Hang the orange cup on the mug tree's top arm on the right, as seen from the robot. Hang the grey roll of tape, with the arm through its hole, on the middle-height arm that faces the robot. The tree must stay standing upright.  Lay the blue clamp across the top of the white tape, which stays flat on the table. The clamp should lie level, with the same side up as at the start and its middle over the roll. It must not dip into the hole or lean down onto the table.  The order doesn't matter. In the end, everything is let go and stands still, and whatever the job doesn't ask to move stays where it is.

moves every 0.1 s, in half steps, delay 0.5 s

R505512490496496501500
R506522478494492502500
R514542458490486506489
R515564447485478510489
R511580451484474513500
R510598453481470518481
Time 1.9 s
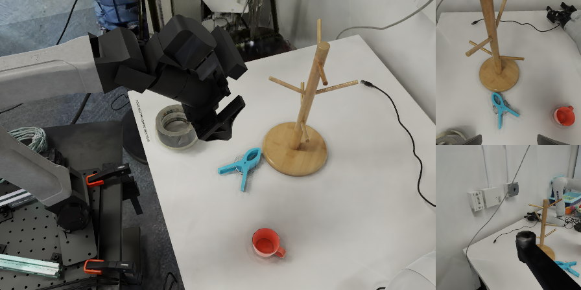C554 R502642369568569522531500405074

R508602454480466521475
R511598453482466520488
R512598448481466518500
R512598448483464517491
R510598449483464517494
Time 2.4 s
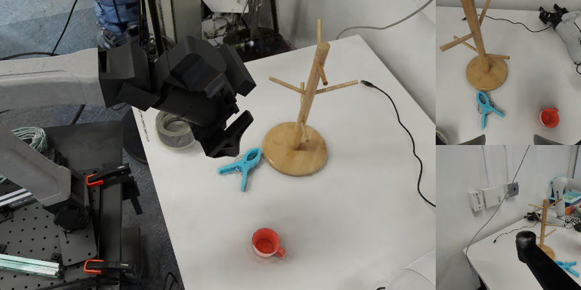C554 R506645358568570520534494406058

R510596449483464517500
R508596450483464517500
R505596448483466517500
R505590453485468517500
R504580460488470513500
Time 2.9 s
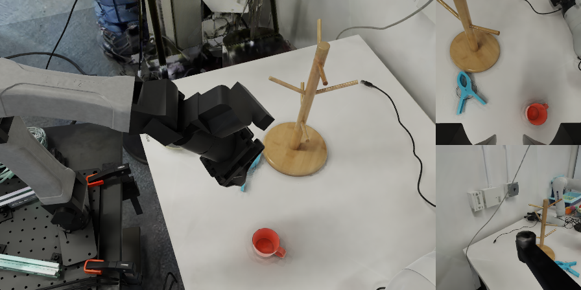C554 R510658346559578520547487413033

R502570467490474513500
R502558473493478509500
R501552480495480509500
R501544487497484508500
R500540489498486507500
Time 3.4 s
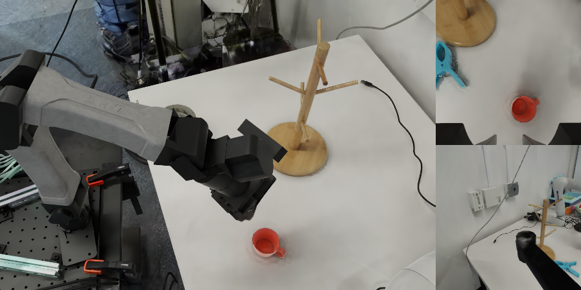C554 R513672335549585519561482423034

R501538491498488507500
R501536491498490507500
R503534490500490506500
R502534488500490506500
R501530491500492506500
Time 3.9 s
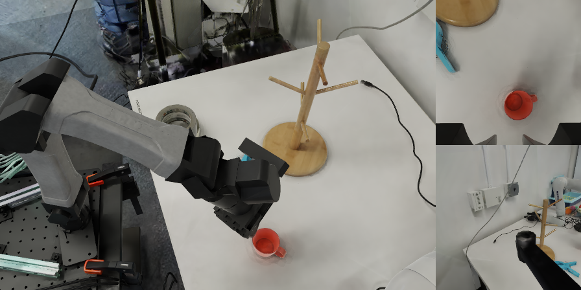C554 R514678329545588518569480430034

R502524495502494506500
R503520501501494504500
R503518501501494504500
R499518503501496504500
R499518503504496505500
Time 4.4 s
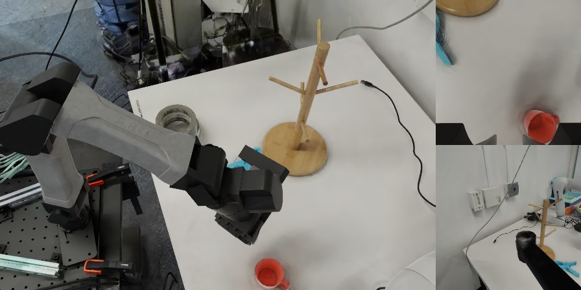C554 R514681327542589518572480433034

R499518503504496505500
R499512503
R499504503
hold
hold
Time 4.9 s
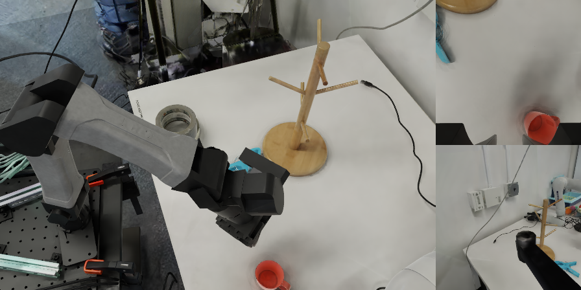C554 R515682326542589518573479434034

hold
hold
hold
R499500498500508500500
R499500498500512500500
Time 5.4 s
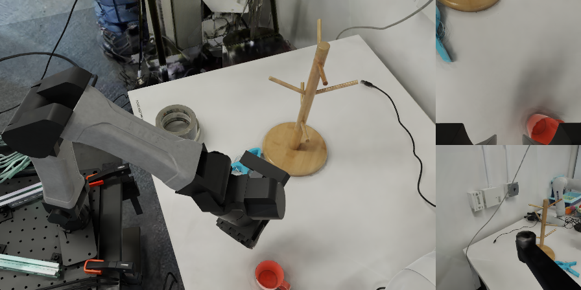C554 R515684327540590520574482435034

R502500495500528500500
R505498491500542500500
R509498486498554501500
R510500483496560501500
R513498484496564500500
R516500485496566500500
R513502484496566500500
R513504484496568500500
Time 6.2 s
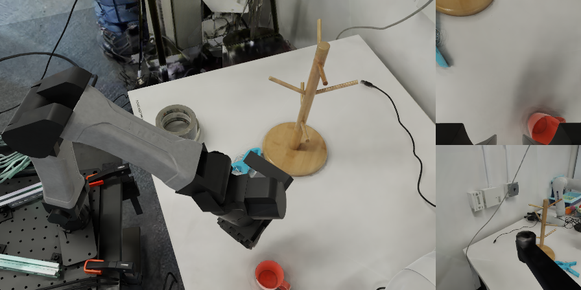C554 R515684326541589518568483428034

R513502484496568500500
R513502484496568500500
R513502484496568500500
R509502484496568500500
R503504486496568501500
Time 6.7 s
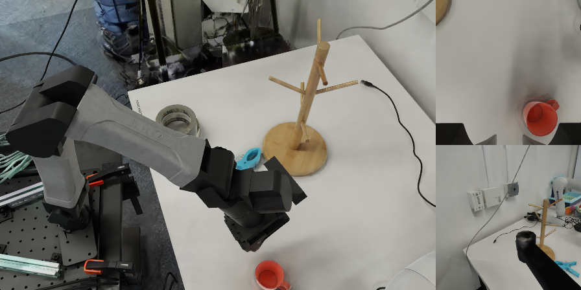C554 R517684325544590504541484410034

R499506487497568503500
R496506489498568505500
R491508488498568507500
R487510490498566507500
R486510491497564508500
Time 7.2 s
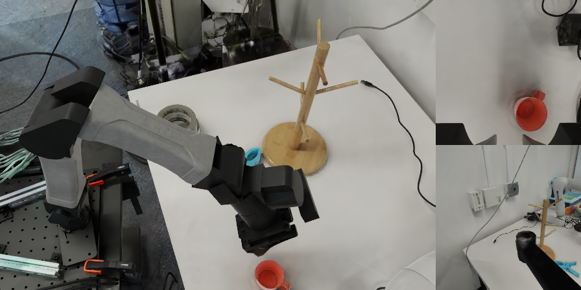C554 R520683322544589488506484402034

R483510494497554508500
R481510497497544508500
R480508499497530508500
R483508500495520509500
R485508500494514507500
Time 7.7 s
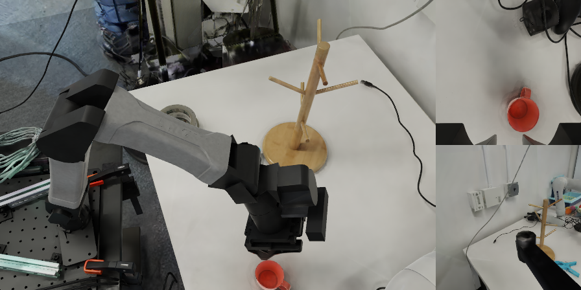C554 R523683320538589475471486405034

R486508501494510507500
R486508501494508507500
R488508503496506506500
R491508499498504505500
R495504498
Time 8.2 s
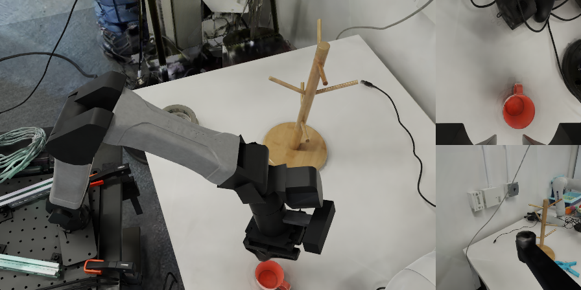C554 R523683319532590469454486412034

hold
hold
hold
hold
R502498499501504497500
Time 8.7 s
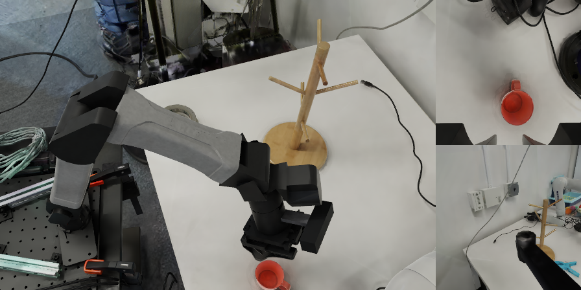C554 R522684320528590466451483414034

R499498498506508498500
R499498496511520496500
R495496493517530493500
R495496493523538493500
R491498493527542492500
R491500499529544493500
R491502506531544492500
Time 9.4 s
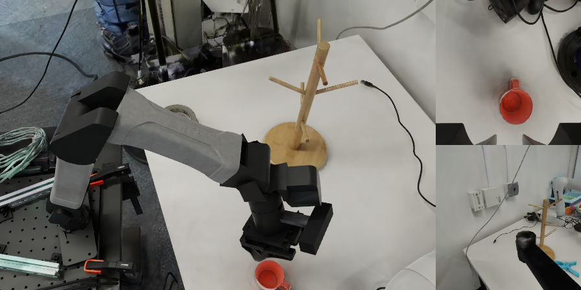C554 R521684320527590466449483416034

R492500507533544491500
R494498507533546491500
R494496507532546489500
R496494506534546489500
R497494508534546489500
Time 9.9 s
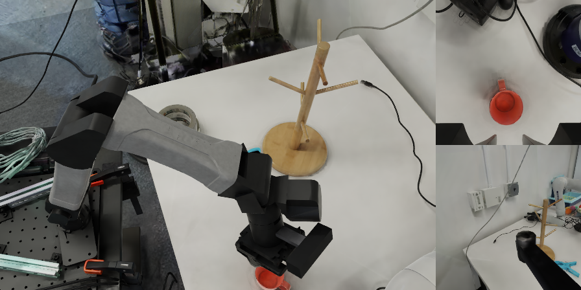C554 R520683316522592467430492429034

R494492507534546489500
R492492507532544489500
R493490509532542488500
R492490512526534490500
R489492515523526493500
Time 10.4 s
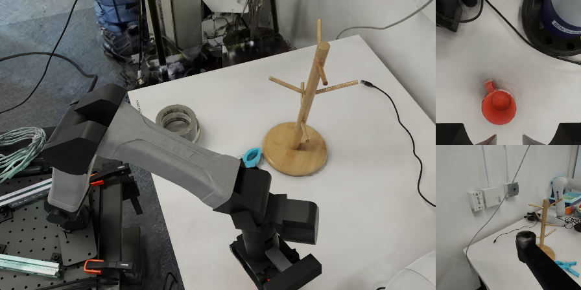C554 R518684315519595475413504452034

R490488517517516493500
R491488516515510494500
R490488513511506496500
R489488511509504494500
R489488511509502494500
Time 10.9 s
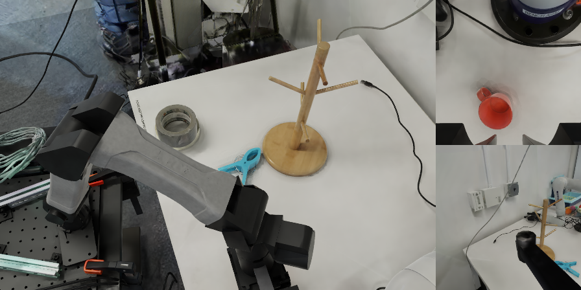C554 R518684313518597483404514477034

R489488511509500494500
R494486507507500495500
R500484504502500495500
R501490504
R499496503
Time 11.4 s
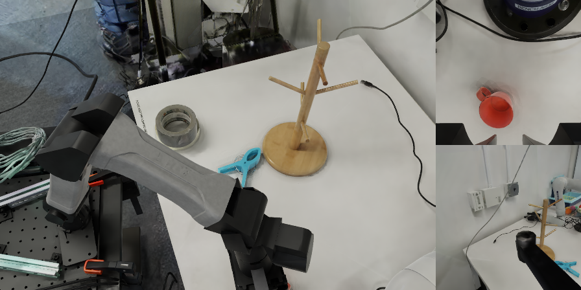C554 R518684314518597486403515483034

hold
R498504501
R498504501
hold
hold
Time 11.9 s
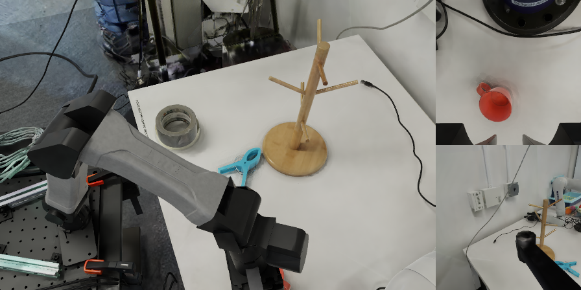C554 R517682315520597488403518484034

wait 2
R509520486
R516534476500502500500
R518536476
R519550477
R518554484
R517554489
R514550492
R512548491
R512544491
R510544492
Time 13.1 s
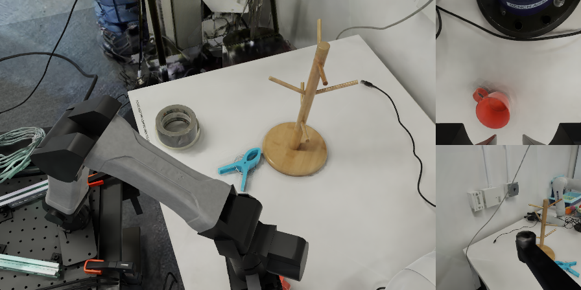C554 R517685313519597488403518485034

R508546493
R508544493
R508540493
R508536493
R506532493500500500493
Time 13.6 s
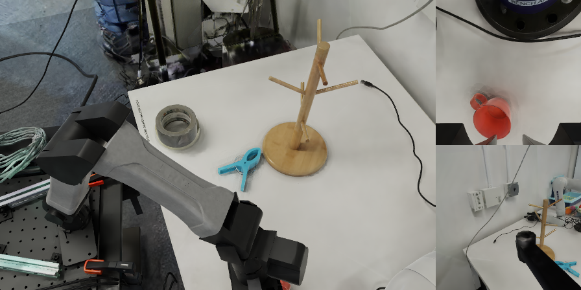C554 R518689312520597488403518485034

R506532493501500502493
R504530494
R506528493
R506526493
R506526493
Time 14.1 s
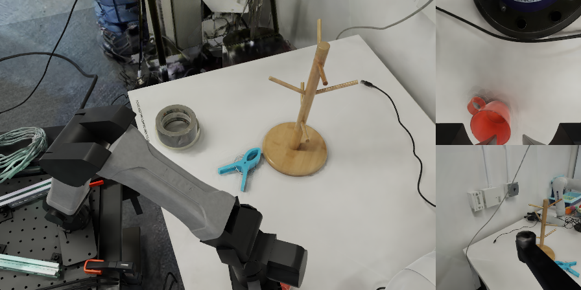C554 R519692312520597488403519485032

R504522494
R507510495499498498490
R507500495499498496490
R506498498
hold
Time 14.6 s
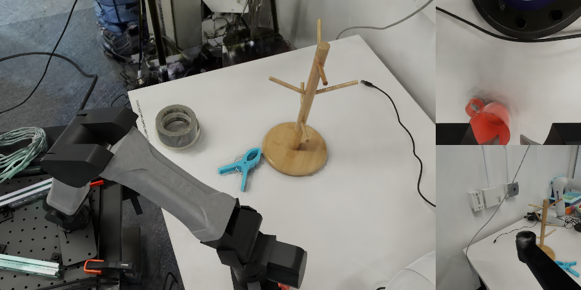C554 R519694312520597488403518485028

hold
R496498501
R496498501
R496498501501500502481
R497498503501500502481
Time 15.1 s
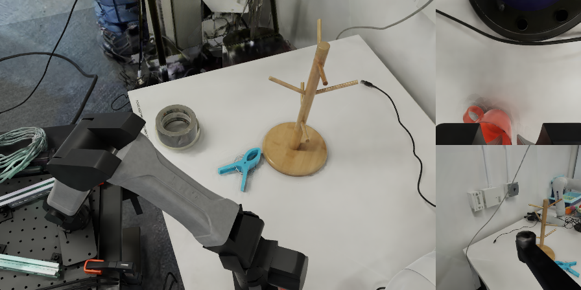C554 R520696311520597488403518486019

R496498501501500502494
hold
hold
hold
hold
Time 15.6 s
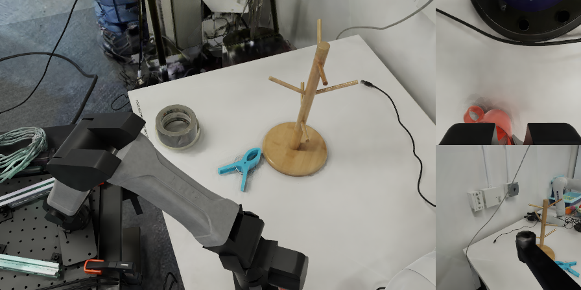C554 R520696311520597488403519485004

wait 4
R496488501
R494480502
R497452508499498496497
R500424511494496490497
R514400520486490475497
R530386527478486461497
R537394539473480455497
R541414544471480453497
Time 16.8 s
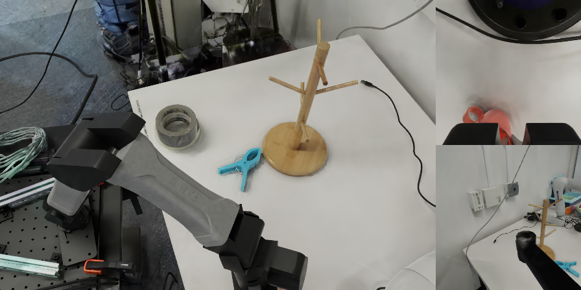C554 R518696312518598489403517485003

R537446524475486465497
R533466502482494475497
R528478485484500482497
R523482482486502486497
R519484484489502487497
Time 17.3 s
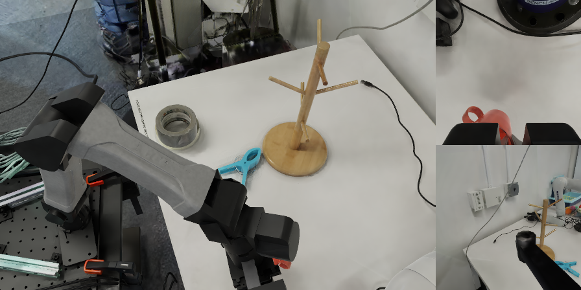C554 R518680318532594486407528477003

R518484486489502487497
R515484490491502488497
R512486493493502492497
R507488497495500493497
R504494500
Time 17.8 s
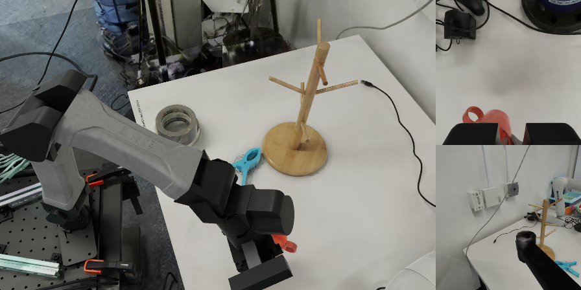C554 R521677321540590483411534471003

R501498504
R500502504
R497504503
R497504503
R496504501
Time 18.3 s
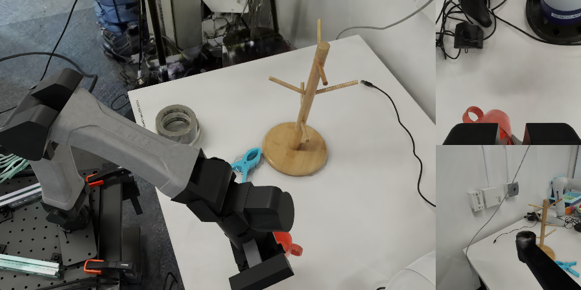C554 R523675319544587478412537470003

R496504501
R496502501
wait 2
R507480517494494490497
R516458530487488477497
R524436540480482465497
R539418538474482456497
R545412532472482451497
R548416528472484451497
R543420528471484453497
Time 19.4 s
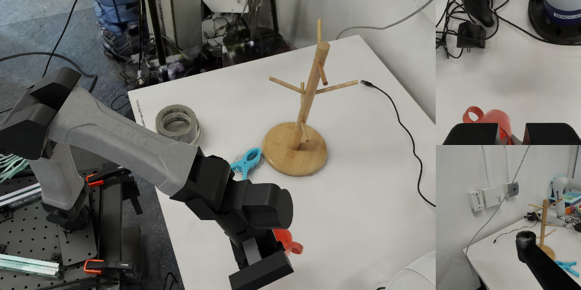C554 R522675321546586478413538468003

R543420528471484453497
R544416530473484453497
R544412530472484451497
R544408530472484451497
R541408533472484451497
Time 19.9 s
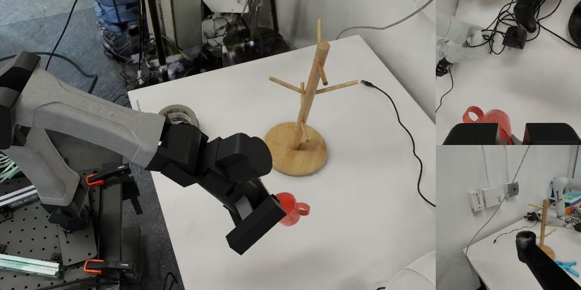C554 R526662331568569476430552450003

R541406533471484449497
R537406535471484449497
R537404535473484448497
R535402535473484448497
R534402536474484450497
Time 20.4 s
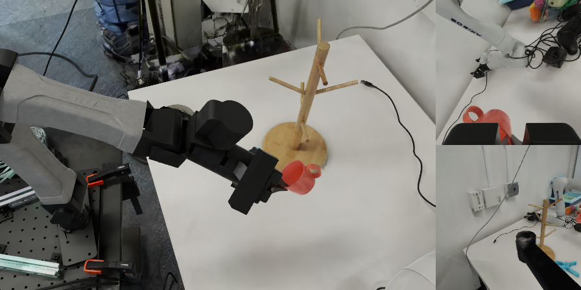C554 R532649339587545478453558433003

R531408541475484452497
R526436539482488464497
R521466537488492475497
R519494531492494486497
R518512523493498494497
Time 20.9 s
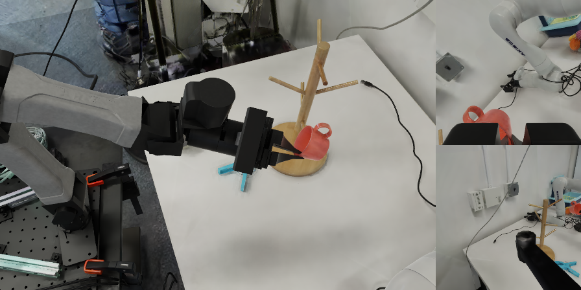C554 R538636347597517485478555419003

R517520517
R516520513
R514522514
R514524514
R514524509
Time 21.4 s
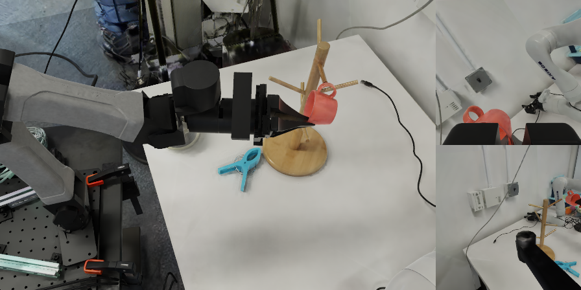C554 R540624355600495492495550413003

R514524503
R514522497
R512520497
R512520497
R512522497
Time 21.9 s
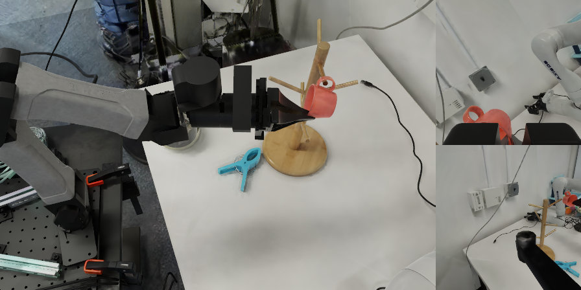C554 R541624359600493493497549413003

R510520498
R506512498
hold
hold
hold
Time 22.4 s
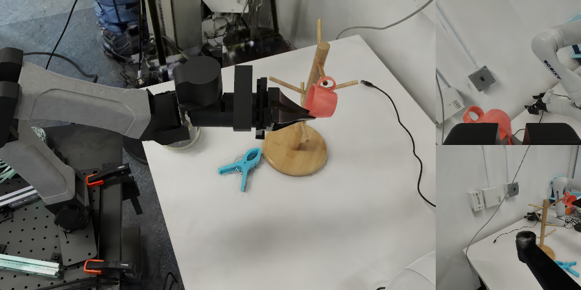C554 R541625359599493492496549413003

hold
hold
hold
R501504502
R500508504
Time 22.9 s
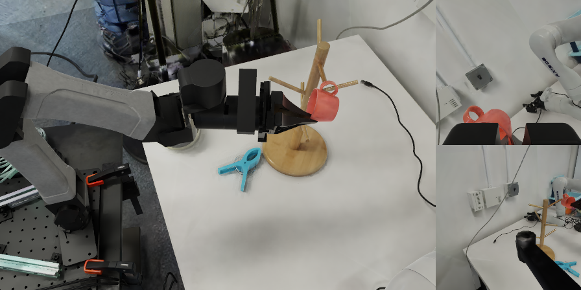C554 R542627359599494491495548413003

R500510511
R501512514
R502510521
R502508521
R501504519
R503506518
R503506518
R503506518
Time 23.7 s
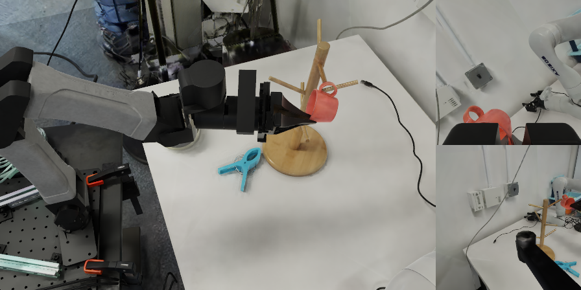C554 R542628360599495491495548413003

R501506519
R503504518
R503502518
R502504516
R503500512
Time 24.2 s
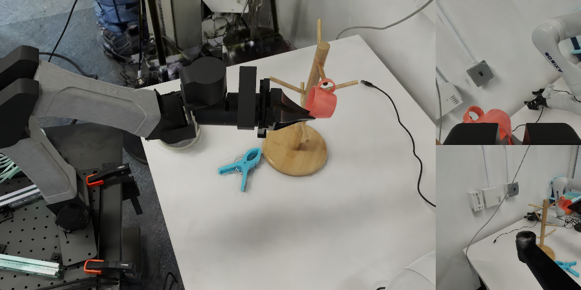C554 R543630363599495491495548413003

R501496508
R502496506
R501496504
R502496506
R502496506
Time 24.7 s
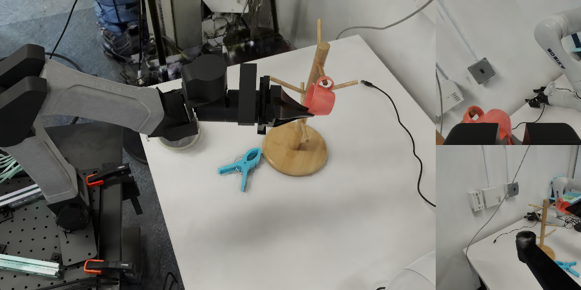C554 R543631366599495491495548413003

R502496506
R501496504
R501494502
R501494502
R500494500
R500494500
R502494499
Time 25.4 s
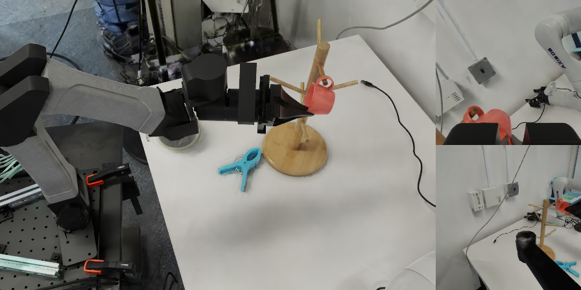C554 R543632366599495491495548413003

R500494500
R500494500
R502494499
R500494500
R500494500
R500494500
R502496499
R500496500
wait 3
R500502506
R501504513
R503508525
R505512535
R508516536
R505516530
R506510521
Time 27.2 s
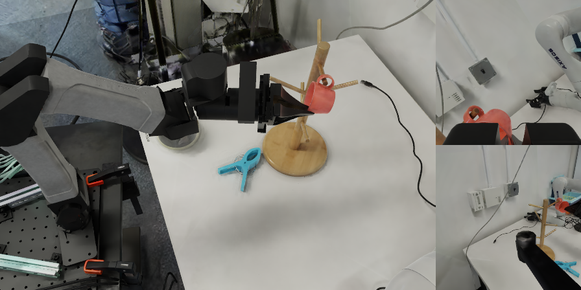C554 R543631367599495491495548413003

R504504511
R506502509
R504504511
R505508513
R505508513
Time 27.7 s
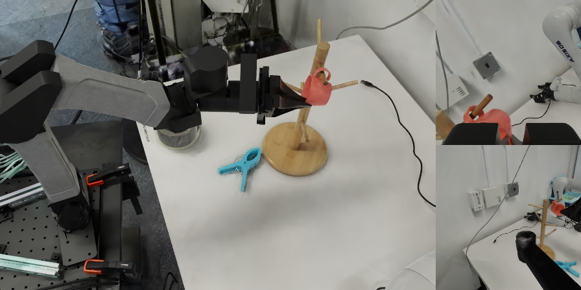C554 R543634374600496493495548412003

R504506511
R504506509
R503502507503500497531
R504502505501500497531
R503502501501500497526
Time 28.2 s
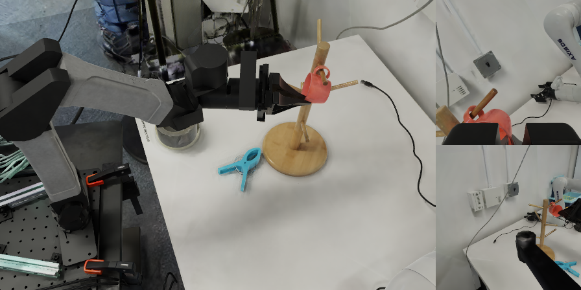C554 R544635376600496492495548412003

R503504501
R503506501
R503508501
R503508501
R500506500
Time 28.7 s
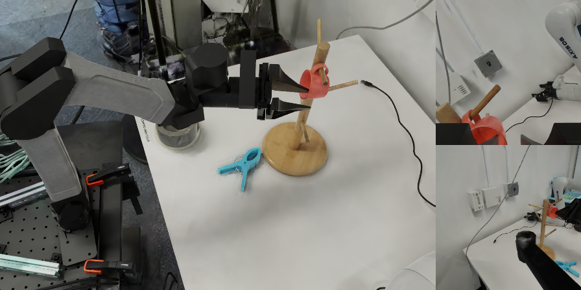C554 R544635377600495492495548412032

R500504500
hold
hold
R500504500
R500504500
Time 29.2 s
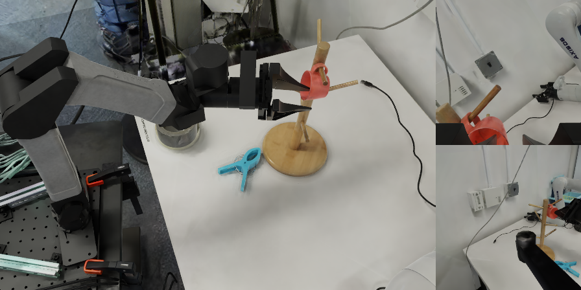C554 R544635378599494492496548413034

R500504500
R499504498
hold
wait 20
R492500501
R484500502
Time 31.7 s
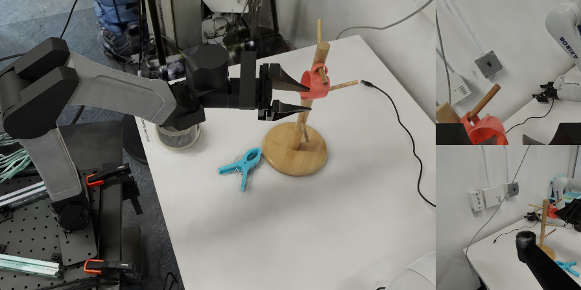C554 R544636378599494492496548413034

R457502504
R432492507502500499500
R413484513502498506500
R407498511498498516500
R431510504497500519500
R431526506495498530500
R428542509493496542500
R440536506495496536500
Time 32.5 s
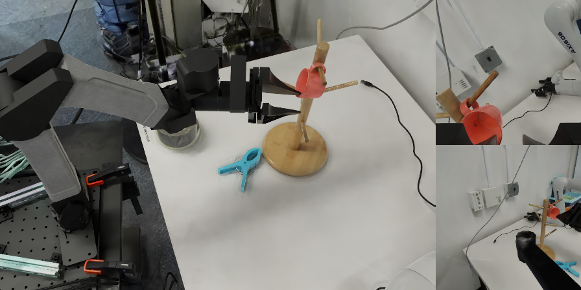C554 R538638379600496494496548412034

R435536510495496541500
R432538512494494545500
R423534522494492550505
R418524526496492551505
R417522529496490551507
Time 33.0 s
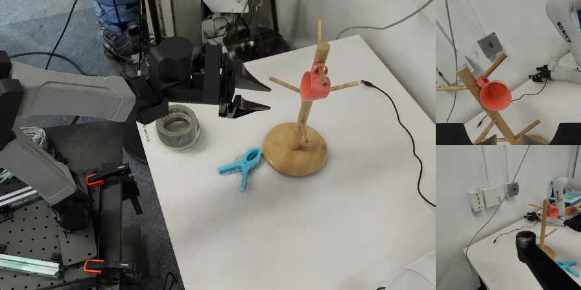C554 R524640382600509498495543410034

R412530528495490553500
R410534529494488556500
R412538533495488558500
R415542536494488561500
R414550538492488561500
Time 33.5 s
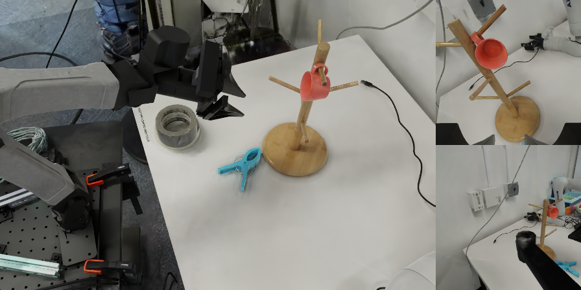C554 R512649386593536502489534407039

R412548539492486561500
R413542541494486561500
R416536544496488560500
R420532547496490560500
R421532550496490560500
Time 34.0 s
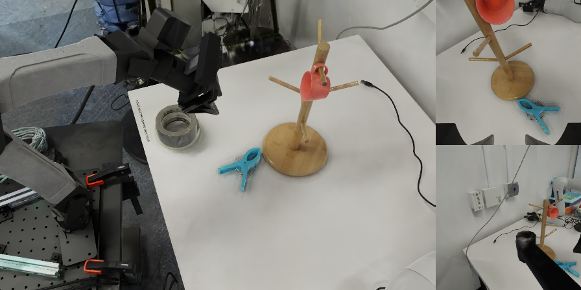C554 R499655392578563505486524404042

R421530550496490560500
R425526551497490557500
R431520549497490553500
R443510540500494543500
R450504537499496537500
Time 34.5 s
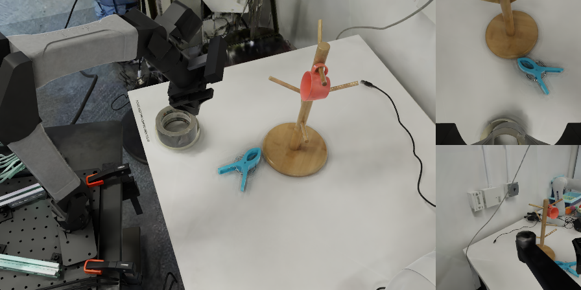C554 R487665399552586504488512401042

R457500532500496532500
R464498534500498528500
R469498530501498525500
R471496524502498521500
R476492522502500516500
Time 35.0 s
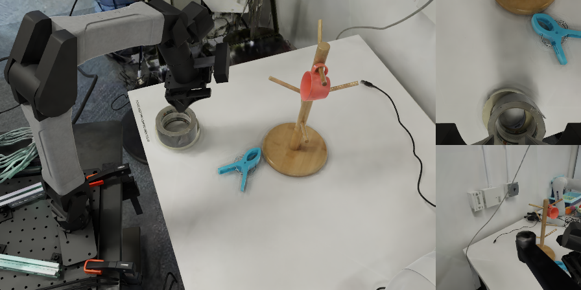C554 R478673407524597501493503400042

R477490524504498516500
R478492526504498516500
R479494528502498516500
R481492523501498514500
R486490518502500510500
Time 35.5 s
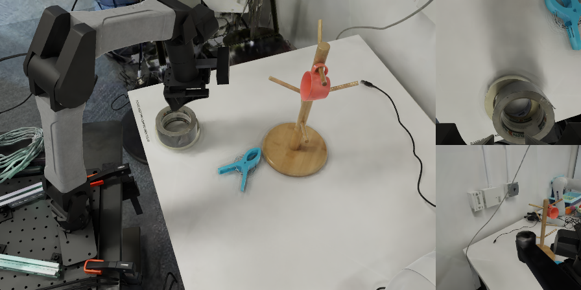C554 R474676410510600499495500400042

R488486513505500507500
R491484514504500505500
R491484514
R493486514
R494488513
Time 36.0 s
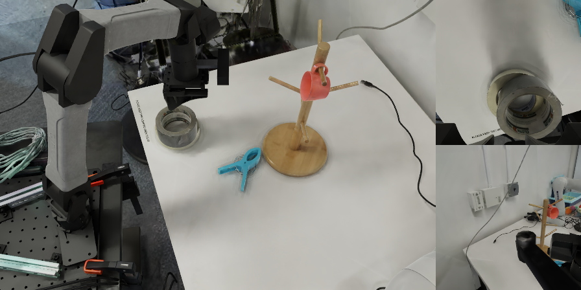C554 R472677412503600499497499400042

R495494509
R497498503
hold
hold
hold
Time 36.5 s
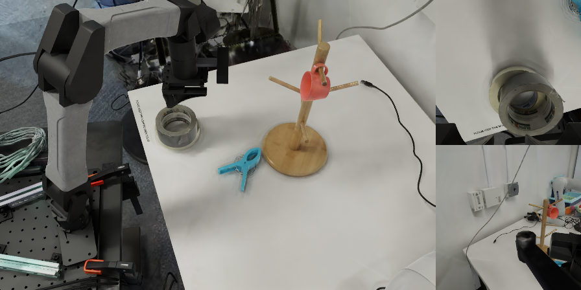C554 R471676413502600500497500400042

hold
hold
R509516507
R517532510
R517546510
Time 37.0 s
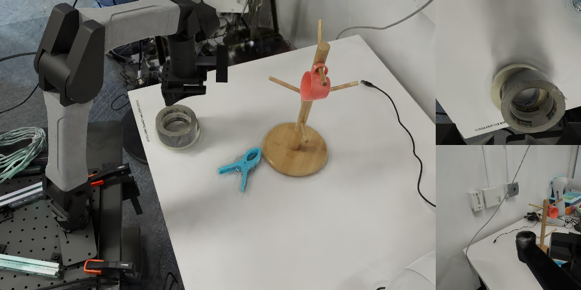C554 R470675414500600500497500400042

R517550510
R516546509505500496500
R510542503
R508540499
R506538498
R506536498
R505536496
R505536496
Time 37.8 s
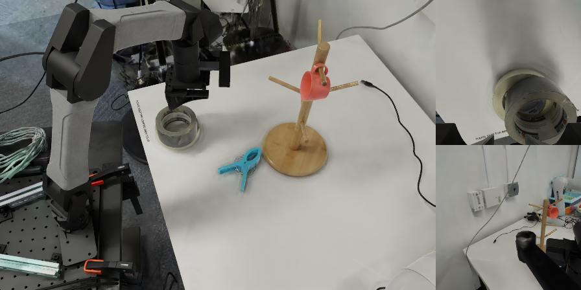C554 R472681416500600500497500400042

R505534496
R505530496
R504524494501500497496
R502520495
R502518493
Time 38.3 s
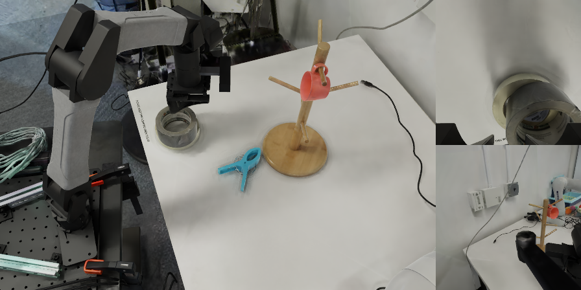C554 R472685416500600500497500400042

R504514494
R504514494
R502510495
R503506497
R504502499500500500492
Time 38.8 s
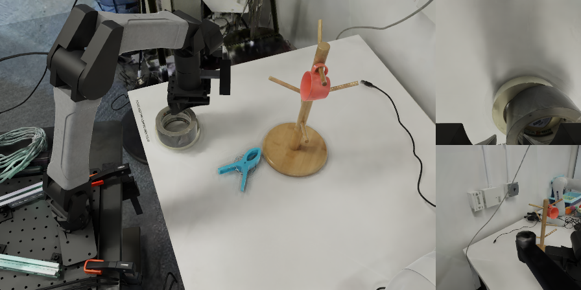C554 R472688416500600500497500400036

R504498499500500500492
R504498499500500500495
hold
hold
hold
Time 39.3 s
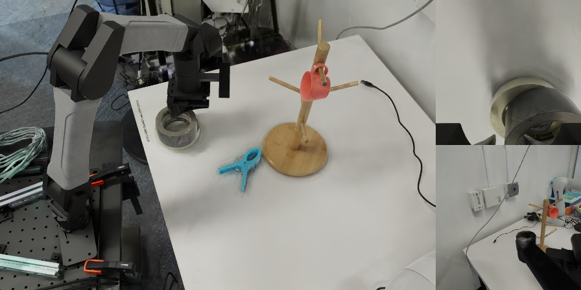C554 R472690416500600500497500400035

hold
hold
R500498500500500500471
R500498500500500500471
R501498502502500499484
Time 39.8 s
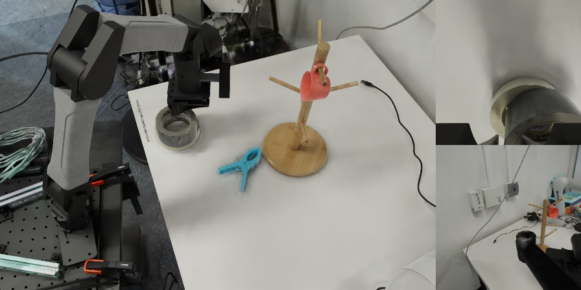C554 R472690416500600500497500400029

R501498502502500499485
R501498502500500500486
R501498502500500500486
hold
hold
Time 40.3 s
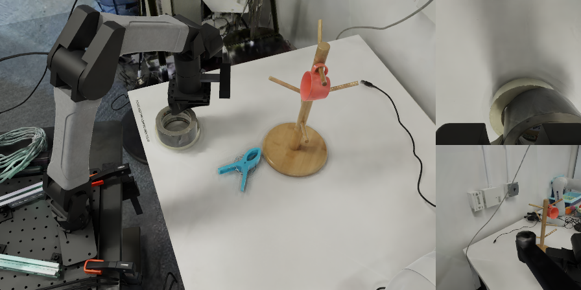C554 R472690415500600500497500400015

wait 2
R500488500
R499478498
R504452494497498493490
R509430486495496487490
R526414479488492475490
R540406471483490462490
R553400466478488450490
R554402464477484447490
R556404463474484444490
R558406462474484444490
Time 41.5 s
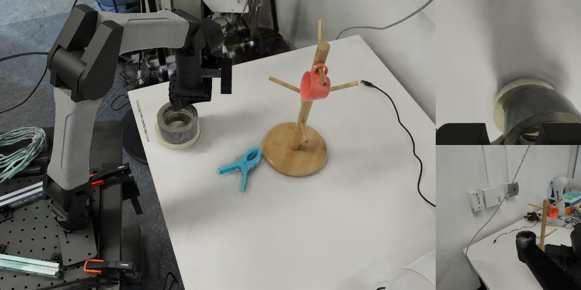C554 R474686416502600500497500400015

R562404461473484442490
R564400460473484442490
R566394461474484439490
R568390465474484439490
R569388468475484437490
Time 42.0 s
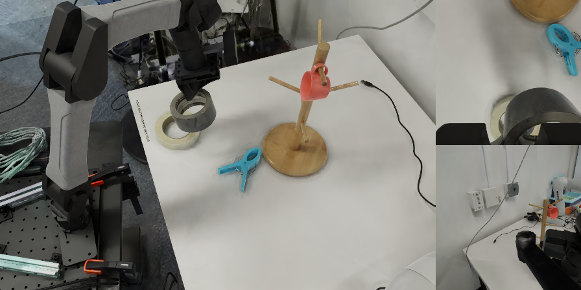C554 R484674414527596492502491400015

R574386475478484433490
R575384479480484433490
R574384480480486433490
R562406478482488445490
R550430480485492456490
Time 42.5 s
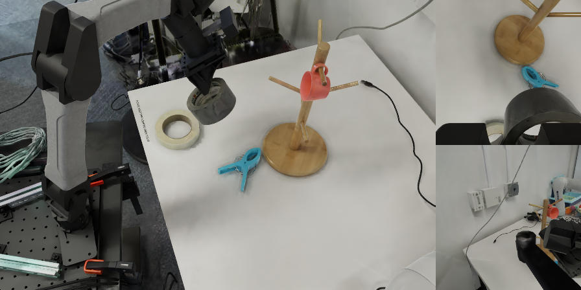C554 R494663409553582481506474404015

R541444484489496466490
R533452485491498471490
R528454483494500474490
R524460480496502478490
R524464478497502482490
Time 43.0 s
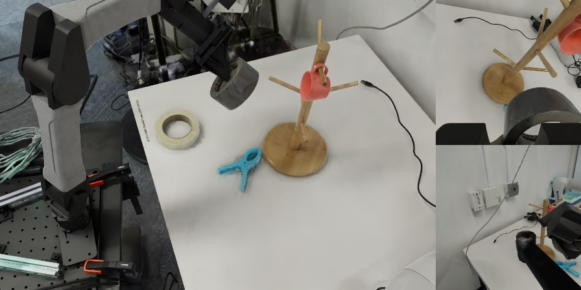C554 R506650407577560480506463407015

R524464478498504484490
R517466478499504486490
R510468481499504486490
R504470483497504488490
R502472482497504488490
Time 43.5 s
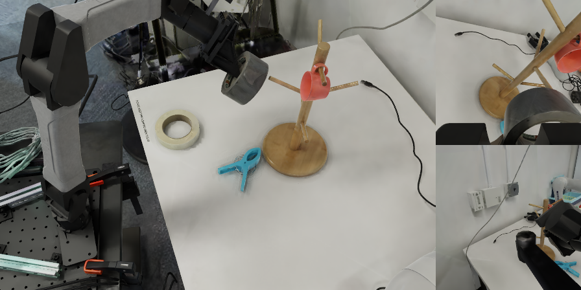C554 R512648408583552481506458409015

R499472481497504488490
R499472481497504488490
R498472484498504490490
R500474489502502493490
R500482496
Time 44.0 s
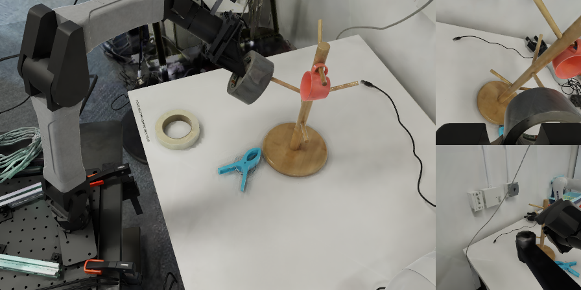C554 R514648407584550482505458409015

R500494500
hold
R499508503
R499508503
R499508503
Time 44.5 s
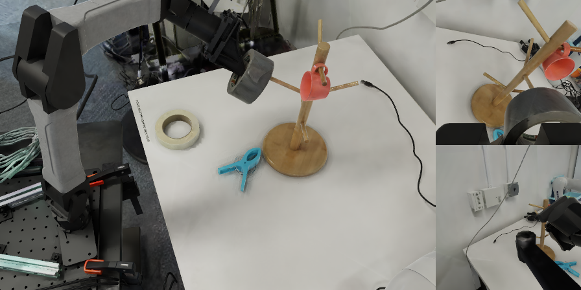C554 R514644405586546480502457410015

R499508503
R499508503
R499508503
R498508501
R498508501
R498508501
R498508501
R498508501
R500508500
R500508500
R498508501
R498506501
R501506502
R501506502
R501504502
R500504500
R500504500
R509508501
R519514499
R538524498
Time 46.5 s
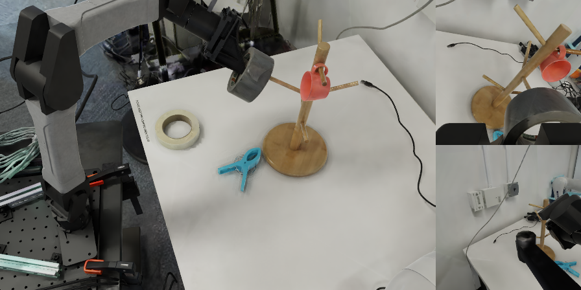C554 R514643405587546480502458409015

R554530496
R566534498
R564532505502498495490
R551518510503496492490
R544510515505494491490
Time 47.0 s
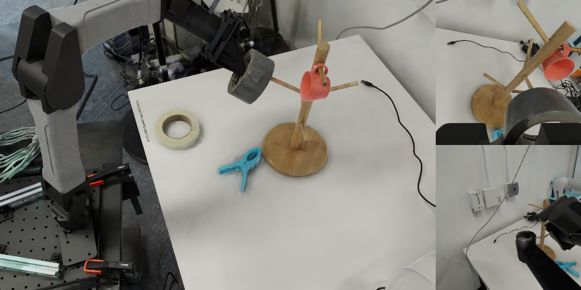C554 R515645405586547479502457410015

R537508513505496491490
R535508512506496493490
R532510509504498494490
R527508509504498494490
R524508508502498495490
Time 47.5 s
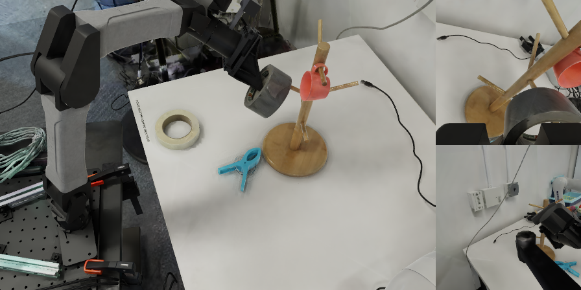C554 R524653402585548477501455411015

R524508506
R521508505
R520510503
R517508504503498497532
R514506503501498497532
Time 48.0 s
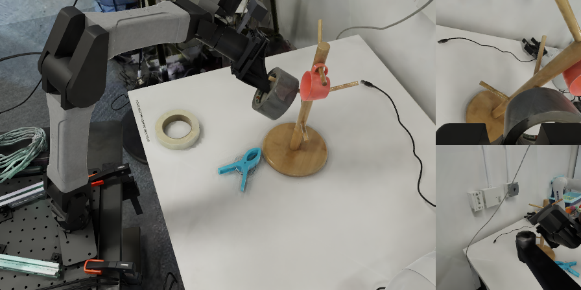C554 R528656403585547478502456410015

R510504505501498497529
R509506505501498497508
R509506505
R507506506
R506506504
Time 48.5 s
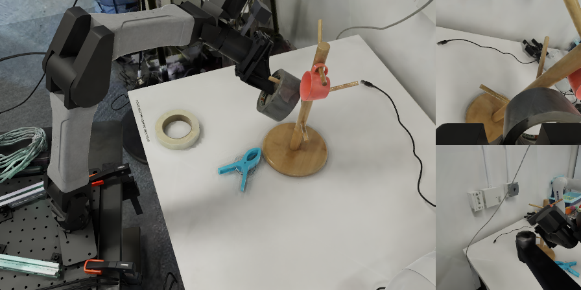C554 R531657403586547479501456410027

R503506503
R503504501
hold
hold
hold
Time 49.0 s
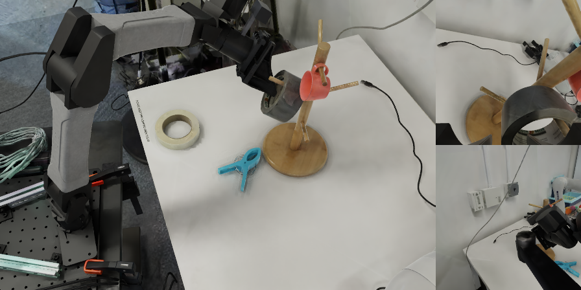C554 R531657403586546479501457410046

hold
R494498500
R488494503
R468484506
R451474511
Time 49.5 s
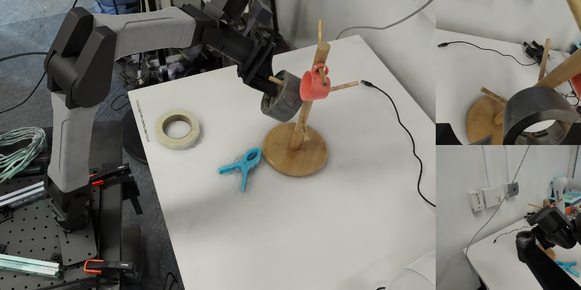C554 R532658404587546479501457410046

R425470506503500503500
R405462499506500504500
R407474472514498507495
R416494456520496512495
R435508455518496512500
R450522462523494515494
R461526462529492512491
R466524462530492512495
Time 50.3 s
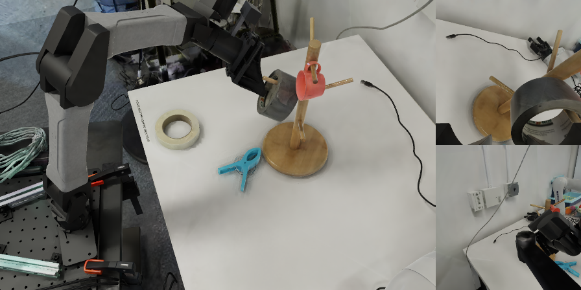C554 R524659405586549482506456410045

R467520466534492510500
R472516477535488508500
R473516481535488508500
R472520477533486508500
R472520479533484508500
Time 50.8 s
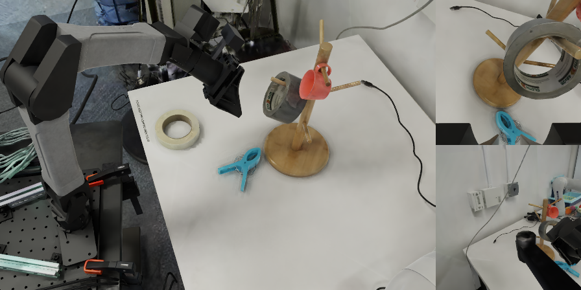C554 R511668394579561487515462409031

R475518480531484507500
R479512485528484506500
R484506493525484503500
R488500498522486500500
R492494501518488497500
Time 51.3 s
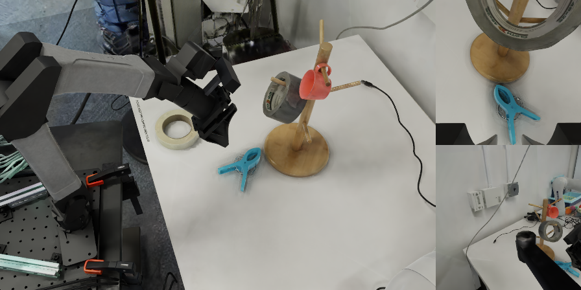C554 R503680383570571499521478405033

R497488503517490495500
R501484504515492494500
R503482503512492493500
R503482501510494494500
R500482500510494494500
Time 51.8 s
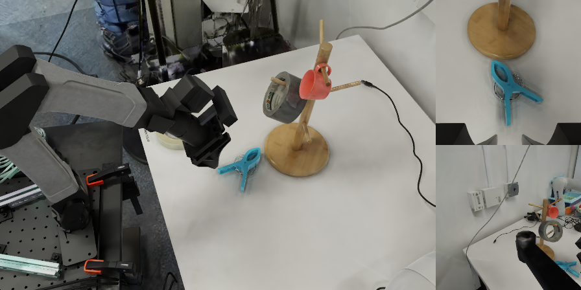C554 R497689376562577511528491404033

R502484499510496494500
R502482499509496494500
R505480502508496493500
R507476506507496491500
R507474508505498491500
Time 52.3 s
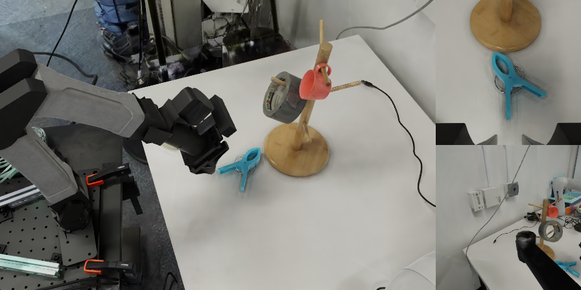C554 R495692374560578517531497405033

R509472507505498491500
R509472507505500491500
R509472507505500490500
R509476505503500492500
R506484504
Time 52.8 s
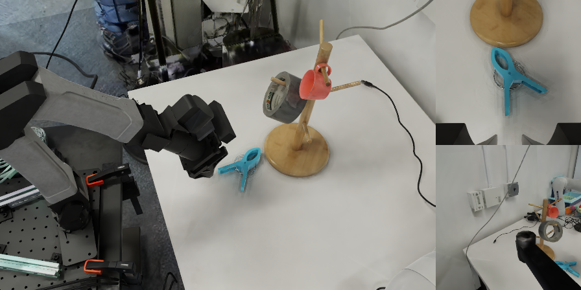C554 R494693373558579520533500406033

R503494501
hold
hold
hold
hold
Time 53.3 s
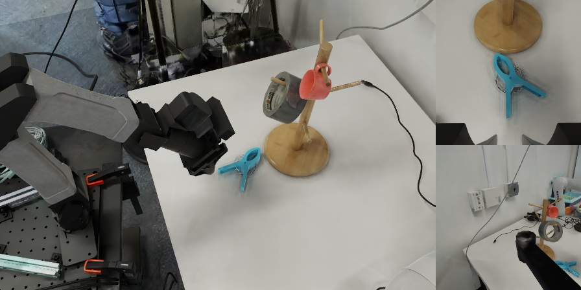C554 R495690374561576522533500406033

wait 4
R521512509
R536524514
R543534517
R536532514
R532528511
R532524511
R532524509
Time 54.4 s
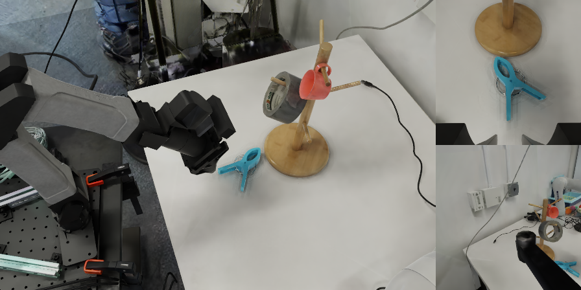C554 R496690374561576522533500406033

R527524509
R524522506
R521518505
R519518505
R519520505
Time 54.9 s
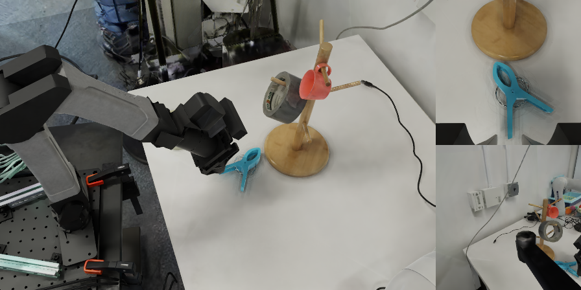C554 R501695377560577521533500406033

R521522505
R516520502
R513516501501500497493
R511512500501498497493
R509512501
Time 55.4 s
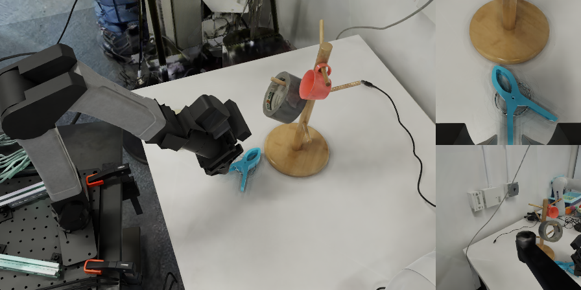C554 R504697378560577521533500406033

R506514500
R504516500
R502514499
R502508499
R500504500500500500493
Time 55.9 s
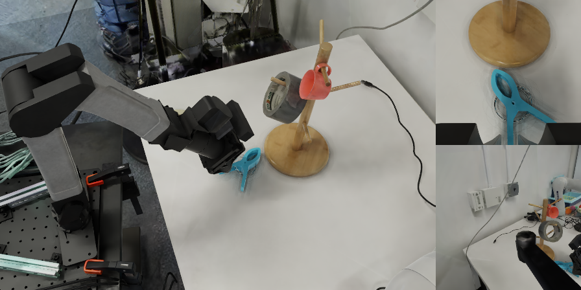C554 R505698378561576522533500406024

R498502501500500500493
R496504500
R495504498
R495504498
R495504498
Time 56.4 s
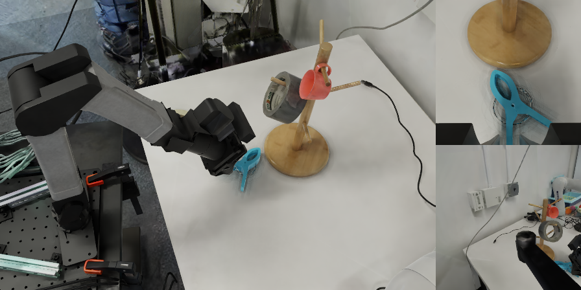C554 R506699378561576522534500406024

R495504498
R495504498499500503480
R495504498499500503480
R495504498499500503492
R495504498499500503493
R495504498499502503493
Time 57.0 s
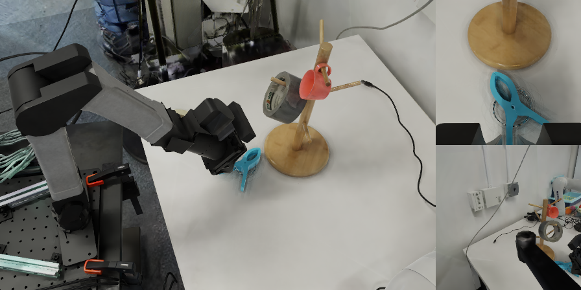C554 R507699378562575522534500406020

R495504498
R495504498
R495504498
R495504498
R495504498
R497504497
R497504497
R497504497
R495504498
R495504498
R497504497
R497504497
R495504498
R496504500
R497504497
R497504497
R497504497
R496504500
R496504500
R497504497
R497504497
R497504497
R496504500
R497502497
R497502497
R495492498
R493482498
R483454500
R475426501
R459420521
R459414544504498488493
R474422553508498482493
R472436554510500481493
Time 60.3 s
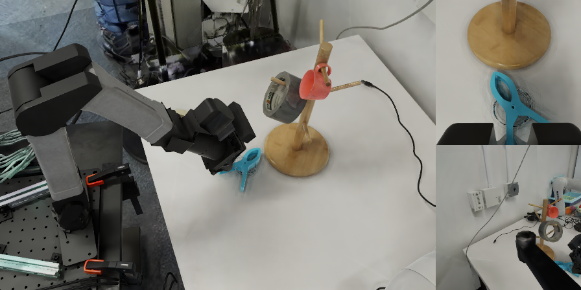C554 R506699378561576522533501406007

R466452550508504482493
R456458556508504482493
R454456563510506481493
R459452566513508480493
R464450566515510479493
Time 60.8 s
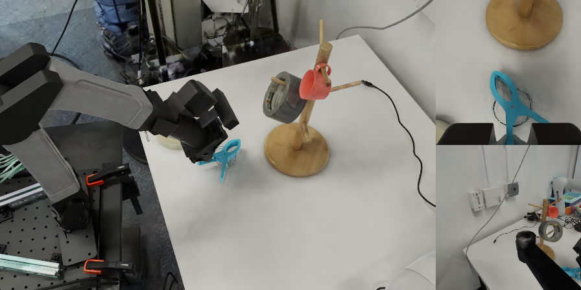C554 R493693382555581521535500406007

R461450565516510481493
R463452564516510481493
R467454563517508483493
R480450559519508484493
R491452559522508485493
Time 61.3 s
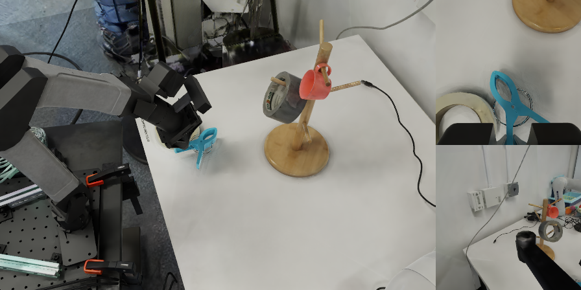C554 R478692391554582519537498407007

R498454561522506485493
R502456566525504486493
R504458565525502486493
R506460564523502487493
R506460564523500487493
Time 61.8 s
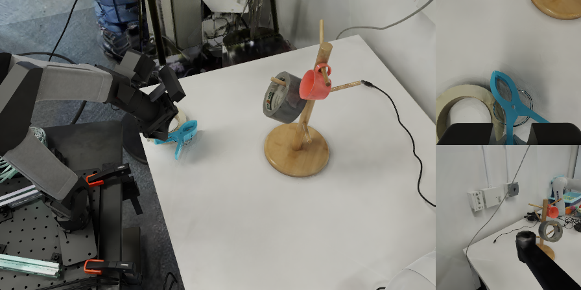C554 R466693397555582515535494407007

R510458563523500489493
R513462559523500489493
R515468559523498489493
R515470559523498489493
R515466561523498489493
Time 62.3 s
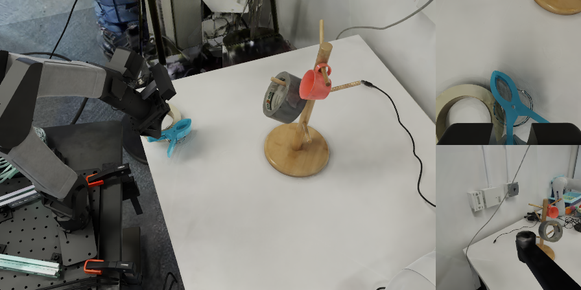C554 R462693399557581514533493406007

R517462560526498490493
R519460559526496490493
R519460559526496490493
R520460561525496488493
R519460559526496490493
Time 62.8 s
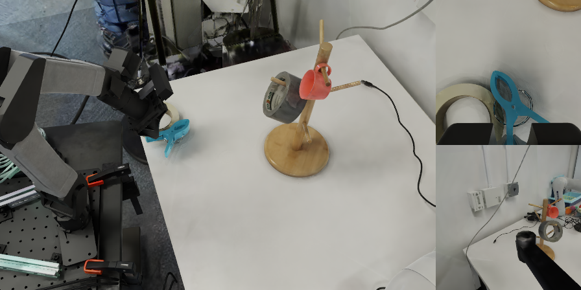C554 R461694399558581512532492406007

R518462555524496490493
R514470542520498492493
R508478527513498495493
R503488512507498497493
R501496502
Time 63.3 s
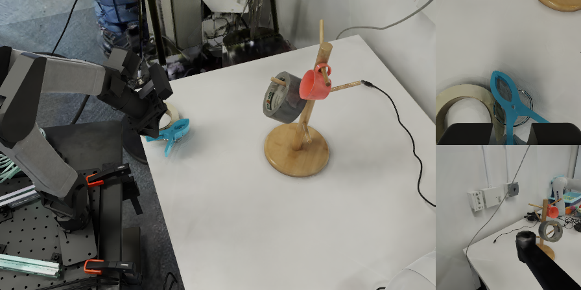C554 R461694400558580514532493405007

hold
R498504494
R497506493
R497506493
R497506493
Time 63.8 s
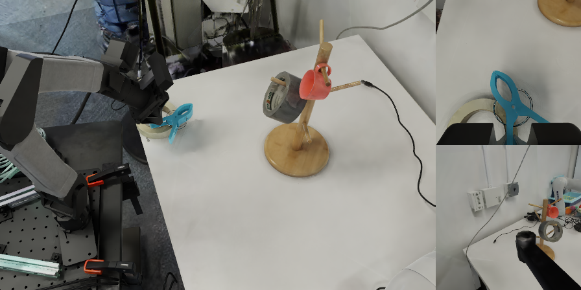C554 R463689407561576522532502405007

R497506493
R497506493
R497506493
R498504494
R498504494
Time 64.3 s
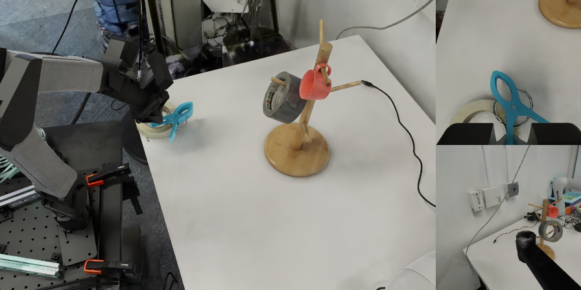C554 R464689407562575523533502405007

R498506494
R498504494
R498504494
R498504494
R484506502
R472506511
R451508524
R447506529
R463504525497508499493
R478500526499512496493
R487498527500514496493
R485500527500514494493
R486500525500512494493
R496498517502512493493
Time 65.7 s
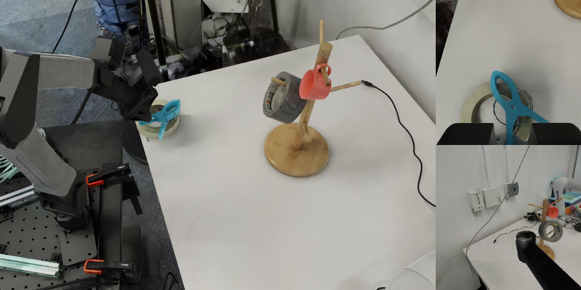C554 R455690410558577526538502408007

R504502511502512493493
R508508510502510493493
R507514512500508494493
R505514513500508494493
R508516514502508493493
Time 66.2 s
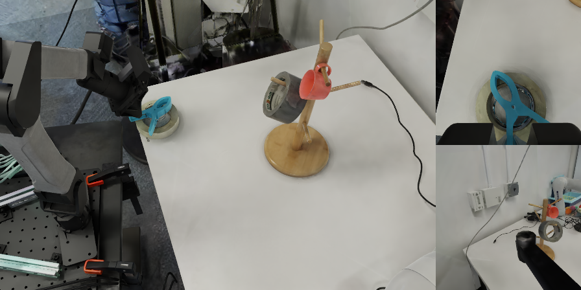C554 R449691414558578524537501407007

R508514516504508494493
R510510515504508494493
R510510515504508494493
R510510513504506494493
R510510513504506494493
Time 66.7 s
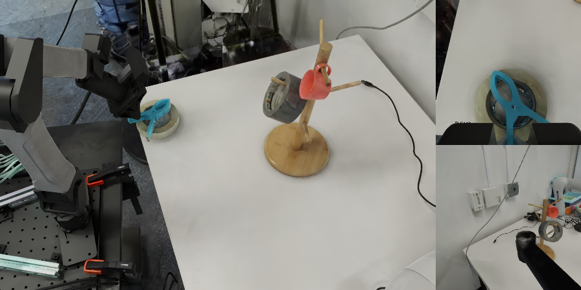C554 R448693414558578522536500407007

R510510513504506494493
R509510512502506495493
R506510509503506497493
R504510505
R501510504
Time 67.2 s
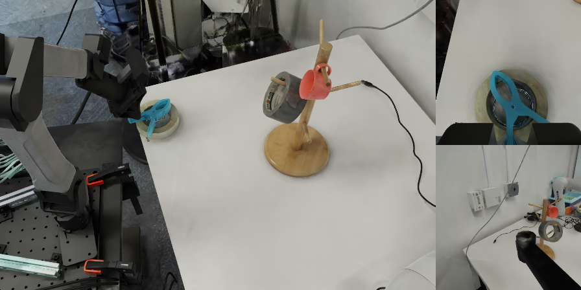C554 R448693414559578523536500407007

R501510502
R500508500
R497508499
R497508499
R497508499
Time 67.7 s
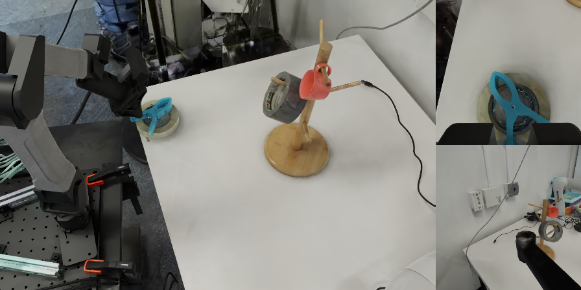C554 R449693416561576523534501406007

R497508499497502503519
R497508499497502503519
R497508499497500503518
R499496503
R497492503
R497492503
R497492503
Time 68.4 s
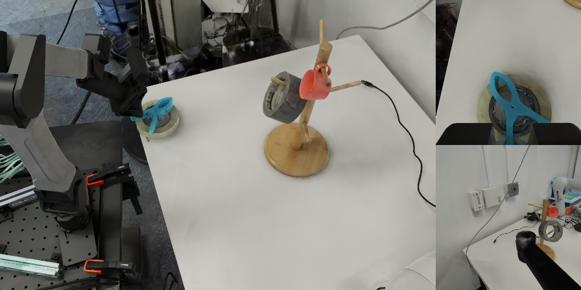C554 R450694416562576522533501406018

R492484501
R485476500
R470454488503500501506
R458432480502500499506
R447414463502500499527
R449408443499504498522
R463426433494506496523
R478446433491508495508
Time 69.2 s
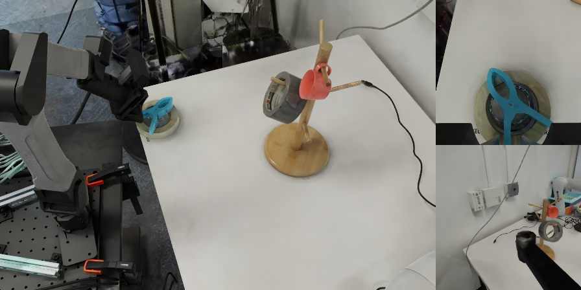C554 R449694415561576521533500406028

R497474448489508494507
R507486463490506491500
R511490479494506491500
R511488489498504490500
R510488494499502492500
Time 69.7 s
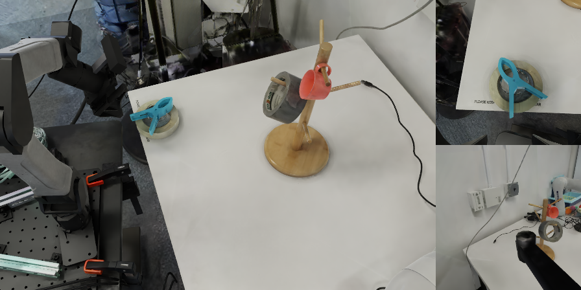C554 R437679411558577527536506407064

R511486496501502491500
R510488498502502493500
R506490500
R503492501
hold
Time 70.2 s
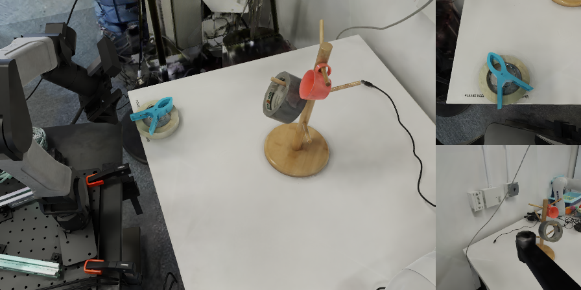C554 R436678406558578522533502406068

hold
hold
hold
hold
hold
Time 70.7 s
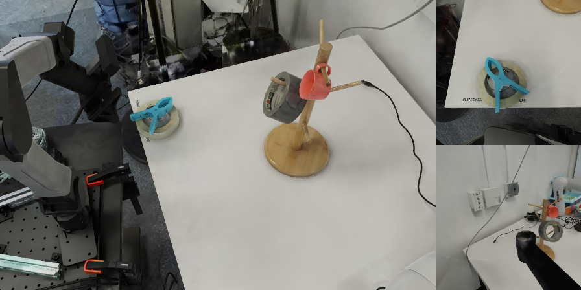C554 R438677405561576522532501405068

hold
hold
hold
hold
hold
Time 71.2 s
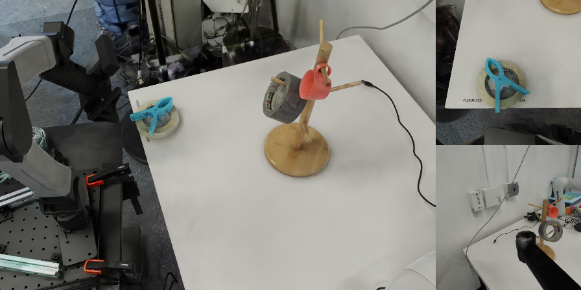C554 R438676405561576522532501405068

hold
hold
hold
hold
hold
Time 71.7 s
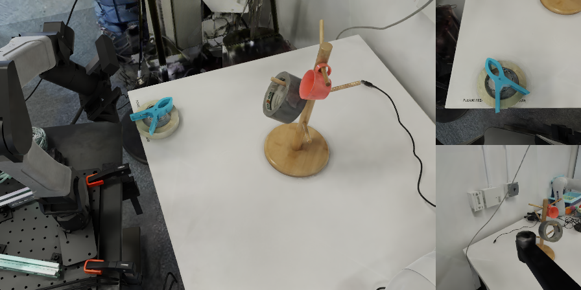C554 R438676405561576522532501405068

done
